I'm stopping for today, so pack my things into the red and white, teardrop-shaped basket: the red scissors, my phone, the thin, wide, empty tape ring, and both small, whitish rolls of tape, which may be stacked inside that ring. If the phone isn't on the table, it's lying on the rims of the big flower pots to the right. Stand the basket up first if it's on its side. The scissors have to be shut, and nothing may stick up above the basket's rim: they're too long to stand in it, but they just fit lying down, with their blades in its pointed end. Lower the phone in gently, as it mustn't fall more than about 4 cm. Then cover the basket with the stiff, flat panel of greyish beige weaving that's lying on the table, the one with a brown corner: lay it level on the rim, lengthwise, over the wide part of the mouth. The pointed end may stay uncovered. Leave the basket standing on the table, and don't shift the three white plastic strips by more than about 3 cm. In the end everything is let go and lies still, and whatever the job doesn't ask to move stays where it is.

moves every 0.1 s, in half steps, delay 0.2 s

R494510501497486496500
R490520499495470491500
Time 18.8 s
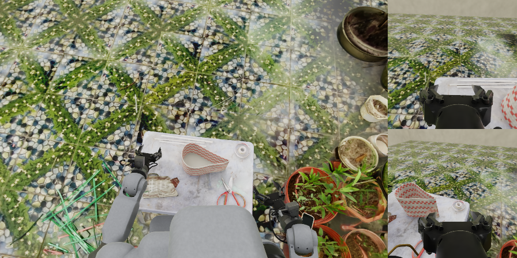C567 R584788315477560576596503526088e595731168 L455825371512558581599498487088e419777224

R494524499494464487500
R494526497492466489500e589462547
R492526499492466489500e586462553
R492528497492464489500
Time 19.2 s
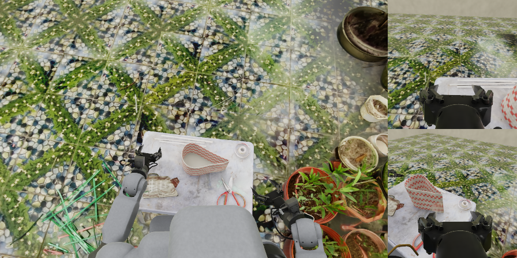C567 R581791315466564569589498545088e605729173 L455825371512558581599498487088e419777224

R494526499492466489500
R496526501492466487500
R492524501494464489500
R490526499494464489500
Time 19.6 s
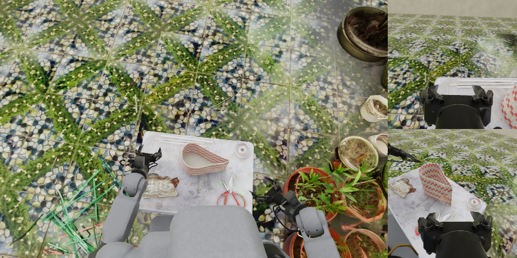C567 R578796314456571555575495567088e620722184 L455825371512558581599498487088e419777224

R492526499494466489500
R490524501492466489500
R492526501492466489500
R492524501494464489500
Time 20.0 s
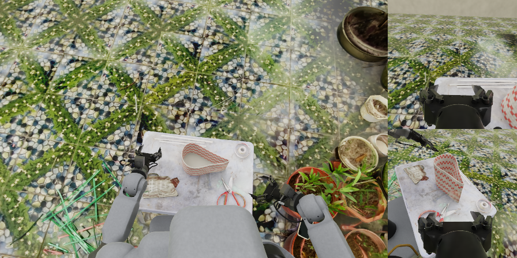C567 R575802314449577537552493585088e633717201 L455825371512558581599498487088e419777224

R492526499494464489500
R492524501492464489500
R492524499492466489500
R494524501494466489500
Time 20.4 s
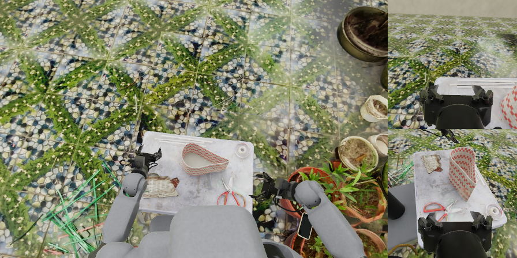C567 R573806314447582523531494595088e640711217 L455825371512558581599498487088e419777224

R492526499494466489500
R494526501492464487500
R494526499492464487500
R498528498492464487500
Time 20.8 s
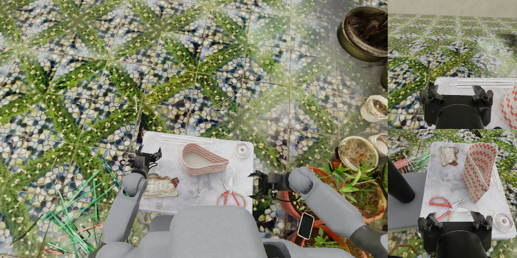C567 R570810314450586506505496600088e644698241 L455825371512558581599498487088e419777224

R495528495496466488500
R494526501503466490500
R490524499505464491500
R490524501509464493500
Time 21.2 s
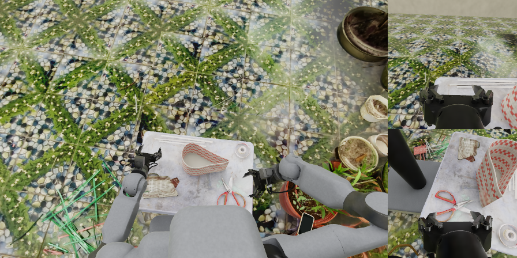C567 R569815313458590491480500598088e639685267 L455825371512558581599498487088e419777224

R488524502511466494500
R488524498509466493500
R486522500509464493500
R486522500509464495500
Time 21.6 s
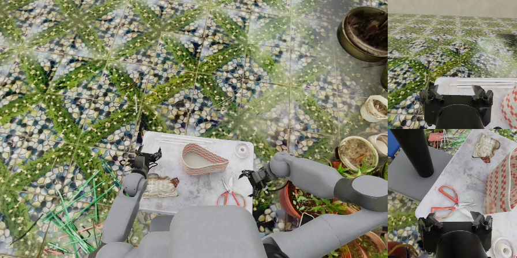C567 R567820313466593487455496589088e633683278 L455825371512558581599498487088e419777224

R488522498509464495500
R486522498509464495500
R484522498509466495500
R486522498509466495500
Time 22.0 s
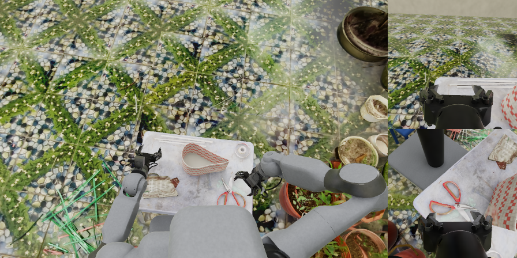C567 R565825314475596487431492572088e627682289 L455825371512558581599498487088e419777224

R486522498511464492500
R484522498511464492500
R481522496509464495500
R486524498509464495500
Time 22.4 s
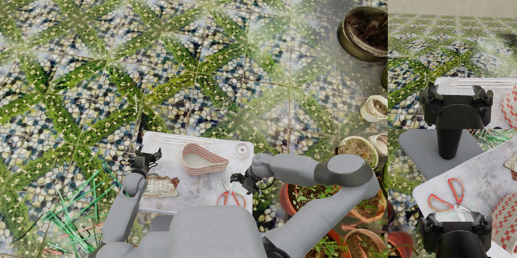C567 R563829314482598488417491554088e622683295 L455825371512558581599498487088e419777224

R486524498509466495500
R486522498509466495500
R486522498509464493500
R486522498509464493500
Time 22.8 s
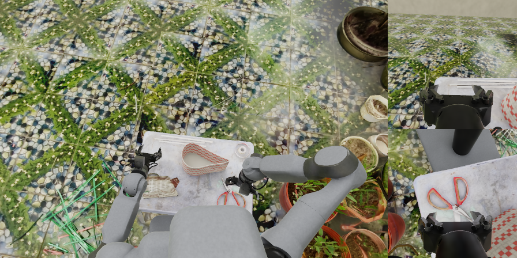C567 R560834314489599492405492531088e615684303 L455825371512558581599498487088e419777224

R487522496509468495500
R491520495507474495500
R493516493505478495500
R497508494502488498500
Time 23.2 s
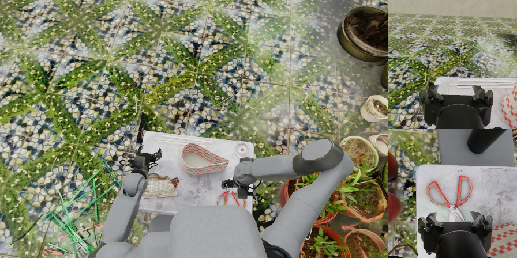C567 R557839315496600498400496504088e608686309 L455825371512558581599498487088e419777224

R499508494502490498500
R498510498504486497500
R494512497505482495500
R496512497505482495500
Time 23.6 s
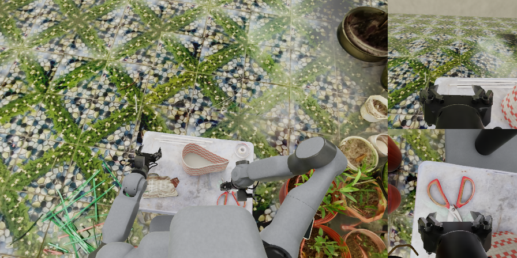C567 R557840314497600500400497496088e605687311 L455825371512558581599498487088e419777224

R495510495502490498500
R501504496
hold
hold
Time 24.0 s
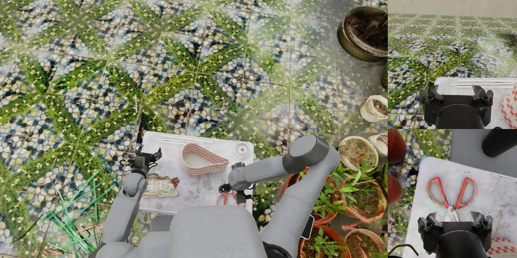C567 R555842314499600502401499486088e602688313 L455825371512558581599498487088e419777224

hold
R501502496
R503504492
R502506488
R504506483
R504504483
R502504484
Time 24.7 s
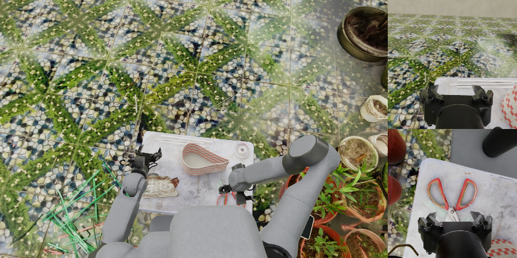C567 R556842313499600503401500487088e602689313 L455825371512558581599498487088e419777224

R502506486
R502506486
R504506485
R502504484
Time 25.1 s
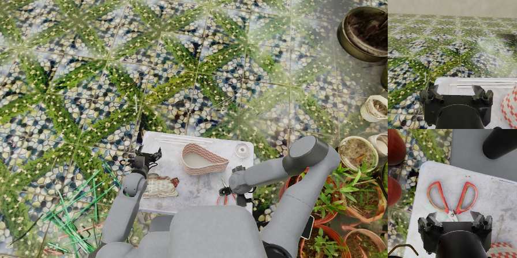C567 R556843310499600503401500487088e602690313 L455825371512558581599498487088e419777224

R502504484
R502504484
R504506485
R504506485
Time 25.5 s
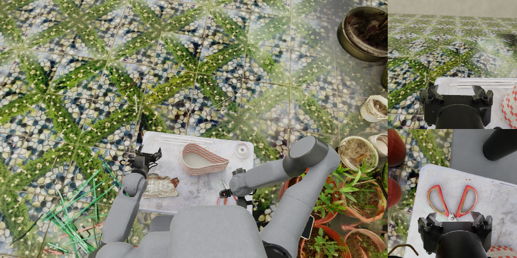C567 R557844308499600503401500487088e603691313 L455825371512558581599498487088e419777224

R502504488
R500504486
R502506486
R502506484
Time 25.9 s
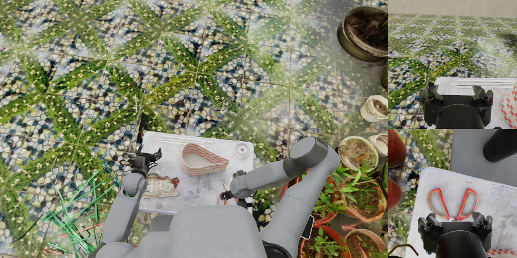C567 R557845306499600503401500487088e603692313 L455825371512558581599498487088e419777224

R502506486
R503504490
R503508490
R501510492
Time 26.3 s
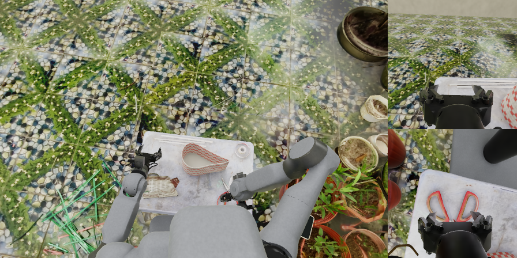C567 R557846304499600503401500487088e603693313 L455825371512558581599498487088e419777224

R501512494
R500512500
R498514500
R498514500
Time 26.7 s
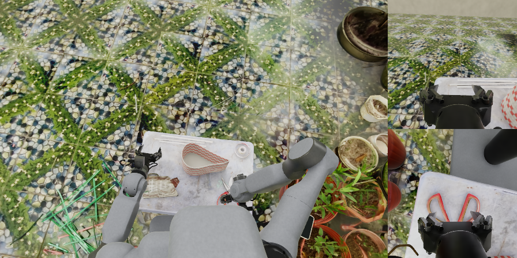C567 R558848302500600502401500487088e603694313 L455825371512558581599498487088e419777224

R496514503
R496514503
R496514503
R496512501
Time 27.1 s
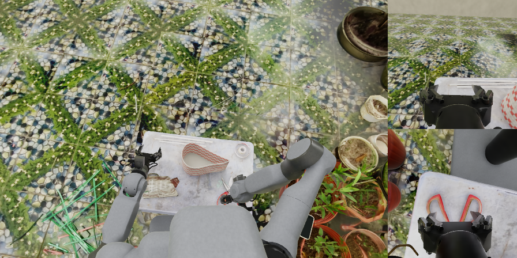C567 R558850302500600502401500487088e602697314 L455825371512558581599498487088e419777224

R496512501
R494510501
R496508503
R494508503e485502508
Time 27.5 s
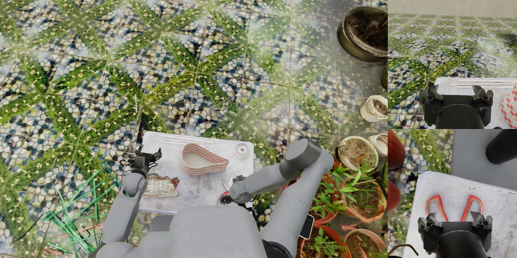C567 R558853302500600502401500487088e601699314 L455825371512558581599498487088e419777224

R496508503e483500510
R500506500
R502506502
R498508500
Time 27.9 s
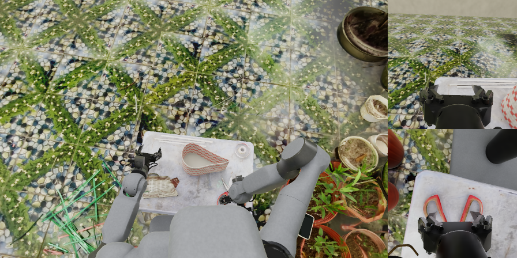C567 R558854302499600502401500487088e599699315 L455825371512558581599498487088e419777224

R498508500
R500500500
hold
R500498500
R500496500
hold
R500490500
R500484500
R500488500500500500460
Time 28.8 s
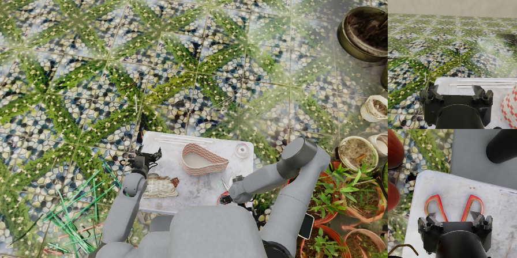C567 R558854302499600502401500487088e599699315 L455825371512558581599498487088e419777224

R500496498500500500460
R500498498500500500460
R500500500500500500460
R500500500500500500460
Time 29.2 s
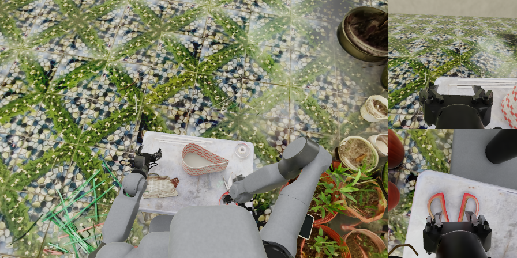C567 R558852302499600503401500487054e600697315 L455825371512558581599498487088e419777224

R500500500500500500465
R500500500500500500472
R500500500500500500472
R500500500500500500472
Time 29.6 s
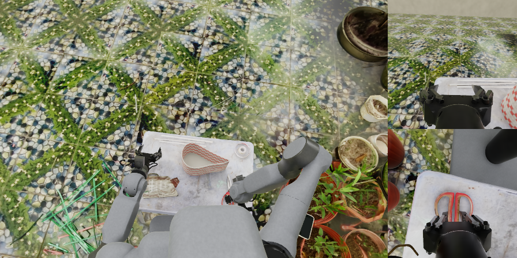C567 R558852302499600502401500487029e600696315 L455825371512558581599498487088e419777224

R500454500
R500410500
R496430501
R496476497
R501500494
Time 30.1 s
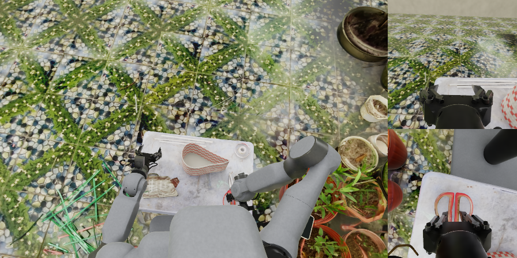C567 R558842303500600503401500487029e603690313 L455825371512558581599498487088e419777224

hold
hold
R487478510500516500490
R477458523500532500490
R465446537502536502490
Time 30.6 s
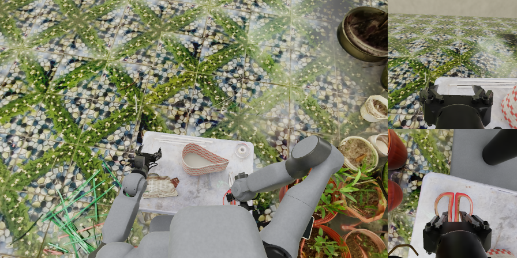C567 R558840302500600502400501492029e604686312 L455825371512558581599498487088e419777224

R466446535502536502490
R466446535502538502490
R466448535502538502490
R466448535502536502490
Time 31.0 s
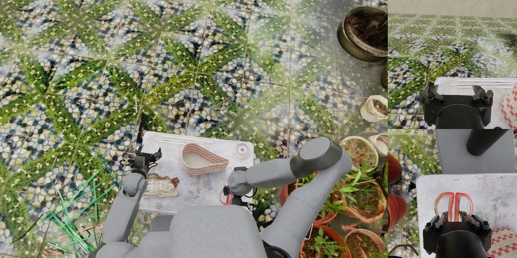C567 R553830308501600502401501516029e607683309 L455825371512558581599498487088e419777224

R466446535502536500490
R466448535502538500490
R466450535502536502490
R472456534502538502490
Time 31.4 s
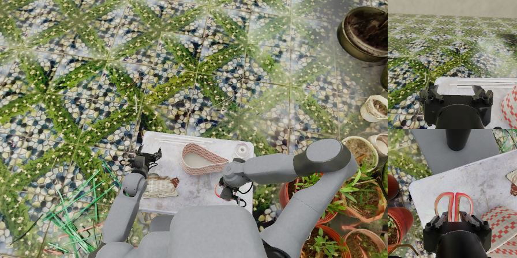C567 R547819314502600502411501545029e609680307 L455825371512558581599498487088e419777224

R473460536502538502490
R469462537502538500490
R465460541502538500490
R458468546502534500490
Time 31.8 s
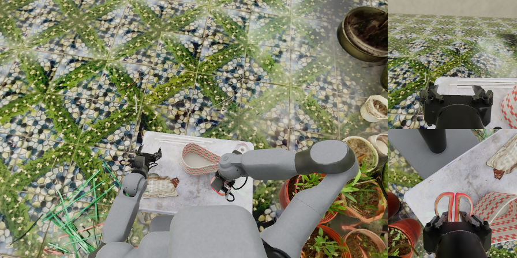C567 R542812319502600501425501566029e609679306 L455825371512558581599498487088e419777224

R456476550502534500490
R451488555502534502490
R449496557502534502490
R465500541500522500490e459496526
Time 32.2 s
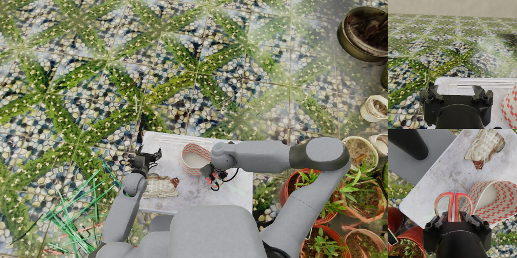C567 R534806327503600501444501583029e605680309 L455825371512558581599498487088e419777224

R469500537500524500490e459488522
R469498542502534500490
R460498550504538499490
R465496555504538497490e398432524
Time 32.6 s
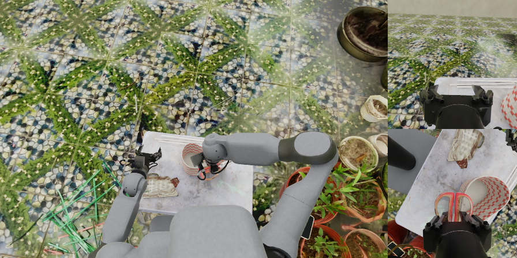C567 R526806334502600499462501593029e597679314 L455825371512558581599498487088e419777224

R469496557504534497490
R473496552504528497490
R477498539502524498490e439474508
R488498528504512499490e450472503
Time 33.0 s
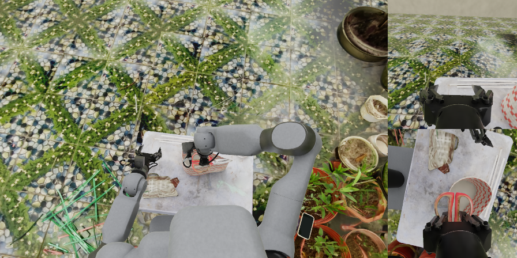C567 R518806343502600499487501599029e581670318 L455825371512558581599498487088e419777224

R491498525504510499490
R491498519502512498490
R485498520502512500490e462486501
R484498514500510502490e455480498
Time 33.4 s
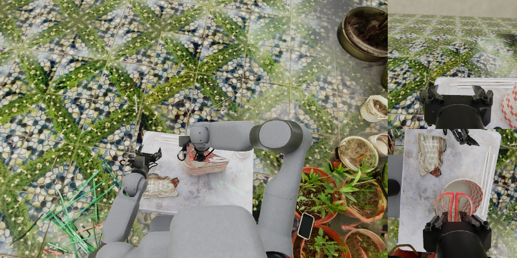C567 R516806347503600500498500600029e572666319 L455825371512558581599498487088e419777224

R492496519502506498490
R494498519502506498490
R492500513502508500490
R489500510500508500490e469488498
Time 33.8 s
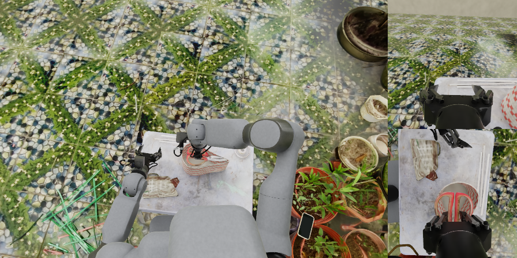C567 R513806350503600500505500600029e565664319 L455825371512558581599498487088e419777224

R491500507e465482495
R497496510
R503498506
hold
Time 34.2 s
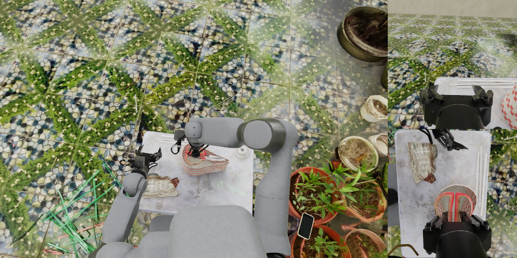C567 R512806351503600499509500600029e561663319 L455825371512558581599498487088e419777224

hold
R498520502
R499542504500498502490
R502564500
R504570499
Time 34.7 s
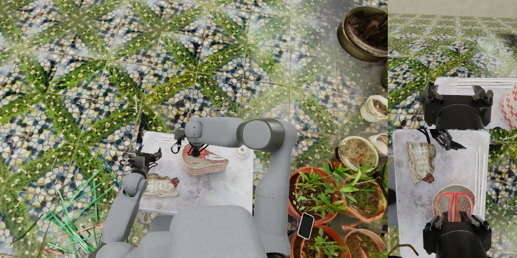C567 R511808352503600500508500600029e561665320 L455825371512558581599498487088e419777224

R502576498
R502578500
R502572500
R500570500
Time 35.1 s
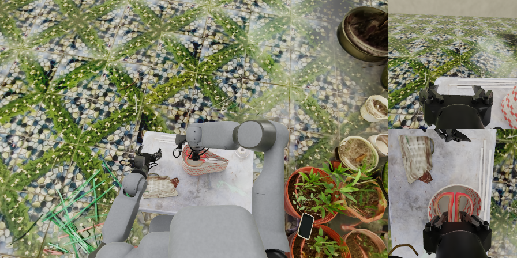C567 R512822352502600500508500600029e559675323 L455825371512558581599498487088e419777224

R500574502
R502572500
R502572500e501570506
R500574502e503574504
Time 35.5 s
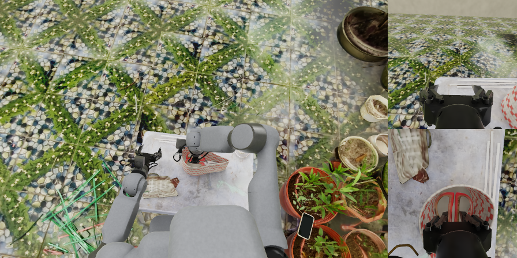C567 R512836352502600499508500600029e556687326 L455825371512558581599498487088e419777224

R500550498
R500534502
R497534504
R500528498500500498514
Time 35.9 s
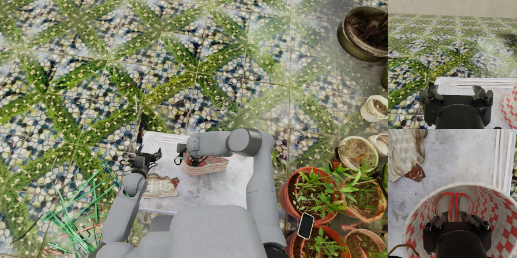C567 R512847352503600499508501600029e556698326 L455825371512558581599498487088e419777224

R502512498500500498509
R500500502502500500508
hold
hold
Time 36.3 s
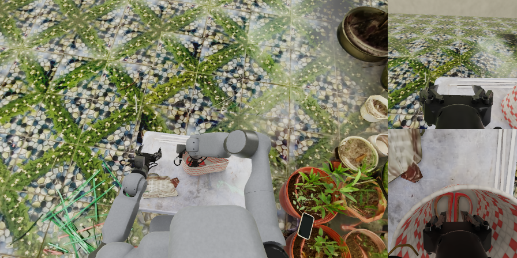C567 R512851352503600500508500600038e555701326 L455825371512558581599498487088e419777224

hold
hold
R500454500
R500408500
R497380506e536408495
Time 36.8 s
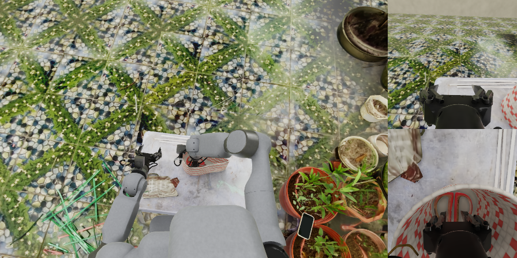C567 R512850352503600500508500600038e556699326 L455825371512558581599498487088e419777224

R497384496e533410490
R497386494
R497384494
R500384498
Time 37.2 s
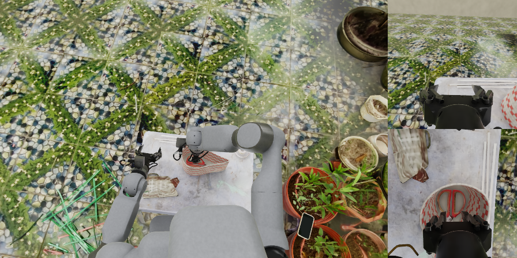C567 R512825352503600500508500600038e562680324 L455825371512558581599498487088e419777224

R500384498
R498430498e495438478
R498478498e487472490
R505504493
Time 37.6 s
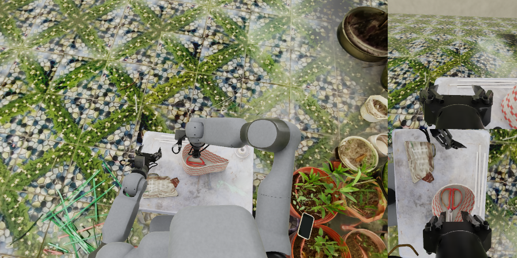C567 R511804353502600501508499600038e565666320 L455825371512558581599498487088e419777224

R504502499
hold
hold
R529504508500506500510
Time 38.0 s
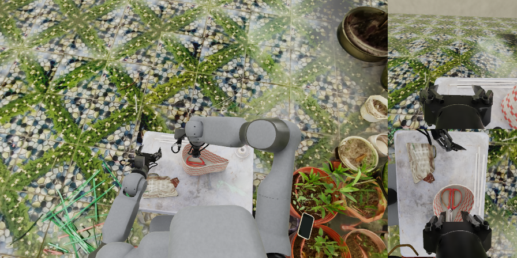C567 R512804352503600500508500600038e565663319 L455825371512558581599498487088e419777224

R558504514500512500510
R575504518500516500507
R569504519500516500512e521484489
R571504519500516500511e513482490
R574502522502516498508
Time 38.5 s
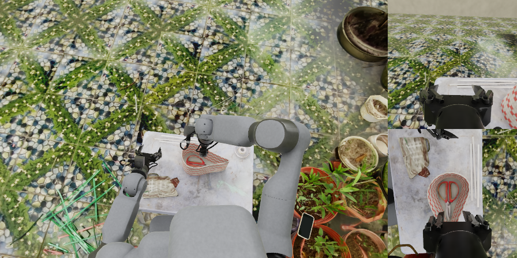C567 R522805355502600499516500599048e570663318 L455825371512558581599498487088e419777224

R573504520500516500513
R571508521500516500511
R571508521500516500508e515494494
R567516519500516500512e508498497
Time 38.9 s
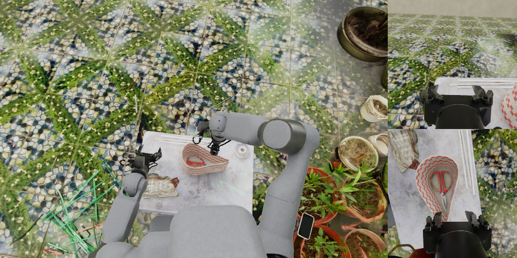C567 R536806358502600499527500596063e574661316 L455825371512558581599498487088e419777224

R571520521502516500511
R569524519502518500508
R567534515500518500500
R559542516500518500500e505528509
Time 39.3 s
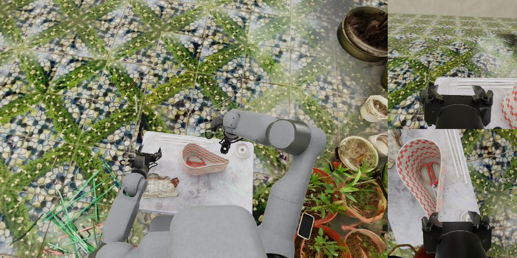C567 R550809362502600500538500593077e578662316 L455825371512558581599498487088e419777224

R560544514500518500500e502528512
R558548514500516498500
R554554515500516500500
R550556513500516500500
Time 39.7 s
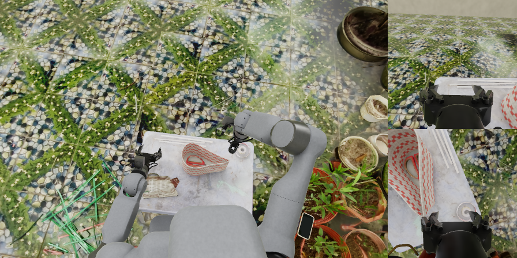C567 R562816365502600499549500587078e581667317 L455825371512558581599498487088e419777224

R550556513500516500500
R548556514500516500500e502548512
R546554512500514500500e498546512
R531534508500508498500
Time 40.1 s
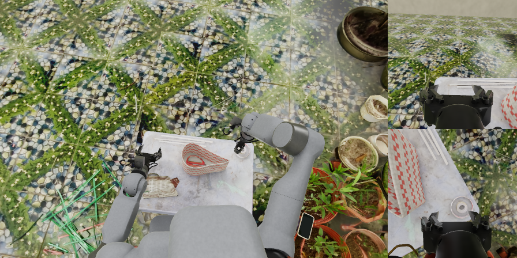C567 R571827368501600499558500581078e584676319 L455825371512558581599498487088e419777224

R525528505500508498500
R523528505500508500500
R525530503500508500500
R519522504500506500500
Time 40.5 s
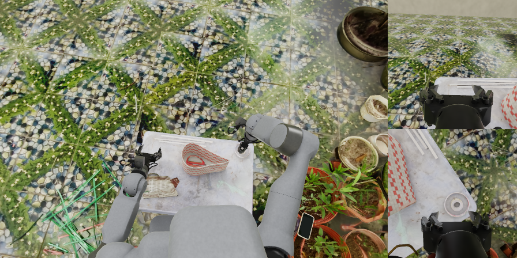C567 R578835370501600499564500577078e584683321 L455825371512558581599498487088e419777224

R513518504
R508516503500504500500e491512505
R508514503e489510506
R510512501500502500500
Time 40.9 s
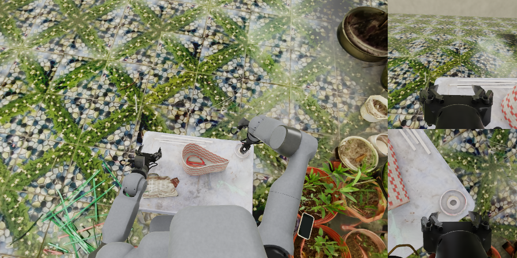C567 R581838370501600499567500574078e585687321 L455825371512558581599498487088e419777224

R510512501
R510512499500504500500
R510510499
R508506499
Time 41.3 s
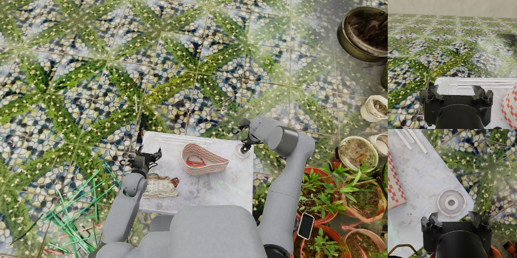C567 R582840371501600499568500573078e584689322 L455825371512558581599498487088e419777224

R504504499
hold
R502504498
hold
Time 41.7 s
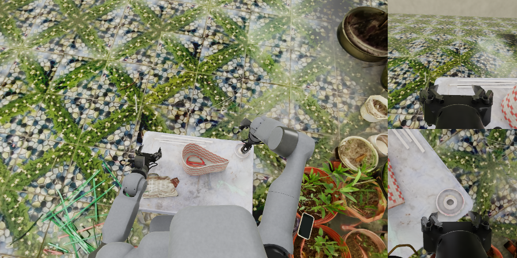C567 R583841371501600500569499573078e584690322 L455825371512558581599498487088e419777224

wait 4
R487514512
R475528526
R475530524
R488524518
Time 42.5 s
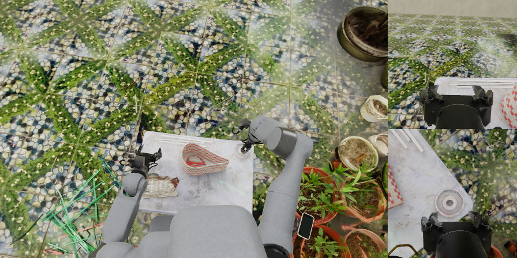C567 R582843372501600499569500573078e584692322 L455825371512558581599498487088e419777224

R497526508
R494532503
R496526501
R496518503
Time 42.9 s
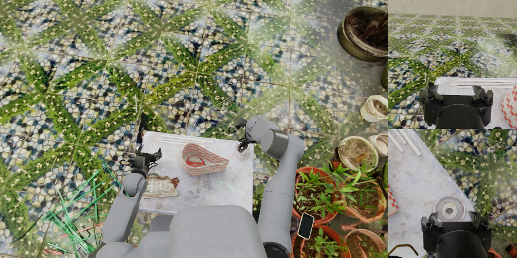C567 R580849375501600499569500573078e580699323 L455825371512558581599498487088e419777224

R497506504500500502460
R494502503500500502460
R496500503502500500460
R498500502502500500460
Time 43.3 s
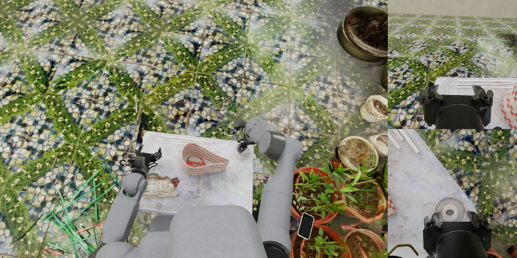C567 R580852375501600499569500573059e580702323 L455825371512558581599498487088e419777224

R498500502500500500460
R498500502500500500460
R498500500500500500460
R498454500
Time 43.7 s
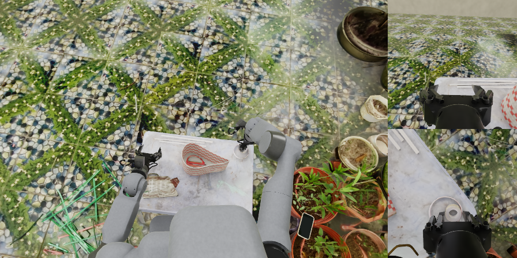C567 R580852375501600499569500572044e580701323 L455825371512558581599498487088e419777224

R498410500
R503426508
R502476500
R503504490
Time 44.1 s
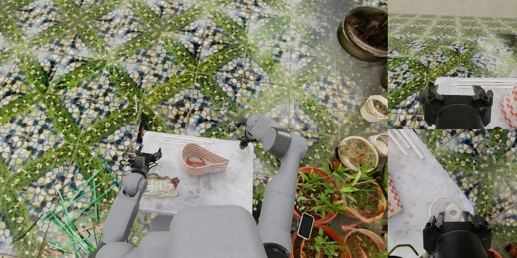C567 R579842376501600500569500572044e581694323 L455825371512558581599498487088e419777224

R505502495
R506500497
R506500497
hold
hold
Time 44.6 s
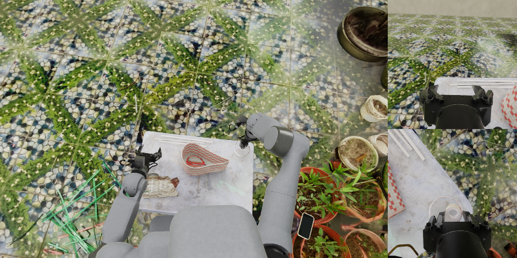C567 R579841375501600499569500573044e582691323 L455825371512558581599498487088e419777224

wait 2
R473464492500512500490
R447430483500524500490
R423410484502526502490
R424412478500526502490
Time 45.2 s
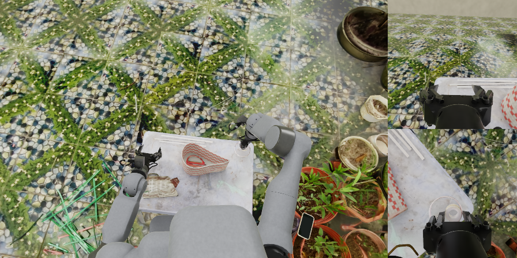C567 R577837373502600499574499568044e582687322 L455825371512558581599498487088e419777224

R426414474498526502490e474416485
R426414478500526502490e463416483
R428420475502526498490
R428428471500528500490
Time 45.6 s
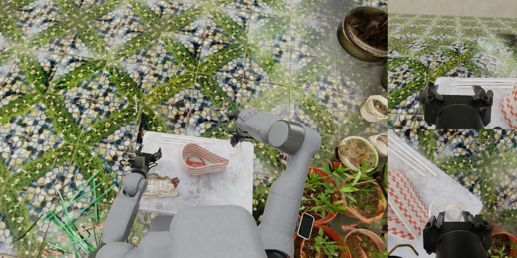C567 R561817369501600499587500549044e579669318 L455825371512558581599498487088e419777224

R422450472500522502490
R428470477500516500490
R453488484500508500490
R452494488502508500490e506506501
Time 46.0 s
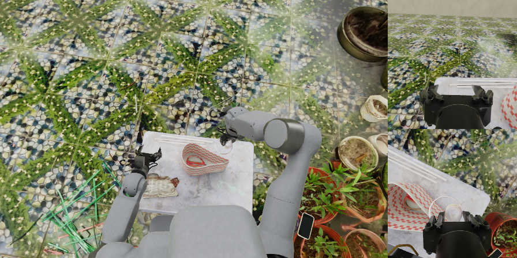C567 R549807364501600499594500534044e574660316 L455825371512558581599498487088e419777224

R443498483502514500490e513514504
R420502474498516502490
R424504474498518502490
R420504473499520504490
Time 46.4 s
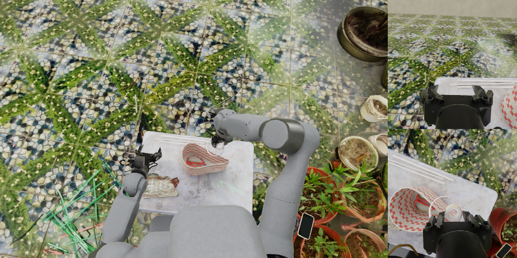C567 R539806361502600499597498525044e576663316 L455825371512558581599498487088e419777224

R421502470499520506490e608698495
R437498480499514506490e546628496
R451500484499510506490
R462500489500510502490
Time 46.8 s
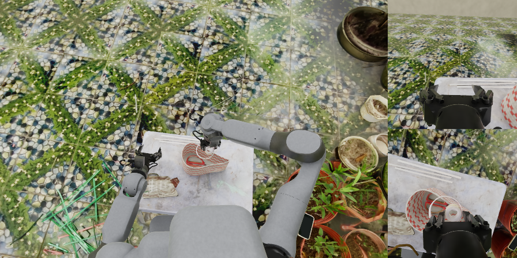C567 R526806357502600499599498514044e595690317 L455825371512558581599498487088e419777224

R464502487500508502490
R466500488498506502490
R475498491500506500490e492532501
R479500493500506500490
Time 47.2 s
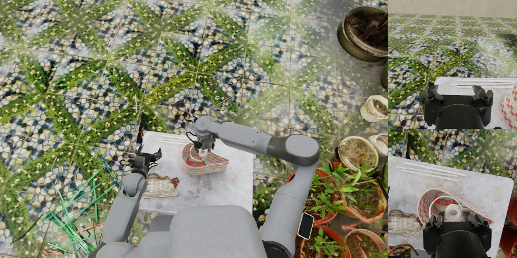C567 R519806354501600499600499508044e596701317 L455825371512558581599498487088e419777224

R483500494
R483500496500504502490
R485500496
R485500496498504500490
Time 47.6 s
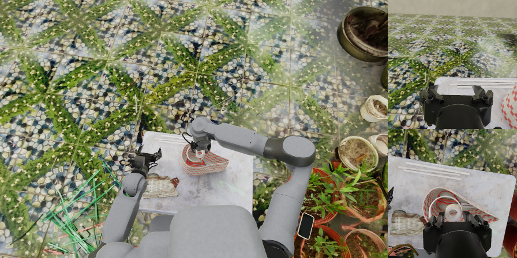C567 R516806353501600499600499505044e594706318 L455825371512558581599498487088e419777224

R485500494
R490500497
hold
hold
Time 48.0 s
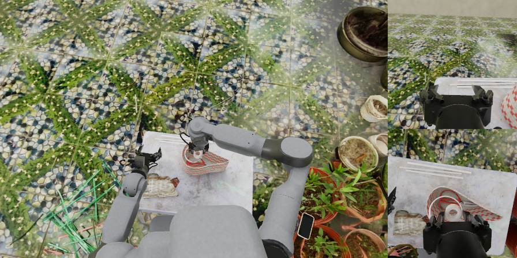C567 R514807352501600498600499503044e593709318 L455825371512558581599498487088e419777224

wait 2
R498530500
R498560500
R501568496e485506506
R504568497e483500508
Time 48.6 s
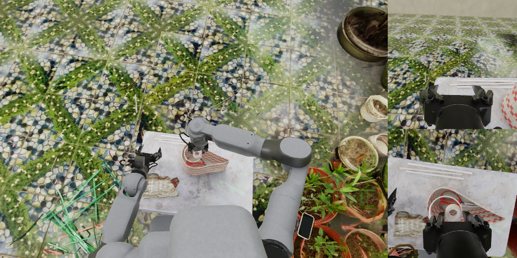C567 R513810353500600499600500503044e592710318 L455825371512558581599498487088e419777224

R504566503
R506564501
R504568497
R502572500e476516505
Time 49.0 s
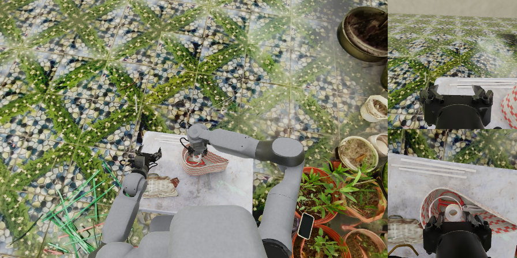C567 R513823352500600499600500503044e589713319 L455825371512558581599498487088e419777224

R504568497e475510507
R506564501
R504566503
R504560497
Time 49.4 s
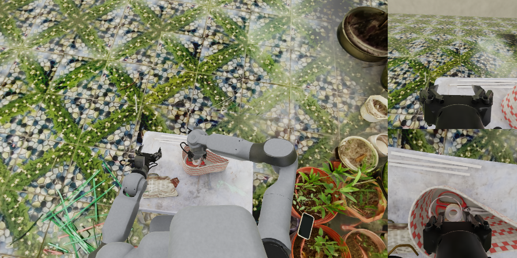C567 R513838353500600499600500503044e584718319 L455825371512558581599498487088e419777224

R504546499e478504505
R502522502500502500514e485492506
R505504505502500500508
R503498508502500500507
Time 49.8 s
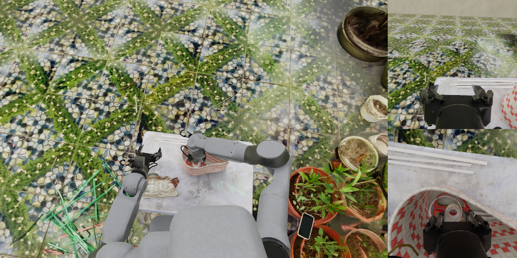C567 R513847351500600498600500502044e580721320 L455825371512558581599498487088e419777224

hold
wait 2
R502456502
R500414500
R495390505
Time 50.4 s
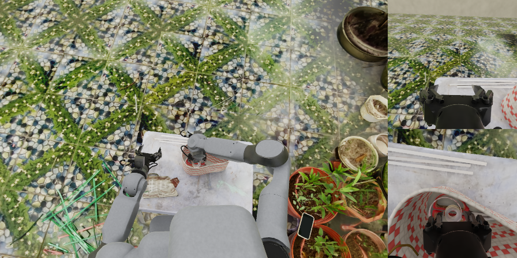C567 R514845352501600498600499502052e581718320 L455825371512558581599498487088e419777224

R492392501
R496392501
R494392501
R494392499
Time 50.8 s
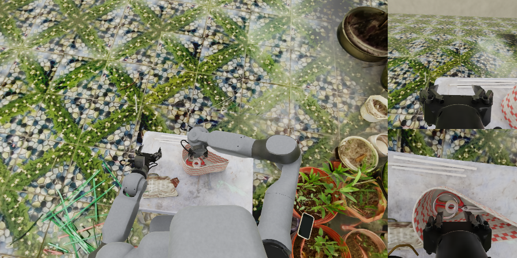C567 R514826352501600498600499501052e586710320 L455825371512558581599498487088e419777224

R494394499
R491440495
R489482493
R499502492
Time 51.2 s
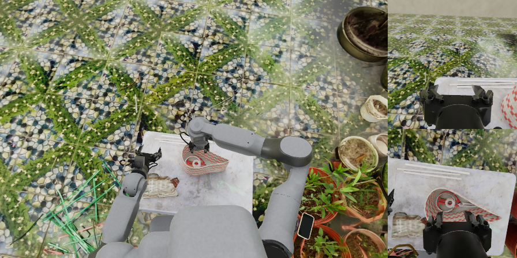C567 R514804353501600499600499502052e593708318 L455825371512558581599498487088e419777224

hold
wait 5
R522504483504500499500
R546506464506500499500
R558508450506500501500e561462472
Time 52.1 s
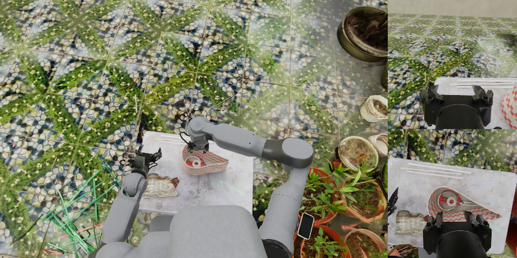C567 R514805352501600499600499502052e595709317 L455825371512558581599498487088e419777224

R535506463e536456485
R540502468506498499506
R545504462508498499506
R558508450506500499500
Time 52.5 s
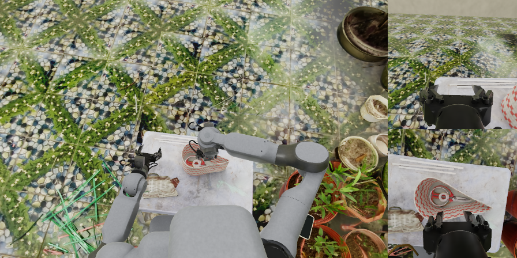C567 R523806345500600503600500502052e605704312 L455825371512558581599498487088e419777224

R533504463e533478475
R535506463504500501500e533474473
R546502464508498501500
R560508450506500499500
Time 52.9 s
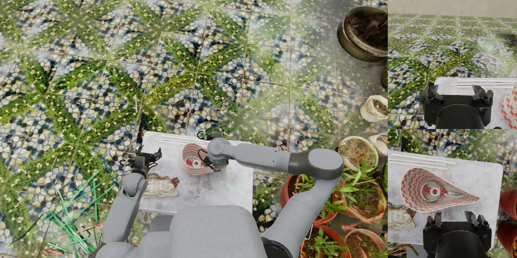C567 R533807337500600507600499502057e614702305 L455825371512558581599498487088e419777224

R536504465
R533504463504500501506
R545506460506498501506
R557510446506500501505e548482439
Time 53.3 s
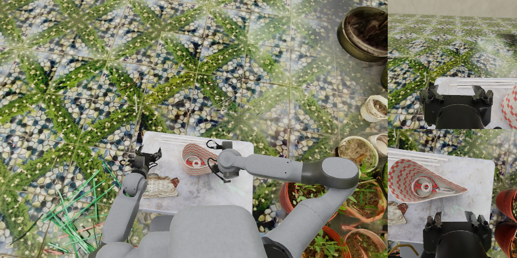C567 R543808330500599513600499502058e623699295 L455825371512558581599498487088e419777224

R535506461e527480462
R536502465504500499500
R546504464506498501500
R556508450506500501500
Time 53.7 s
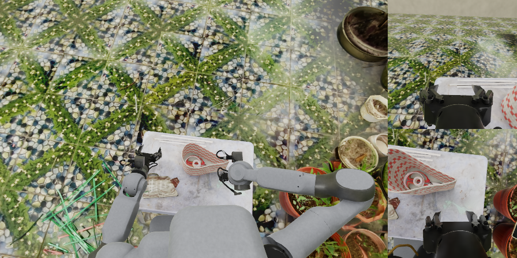C567 R552809323500599516600499502063e630698286 L455825371512558581599498487088e419777224

R535506463
R533506461502500502506
R545506460506498501506
R555510444504500499500e533494399
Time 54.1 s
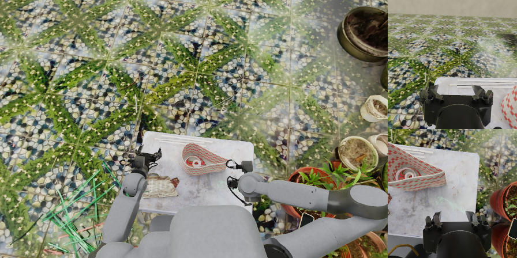C567 R561810316500598520600499502064e637697272 L455825371512558581599498487088e419777224

R533506459e517494433
R534504465504500501500
R546504464508500501500
R555510446504502501500
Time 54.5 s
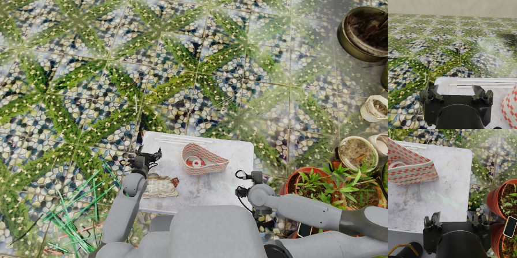C567 R571811308500597526600499503069e643697252 L455825371512558581599498487088e419777224

R533506463
R537506463502502502506
R545506460506500501506
R557512446506502501505
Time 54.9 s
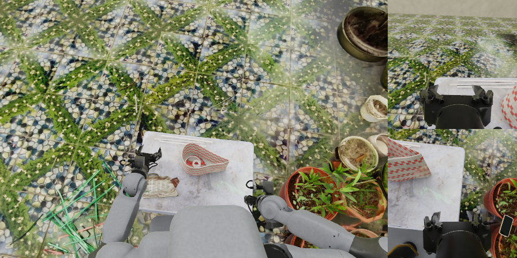C567 R579812301500596528600499503069e644696233 L455825371512558581599498487088e419777224

R535508463e477496404
R539508460502502500500e470494409
R546504466506500501500
R560510450506502499500
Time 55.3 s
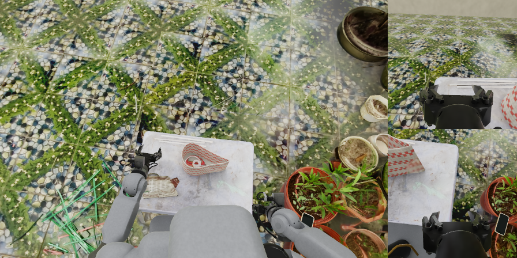C567 R588813293499595532600500503075e639694211 L455825371512558581599498487088e419777224

R544508466
R542510466502502500506e461488437
R550508465506500501506e449488422
R564512451506504501505
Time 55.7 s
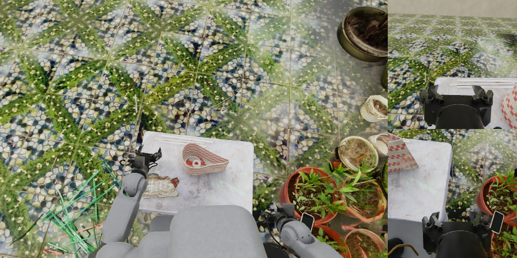C567 R597814286500593536600499503075e632689195 L455825371512558581599498487088e419777224

R544508466
R546514468504502499500e461502453
R550516469508500499500e452512442
R565524457508502499500
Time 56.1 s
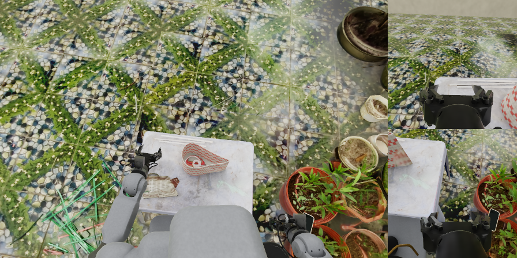C567 R607816279499592540600500503081e624686184 L455825371512558581599498487088e419777224

R543516474
R544524470504502499507e467524466
R547530472508500501507e462538459
R562538465508504501505
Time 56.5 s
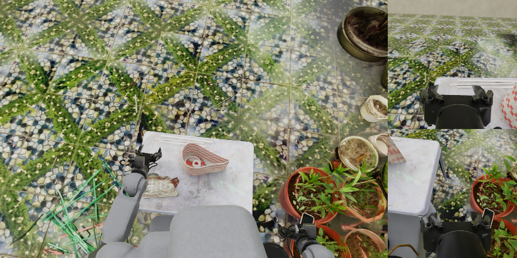C567 R617820272499589545600499504083e616687176 L455825371512558581599498487088e419777224

R543526476
R541532478500506498500
R544542482499510496500e486546488
R553552477499512496500e486554488
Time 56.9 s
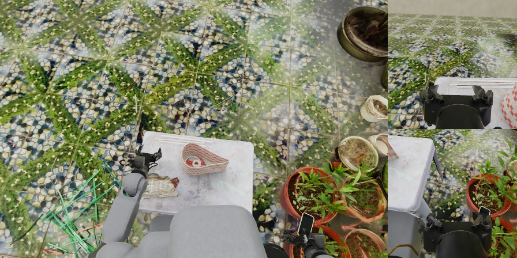C567 R625825267500588548600499501087e612692172 L455825371512558581599498487088e419777224

R534536485500510498500
R535538489497510496500
R539550491497512496500
R545562488495514495500
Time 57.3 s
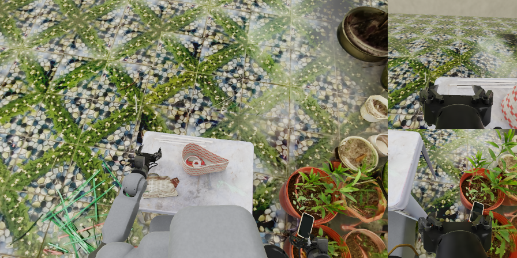C567 R634833264506588547600496494087e611700170 L455825371512558581599498487088e419777224

R531542492497510496500
R524544499498510498500
R532556500497512496500
R536568501497514494500
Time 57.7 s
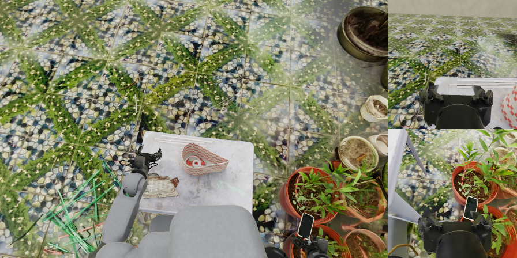C567 R641842262512589544599493486087e612708172 L455825371512558581599498487088e419777224

R524546499497510496500
R522548501498510498500
R529558502496512497500
R533570504496514497500
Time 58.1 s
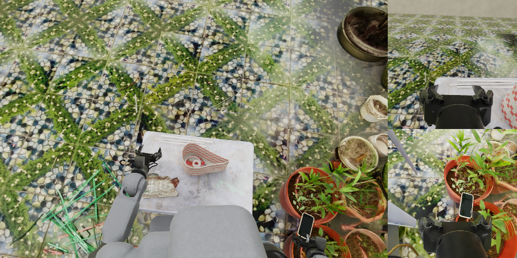C567 R647853262518589541597490478087e612718175 L455825371512558581599498487088e419777224

R523548505497508496500
R524548501497508496500
R528560500497512496500
R533570502497514496500e484572528
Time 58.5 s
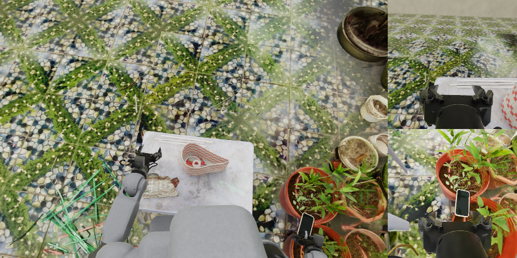C567 R653864263524590537595486471087e612729179 L455825371512558581599498487088e419777224

R522548501497508496500
R522548501497510496500
R529558502496512497500
R529566502496512497500
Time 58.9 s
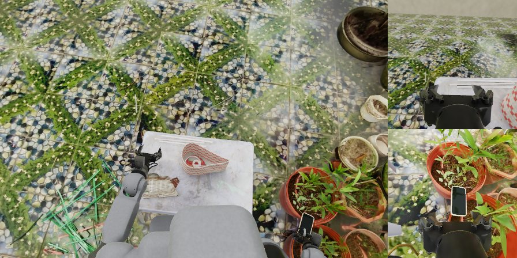C567 R658874263529589534592484465087e610739183 L455825371512558581599498487088e419777224

R524546501497508496500
R520540499497508496500
R520538501497508496500
R515536504500506498500
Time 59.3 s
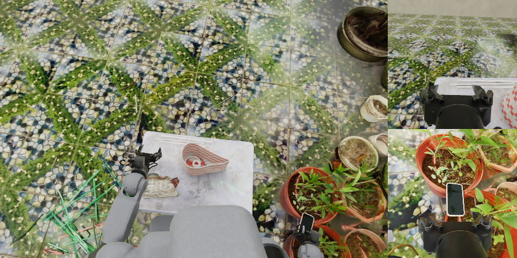C567 R663884263533589530589481459087e608748189 L455825371512558581599498487088e419777224

R512528502500506498500
R510524501
R508518503498502500500
R506516501498502500500
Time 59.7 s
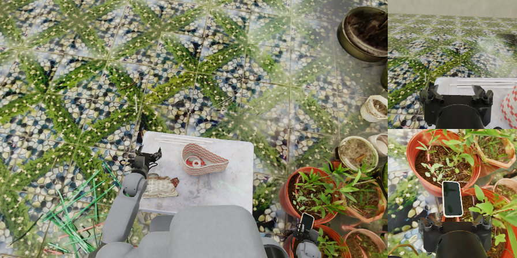C567 R666890263536589527587479455087e607753194 L455825371512558581599498487088e419777224

R504512503
R504512503500502498500
R504514503
R503514504500502500500
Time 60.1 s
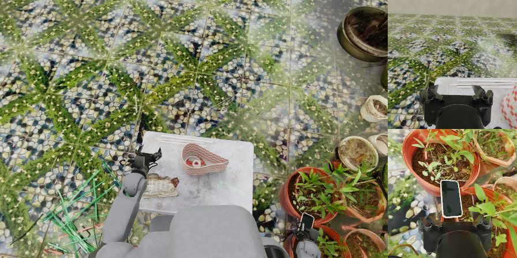C567 R668893263537589526586478453087e606756197 L455825371512558581599498487088e419777224

R503508504
R499504504
R496502503
R496502503
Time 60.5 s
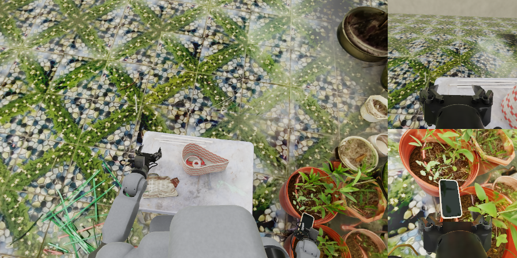C567 R668895263538589525585477452087e606757198 L455825371512558581599498487088e419777224

R496502503
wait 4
R509522505503494504500
R515542510505486509500
R527548504503486510500
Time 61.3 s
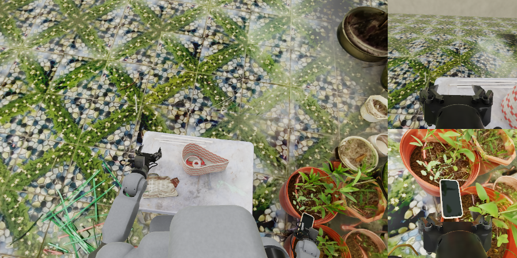C567 R668896264537589526586479453087e606758200 L455825371512558581599498487088e419777224

R530546498501490506500
R520530495500494502500
R516526498
R514526502
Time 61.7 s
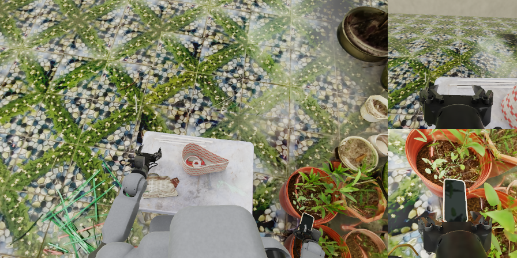C567 R670905267528590533591486461087e608762211 L455825371512558581599498487088e419777224

R511524509
R510520501
R508518499
R506516501
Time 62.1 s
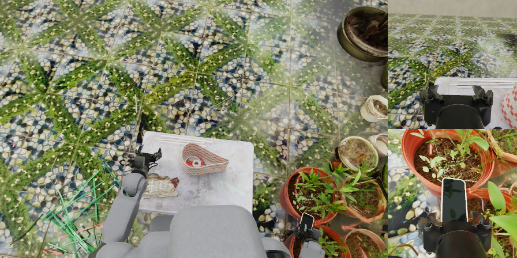C567 R673909268528590533591486461087e607766219 L455825371512558581599498487088e419777224

R504508499
R504506499
R504510499
R504512501
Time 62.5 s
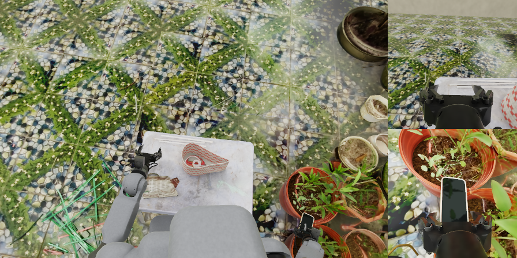C567 R674912268528590532591485461087e606768226 L455825371512558581599498487088e419777224

R506512499
R506506497
R503502496
R501500496
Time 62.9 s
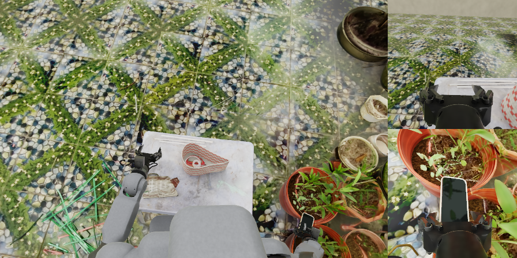C567 R674914270528590533591486461087e605770232 L455825371512558581599498487088e419777224

R501500496
R501500496
R501500494
R501500496
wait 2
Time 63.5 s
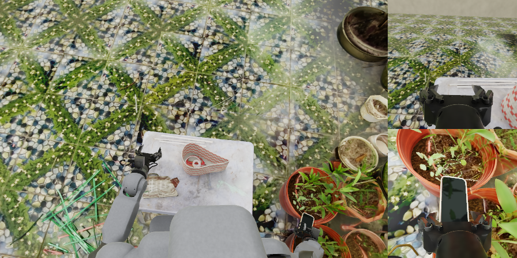C567 R674914269528590532591485461087e605770232 L455825371512558581599498487088e419777224

hold
hold
R500500502500500500460
R500500502500500500460
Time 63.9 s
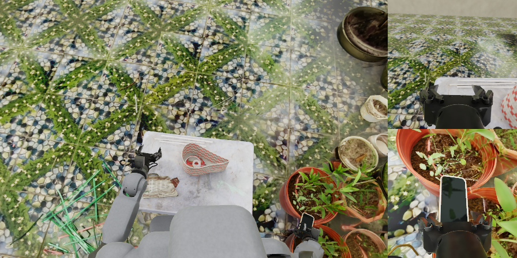C567 R674914269528590532591485461087e605770232 L455825371512558581599498487088e419777224

R500500500500500500460
R500500500500500500460
R500500500500500500460
R500500500500500500460
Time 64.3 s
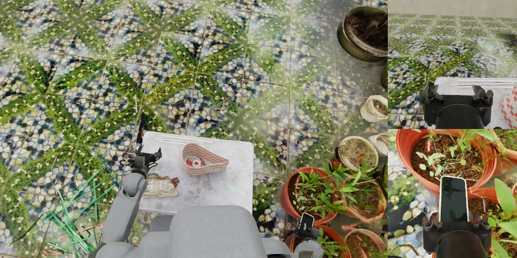C567 R674914269528590532591485461074e605770232 L455825371512558581599498487088e419777224

R497486496
R493472491
R493466493
R490468503
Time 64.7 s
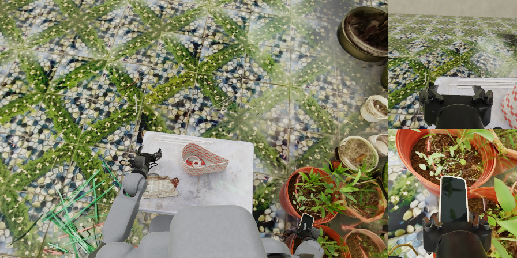C567 R674913268528591531591485461074e606769227 L455825371512558581599498487088e419777224

R484460500
R478448487
R485464492
R493484507
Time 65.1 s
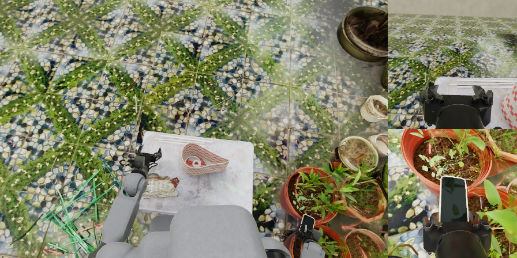C567 R671906265529591531591485461074e608763213 L455825371512558581599498487088e419777224

R501496510
R502498502
hold
hold
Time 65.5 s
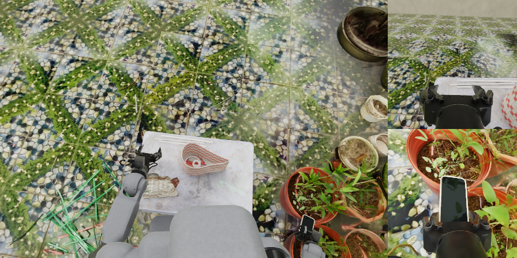C567 R670903265528590532591485461074e609759206 L455825371512558581599498487088e419777224

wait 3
R471474494500494500490
R442450488500488500490
R422436488500484502490
R421432501500482502490
R437426513498476500490
R446424519496470501490
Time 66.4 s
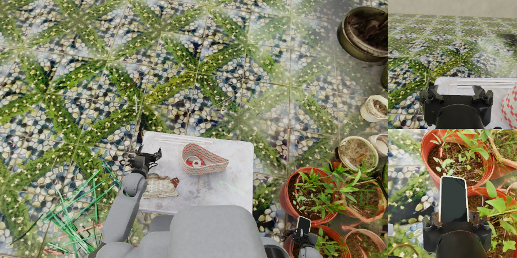C567 R660893262526591534594485468074e610751195 L455825371512558581599498487088e419777224

R460418532494464499490
R465416537492462497490
R469414542492460499490
R467416541492460499490
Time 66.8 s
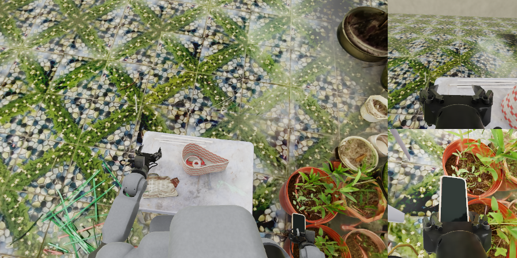C567 R651878266520592535598483490074e617736189 L455825371512558581599498487088e419777224

R473416538492462497490e542424514
R469416537492462499490e537424517
R471416538492462499490
R473416538492462497490
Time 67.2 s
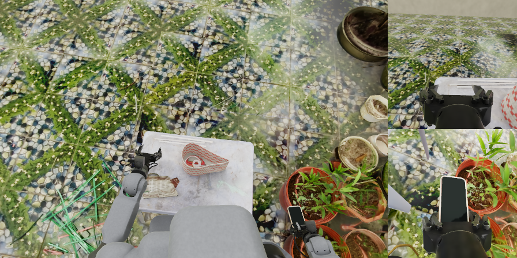C567 R646860274512594533597482518074e627720192 L455825371512558581599498487088e419777224

R471418536492462497490
R468420535492462497490
R467424537492462497490
R463426539490462497490
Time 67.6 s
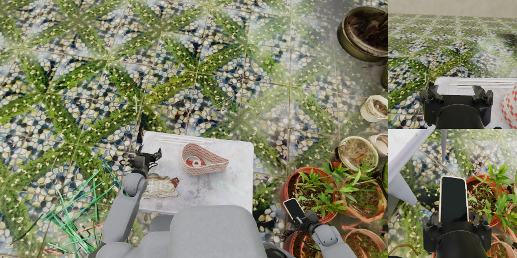C567 R641843282505595530588482544074e634705198 L455825371512558581599498487088e419777224

R459430540490462497490
R457432542492462497490
R455438540495464493490
R453440543497464490490
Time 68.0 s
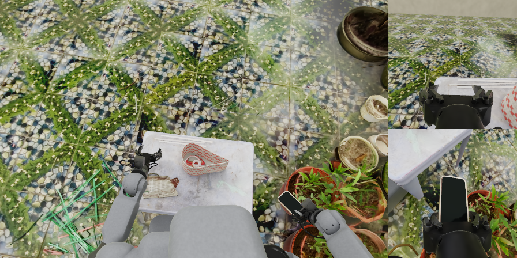C567 R633829290499597524572484567074e637696203 L455825371512558581599498487088e419777224

R445444542497464490490
R445446544498464488490e509510521
R439452543498464488490e510516527
R436452549498464488490
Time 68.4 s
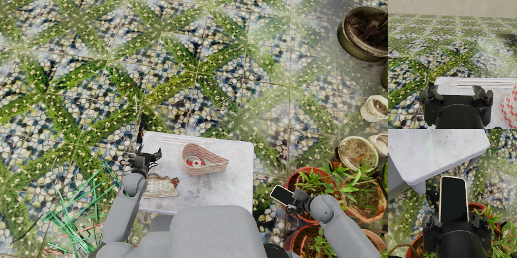C567 R623816299501598520548482586074e639694210 L455825371512558581599498487088e419777224

R438456549498466488490
R443464542499470490490
R457476526499478492490
R457476528499478492490
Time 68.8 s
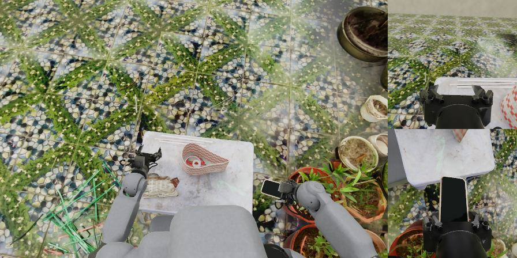C567 R612808308504598520527480594074e641695217 L455825371512558581599498487088e419777224

R452472531499474490490
R456474532499476492490
R456476530499478492490
R452474535499474490490
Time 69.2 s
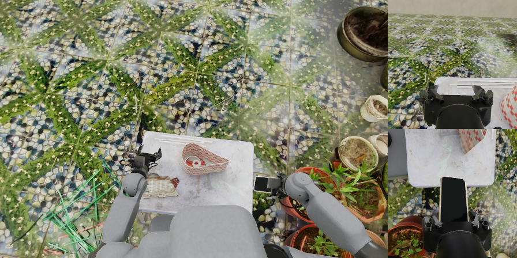C567 R603803314506598520508480598074e644696228 L455825371512558581599498487088e419777224

R454476532501478492490
R456478532501478492490
R450476533499474490490
R454478532499476492490
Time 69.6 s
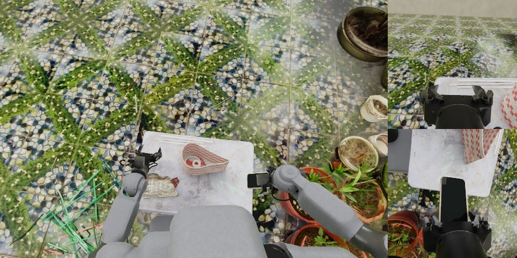C567 R592799320509598520489481598074e644697243 L455825371512558581599498487088e419777224

R454480530499478492490
R450482533499474490490
R456482532501478492490
R458484532503480492490e481482567
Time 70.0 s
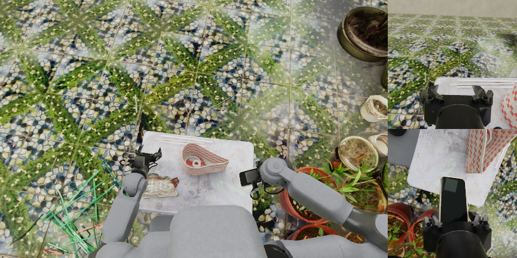C567 R581795326512597520469484594074e642696257 L455825371512558581599498487088e419777224

R450484535507478491490e476478574
R448486535507478493490
R446490532507478493490
R442490534509476491490
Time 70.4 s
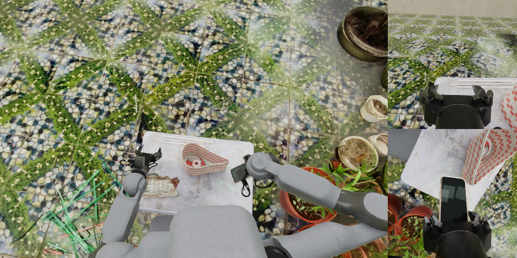C567 R572792332513596525456483588074e638694271 L455825371512558581599498487088e419777224

R446490532507478491490
R445492530507480493490
R442494534509478493490
R444496532507478493490
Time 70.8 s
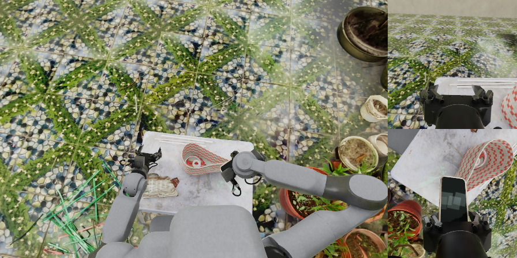C567 R558790338513594532439482577074e630692286 L455825371512558581599498487088e419777224

R444498532507478491490
R442498532509478491490
R442498530509478493490
R443500530507478493490
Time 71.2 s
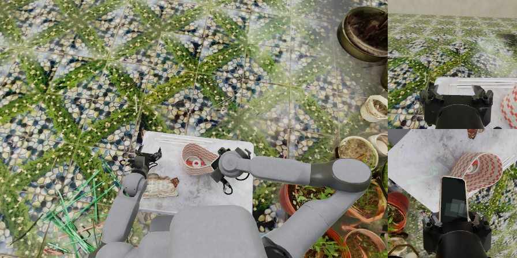C567 R547790344512591539428481566074e622691297 L455825371512558581599498487088e419777224

R440500532507478491490e440484550
R442500532509478491490e440484546
R442496536509478493490
R442498534509478493490
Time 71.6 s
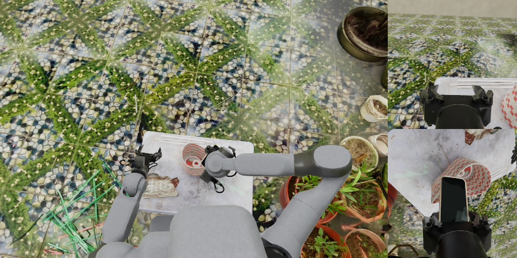C567 R534790349509589545416482552074e611689307 L455825371512558581599498487088e419777224

R446498534509480493490
R469498522505488495490
R477498521503492496490
R475498522503492496490
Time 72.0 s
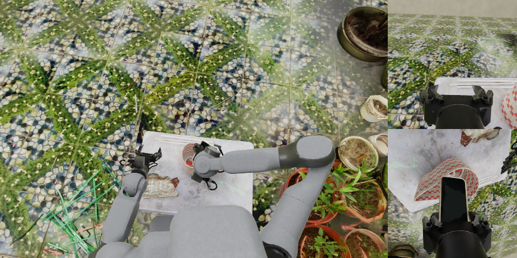C567 R522790354506586551409484538074e600688314 L455825371512558581599498487088e419777224

R474496520506490497490
R480496517506492497490
R486498514504494497490
R490498513
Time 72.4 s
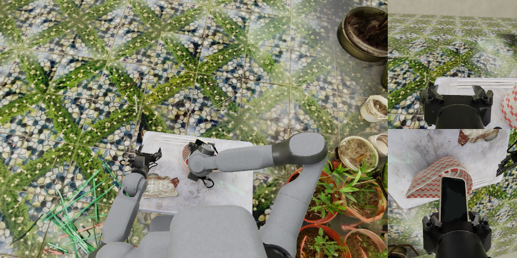C567 R516790357504585553406485531074e596688317 L455825371512558581599498487088e419777224

R494498513504498497490
R491498511504496497490
R493498511
R494498513502496498490
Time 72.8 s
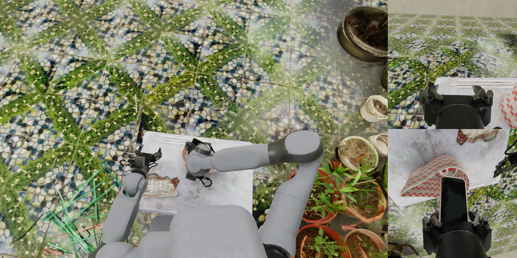C567 R513790358503584554405486527074e593688318 L455825371512558581599498487088e419777224

R493498511
R499496508
R503496508
R503496506
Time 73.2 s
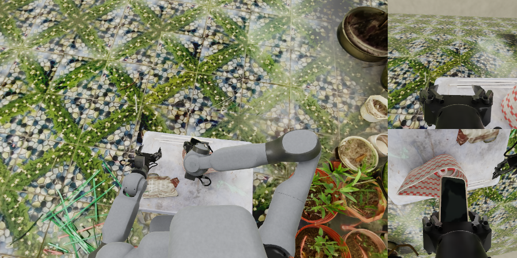C567 R511790359503584555404487525074e591687319 L455825371512558581599498487088e419777224

R503496506
R503496506
R503498506
R503498504
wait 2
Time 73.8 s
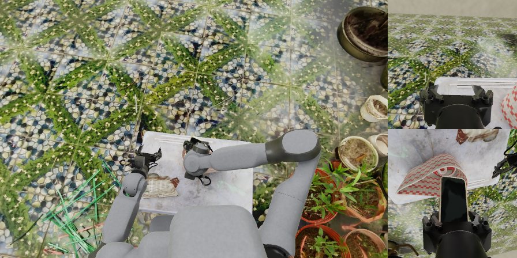C567 R511789359503583555404487525074e591688319 L455825371512558581599498487088e419777224

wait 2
R502530500
R504560497
R503552492
R501550494
R496562501e496552503
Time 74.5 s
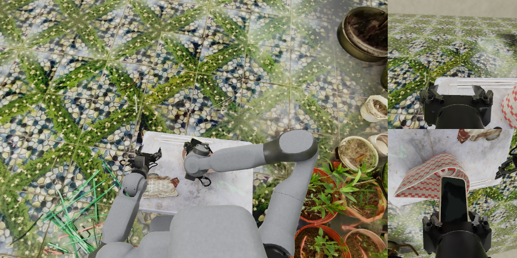C567 R512795360503583556404487525074e590691319 L455825371512558581599498487088e419777224

R501576494e494560503
R501576492
R498574498
R501574496
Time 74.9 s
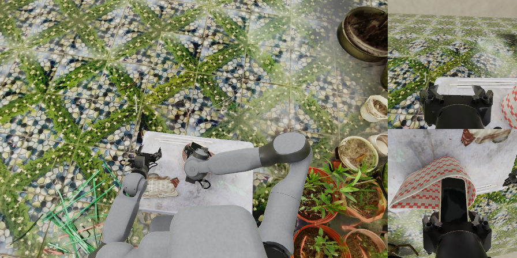C567 R512807360503583556404487525074e589700320 L455825371512558581599498487088e419777224

R502562498
R500552498
R499546496
R499544496
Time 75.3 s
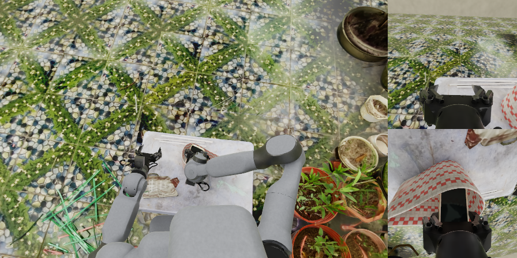C567 R512820360503583556404487525074e586707321 L455825371512558581599498487088e419777224

R497528496500500500514
R500512498500500500511
R498502498500498500509
R497502496
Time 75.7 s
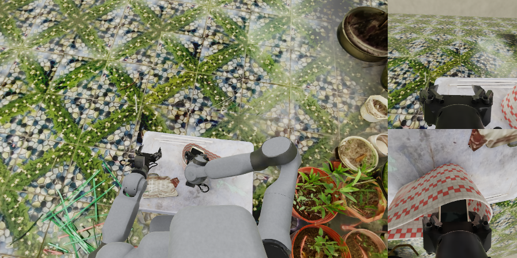C567 R512826360503583556404487525078e585712321 L455825371512558581599498487088e419777224

R499504496
R499504496
R499502496
R500456498
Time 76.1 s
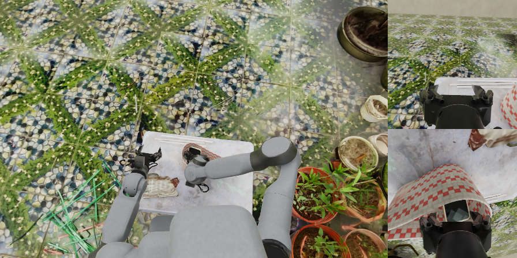C567 R512826360503583556404487525083e585710321 L455825371512558581599498487088e419777224

R500412498
R493382505
R492384499
R494430499
R496474501
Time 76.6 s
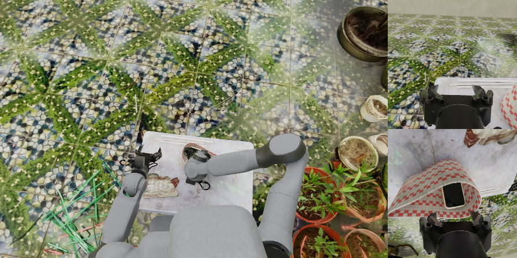C567 R512807359504583555404488525083e588701320 L455825371512558581599498487088e419777224

hold
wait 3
R532498498 L511504488497510504500
R560496498 L519508475493520509500
R569496501 L521506473492522513500
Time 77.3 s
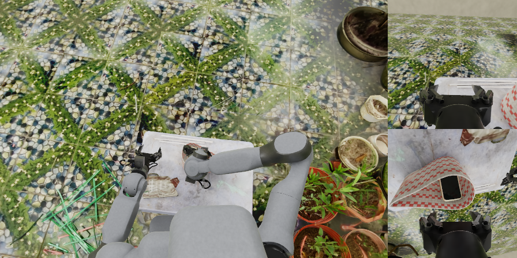C567 R513804359503583556404487524083e591697319 L455825371513559580599498486088e418776224

R564494499 L523506473492522513494e438468522
R568494499e571498456 L529504474491524511494e433464527
R566494499e569502454 L523506475492524513495
R564498497 L527506472493522511495
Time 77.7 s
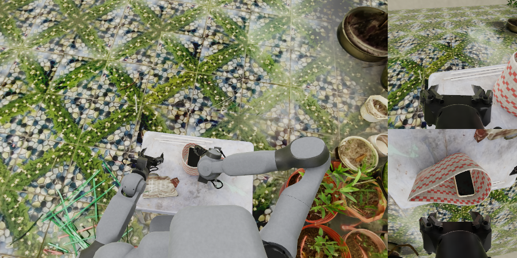C567 R527803359503583556404487524083e603695313 L459828365519565574596505471086e410772226

R566496497 L524508470493524511500
R566494499 L524508470491522511500e447460537
R564494499 L521506475492522513500e444454548
R569494501 L525506472492526513500
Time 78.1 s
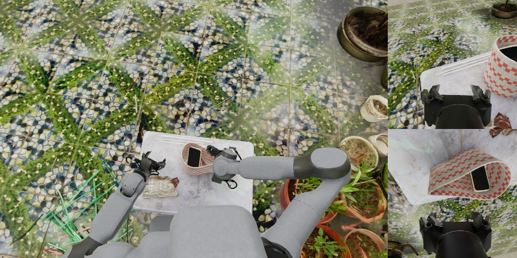C567 R541803359503583555404487524083e616694303 L464830359525571566589509456080e401766231

R569494501 L525506472491524511500
R567494501 L523508473491522511493
R569494501 L524508470492524513493
R569494501 L522508471492524513495
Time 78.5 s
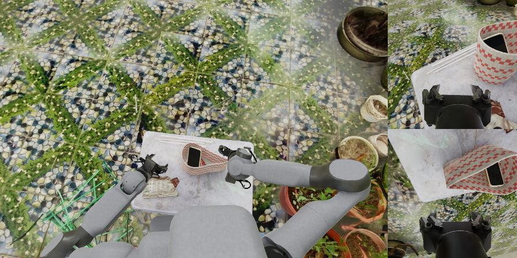C567 R554802359503583555404487524083e626692292 L468831354529577557580513442079e391757242

R567494501 L521506473494524513500
R569494501 L521508473492524513500
R569494501 L522508471491522511500e486440577
R571494503500502502505 L519506475494522513494
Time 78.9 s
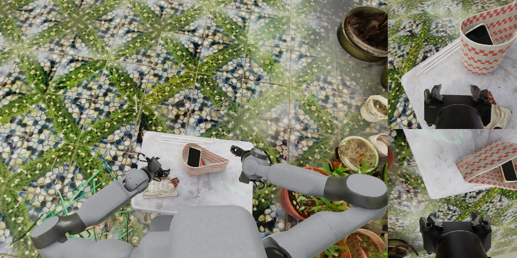C567 R568801358503583555404487524083e634691280 L473833348531582548569515429074e384746255

R573494504500502502505 L520508471492524513494
R571494505 L521508473491524511495
R539496505 L526508468490528513495
R513496504 L529514462488532518500e531426607
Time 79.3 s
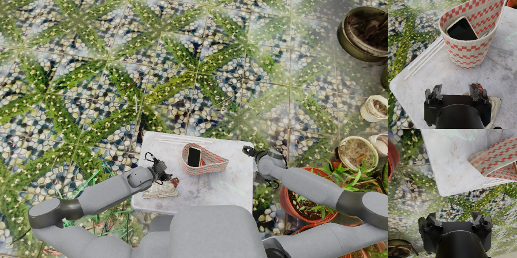C567 R582800358502584555404486524087e639691267 L477835342531587538556516418069e383735270

R501496504 L529512462489534520494
R501498504 L527512462489534520500
L525514462488534518494
L527514462488534518500
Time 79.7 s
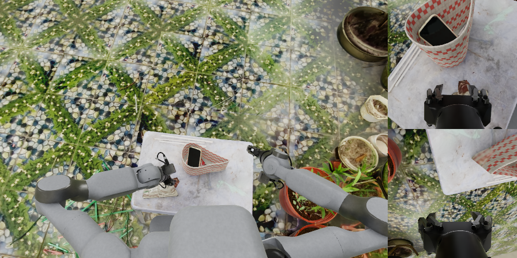C567 R585800358502583555404486525087e641692263 L484838333528593523535513407063e390722289

L511510480494520513500e557450563
L512506484495518511500e556458553
L509510481494520513500
L519508475493522511500
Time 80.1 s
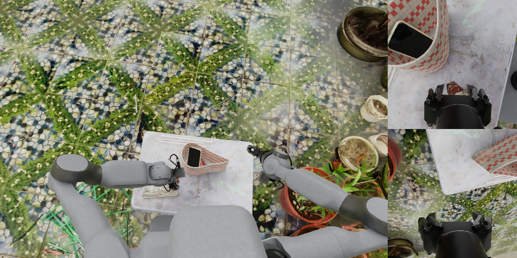C567 R586800358502583555404486525087e641692263 L489840326521597511515508401059e403712305

L509506489497512506500e547468534
L505504491497510504493e549462534
L501504494497512506493
L505504491497510506495
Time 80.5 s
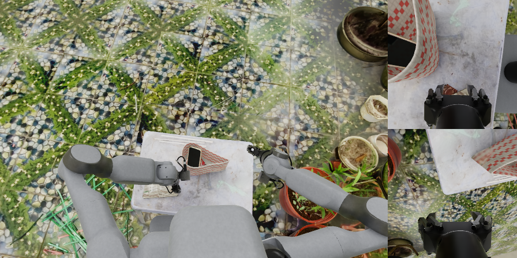C567 R586800359502583555404486525087e641692263 L492841322518598505504505400058e411708311

L507504493497508506500e550472526
L507504493499508504500e558464528
L504504497501510506500
L499504494499508506500
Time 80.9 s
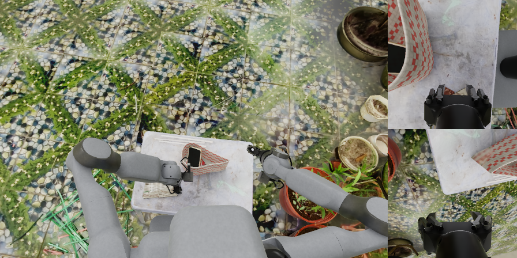C567 R586800359502583555404486525087e641692263 L494842319514599501498502400053e419703316

L503502494497506504500
Le536476511
L499502504e530476510
L495500507
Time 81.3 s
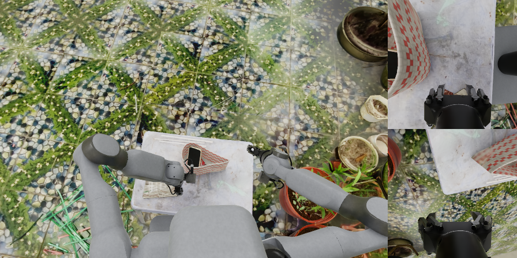C567 R586800359502583555404486525087e641692263 L495843318512599499493500400053e426700319

L497500504
hold
hold
hold
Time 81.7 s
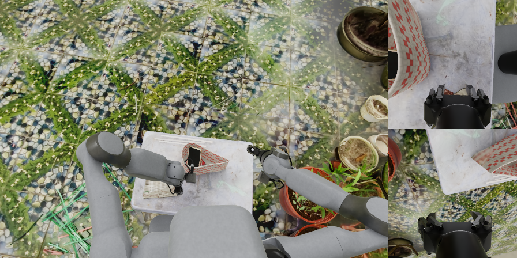C567 R586800359502583555404486525087e641692263 L494843318511599499492500400053e429698320

L500506502
L500512502
L500518498
L500518498e527496508
L500518498e531494508
L496516503
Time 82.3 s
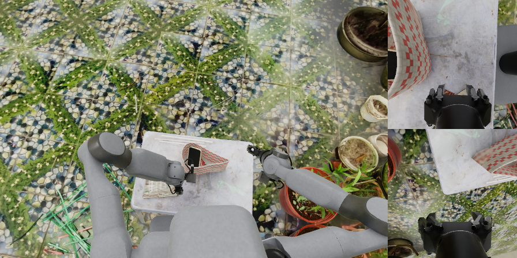C567 R586800359502583555404486525087e641692263 L495845318512599499493500400053e431698320

L496516501
L500516498
L500518498
L500518498
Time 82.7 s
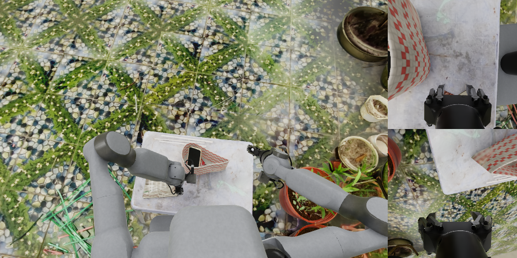C567 R586800359502583555404486525087e641692263 L495848319511599500493501400053e434699321

L498518498
L500516498
L500512498
L499508496
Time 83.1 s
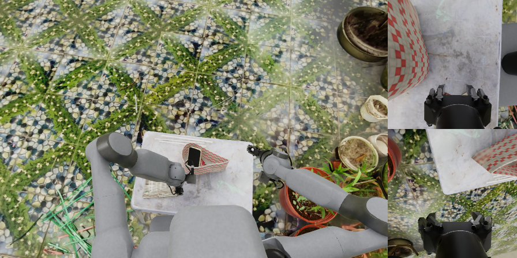C567 R586800359502583555404486525087e641692263 L495851319511599500493501400053e435701321

L498508498
L498508498
L500508498
L500508498
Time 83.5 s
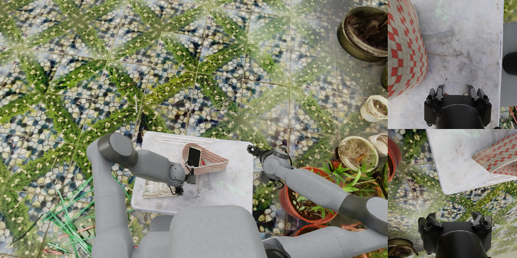C567 R586800359502583555404486525087e641692263 L495852319511599500493501400053e435702321

L500508498
L500500500
hold
L500498500
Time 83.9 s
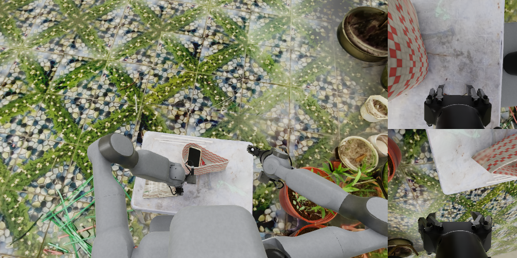C567 R586800359502583555404486525087e641692263 L495853319511599500493500400053e435703321

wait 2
L500496498
L484496498
L469498498
L449500499
L443500500
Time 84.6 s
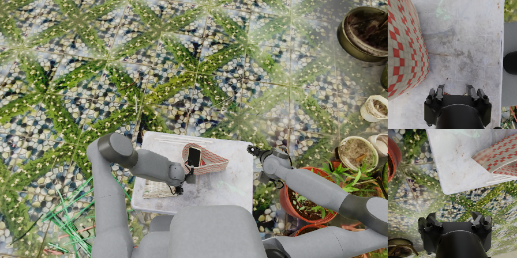C567 R586800359502583555404486525087e641692263 L494852320511599500492501400053e434702321

L437500500
L437500500
L437500500
L437500500
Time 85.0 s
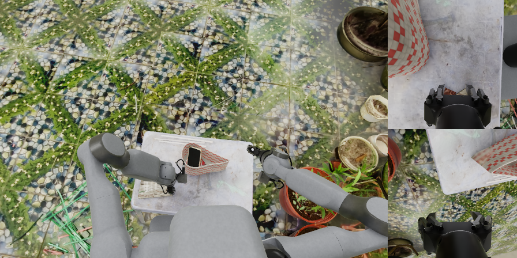C567 R586800359502583555404486525087e641692263 L482852321511599500492501400053e428699319

L439500500
L441500500
L461500497
L481460496
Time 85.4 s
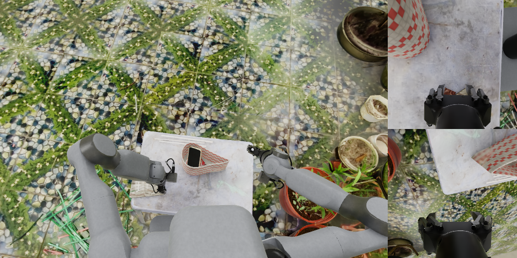C567 R586800359502583555404486525087e641692263 L472852322511599500492501400053e422696317

L497420494
L500438500
L501478496
L499498492
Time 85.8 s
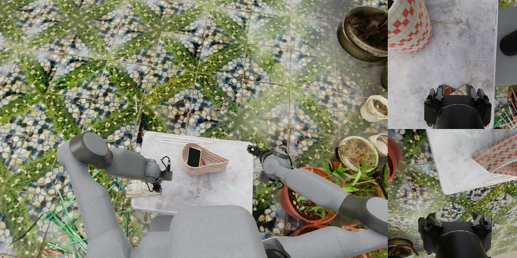C567 R586800359502583555404486525087e641692263 L468844322511599500492501400053e419689315

L499500494
L497500496
hold
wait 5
L481500492516500500500
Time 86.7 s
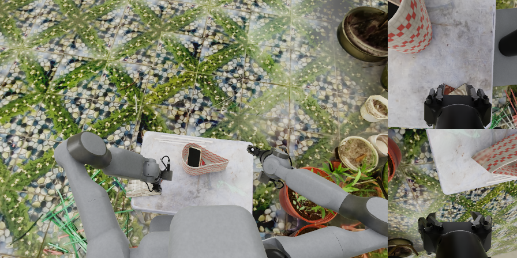C567 R586800359502583555404486525087e641692263 L468842321511599500492500400053e416687314

L464500485532498498500
L452502462534498497494
L454504460532500498494
L454504462532500498493e463536479
L454506462534500497500e467544480
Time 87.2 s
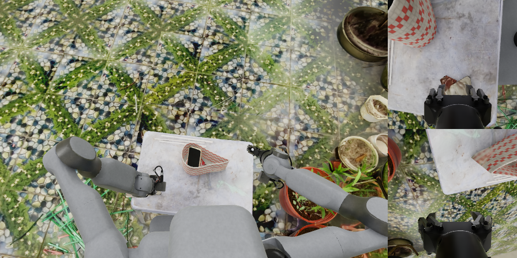C567 R586800359502583555404486525087e641692263 L461842321512597523493524403050e409690310

L452506462534500499495
L450508460532498500500
L453508464534500497495
L451510462534500497500
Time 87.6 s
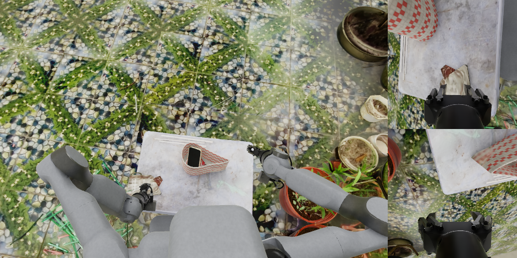C567 R586800359502583555404486525087e641692263 L452842317513587548494549413044e401699305

L447510465532498500495e477582465
L447510469534498499500e478584455
L450510470536500499494
L446510471536498499500
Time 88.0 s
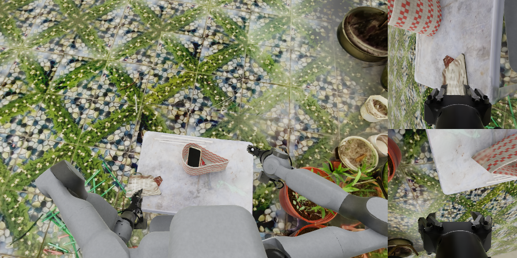C567 R586800359502583555404486525087e641692263 L442841311515569571496572431038e394717295

L450508474536498499495e462576412
L450508474536500499500e448568384
L442508476536498501495
L445508479538496501500
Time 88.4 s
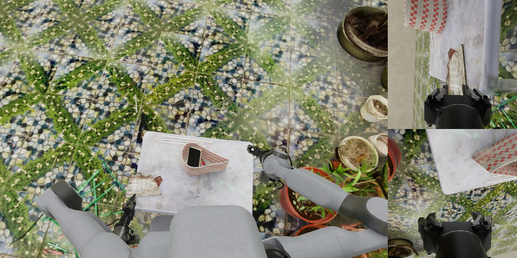C567 R586800359502583555404486525087e641692263 L434842307516550585497586450033e389730282

L451512482536496499495e473558342
L453518484534496499500
L462526489529496502500
L473530492524496501500
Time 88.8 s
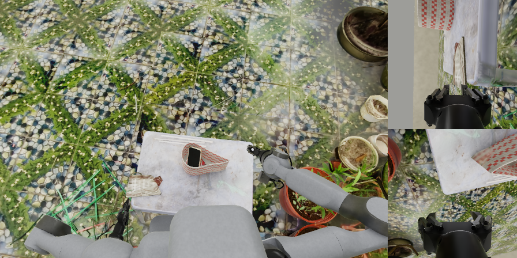C567 R586800359502583555404486525087e641692263 L427843303517526595499596474028e382742255

L485518496514498500500
L488518498510498503500
L496516501512500500500e528534452
L500518500512498498500
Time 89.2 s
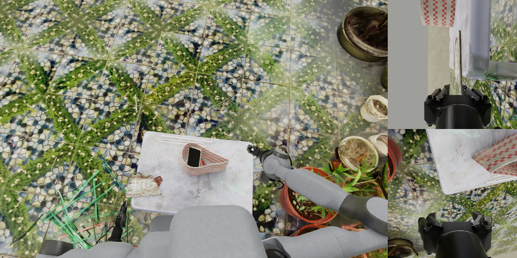C567 R586800359502583555404486525087e641692263 L423847302516513598499599487027e386752238

L492520497510498501500
L496516499510500501500
L494516499510498501500
L494516499510498501500
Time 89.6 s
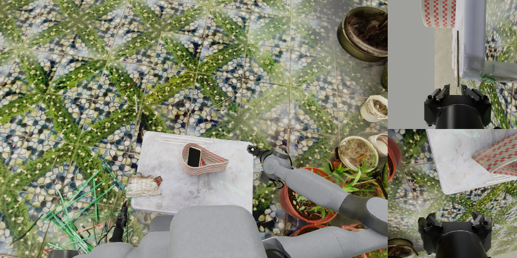C567 R586800359502583555404486525087e641692263 L423850302516504599500600496027e392759229

L494510499506498501500
L492504497
Le502500488
Le502500488
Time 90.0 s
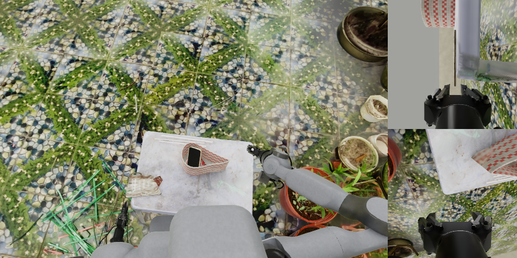C567 R586800359502583555404486525087e641692263 L423852302516500599500600500027e397763224

hold
hold
hold
hold
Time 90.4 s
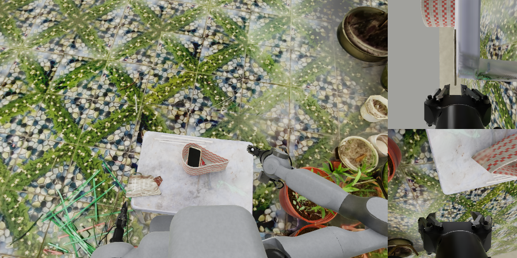C567 R586800359502583555404486525087e641692263 L422852302516500599500600500027e398763223

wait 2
L503500520
L507500539
L509498553500498500500
L511496553502496498500e508506497
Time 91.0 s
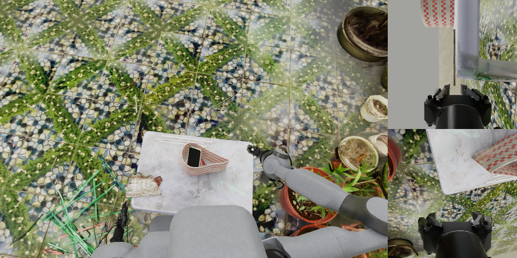C567 R586800359502583555404486525087e641692263 L423853304516500599499600500027e398763223

L506496531502498498474e509506489
L497496510502496500474
L498500498498498500483
hold
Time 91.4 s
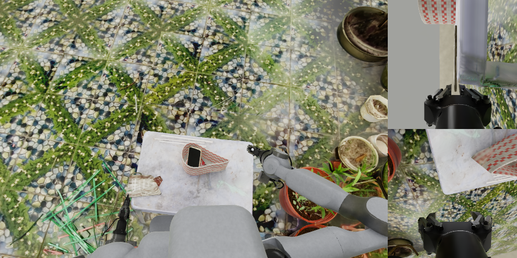C567 R586800359502583555404486525087e641692263 L424852312514499599500600501005e399764224

hold
L496500501
L496454501
L496410503
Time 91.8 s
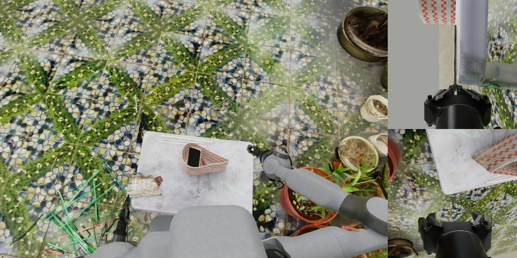C567 R586800359502583555404486525087e641692263 L424852311514500599500600500005e397762223

L500428502
L510472501e488484487
L508498499e505502489
hold
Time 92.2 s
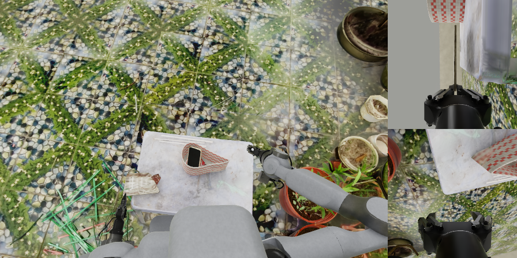C567 R586800359502583555404486525087e641692263 L423841312514500599499600500005e390755222

L506498501
L506498501
L506500499
hold
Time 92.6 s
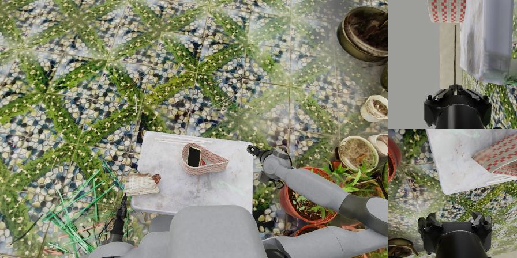C567 R586800359502583555404486525087e641692263 L424841312514500599500600500005e390755220

hold
hold
hold
L526464515502506500496
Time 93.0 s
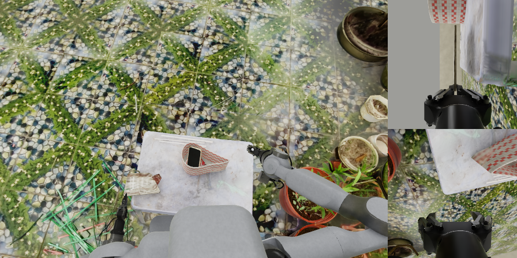C567 R586800359502583555404486525087e641692263 L424841312514500599500600500005e390754221

L550430530502510500496
L563408536502512500496
L567406535500512498496
L570406537500512498496e468454502
L570406537502510498496e474460501
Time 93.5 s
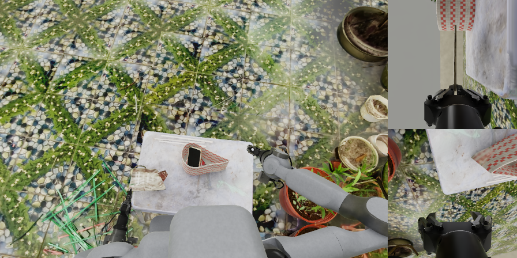C567 R586800359502583555404486525087e641692263 L433829317520500598499600500005e384748222

L570414541504510497496
L579424544502512498496
L575446544502510500496
L568462537502510500496
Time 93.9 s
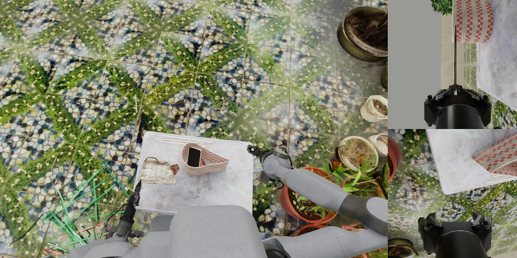C567 R586800359502583555404486525087e641692263 L448813324528501596500600499005e380741224

L563476534500508500496
L539482523e510516497
L543490522502504498496e517528494
L550500530500506498496
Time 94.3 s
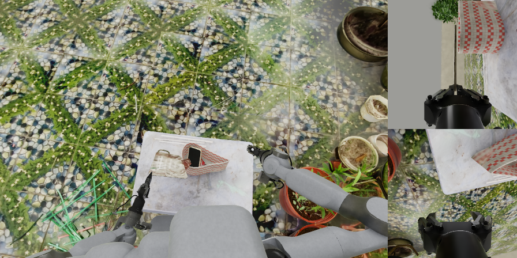C567 R586800359502583555404486525087e641692263 L461806331534501594499600500005e380743228

L564498538502506498496
L536498525
L539502523500504500496
L550508530500506502496
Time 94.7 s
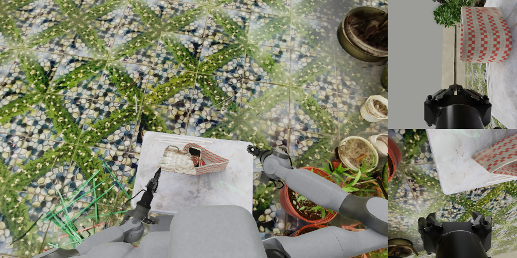C567 R586800359502583555404486525087e641692263 L472805337537499593501600501005e384749229

L561500534502508500496e531542508
L537502523e524530497
L523502521
L527506519500502500496
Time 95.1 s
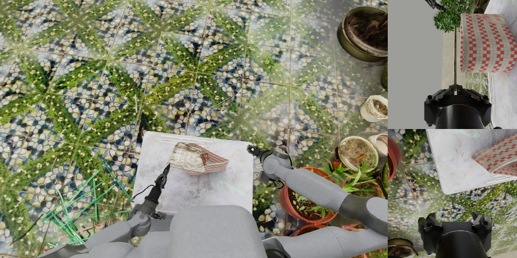C567 R586800359502583555404486525087e641692263 L482806341542500591500600500005e388755231

L531502520
L522504515500504502496
L520502511
L513502510e515514492
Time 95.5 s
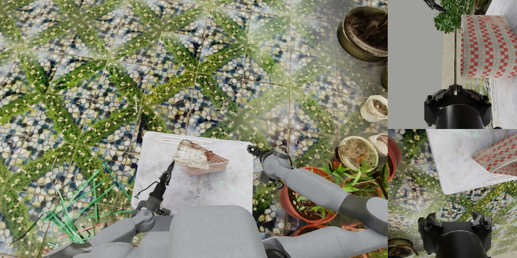C567 R586800359502583555404486525087e641692263 L487806345543499590500600500005e392759232

L515502508e517516488
L507504509
L509504509500502500496
L510502511
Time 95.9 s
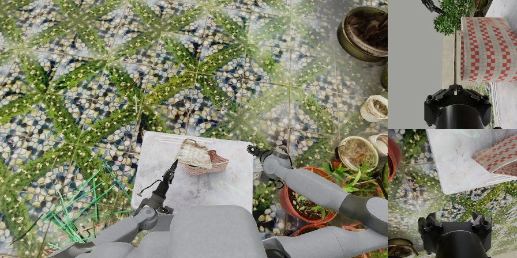C567 R586800359502583555404486525087e641692263 L490806346544500590500600500005e394761232

L505502507
L502502502e505506493
Le505504491
hold
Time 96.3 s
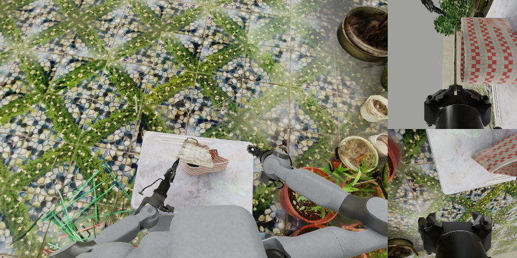C567 R586800359502583555404486525087e641692263 L492806348545499589500600501005e395762233

hold
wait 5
L502508500
L502518500
L502522498
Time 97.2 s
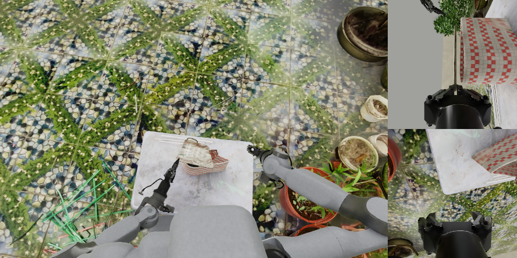C567 R586800359502583555404486525087e641692263 L492807348545500590500600500005e396763232

L502524498
L503518496
L502512498
L502504498500500500514
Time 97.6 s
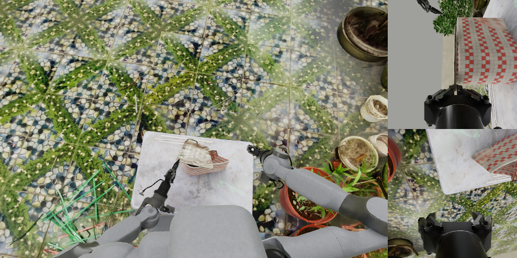C567 R586800359502583555404486525087e641692263 L492811348544500590500600500005e398764232

L502502498500500500513e505504489
L502500498500500500511e505504489
hold
hold
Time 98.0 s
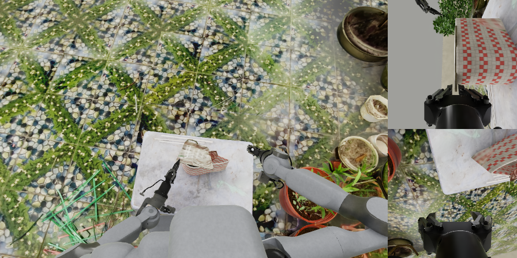C567 R586800359502583555404486525087e641692263 L492812347545499590500600501015e398765231

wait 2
L489500475
L477500453
L472498443
L475492449
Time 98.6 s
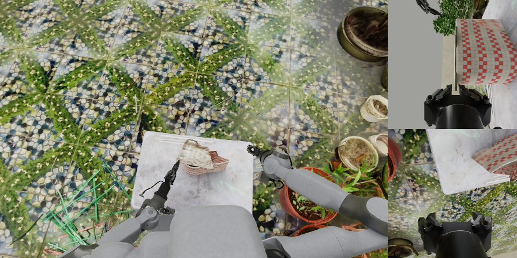C567 R586800359502583555404486525087e641692263 L491812345544499590500600501017e398764229

L478474457500500500528
L479462463500500500528
L479436461500500498540
L476420455500500498540e458438461
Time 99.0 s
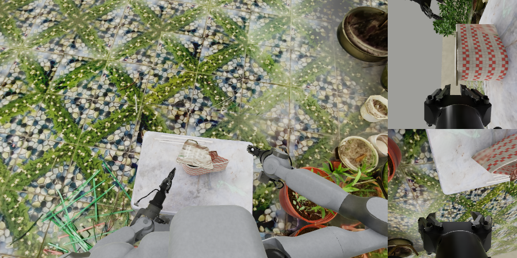C567 R586800359502583555404486525087e641692263 L486808334545500590500600500039e391756223

L486446472500500500539e476460469
L495478491500500500524
L498496500500500500511
hold
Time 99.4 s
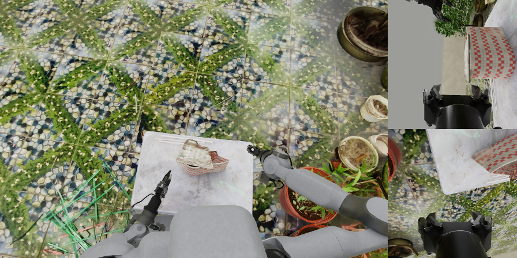C567 R586800359502583555404486525087e641692263 L483798328544500590500600500085e386749219

hold
hold
hold
hold
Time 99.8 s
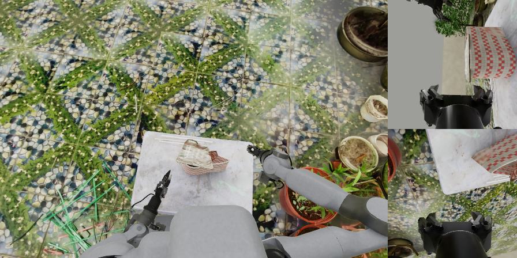C567 R586800359502583555404486525087e641692263 L483798328545500590500600500087e386749218

hold
hold
hold
hold
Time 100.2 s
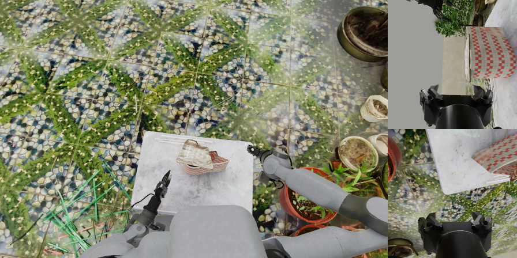C567 R586800359502583555404486525087e641692263 L483798328545500590500600500087e386749218

hold
hold
hold
hold
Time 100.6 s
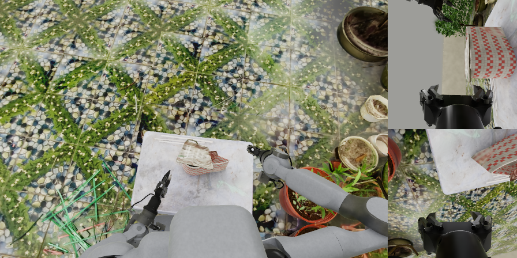C567 R586800359502583555404486525087e641692263 L483798328545500590500600500087e386749218

done
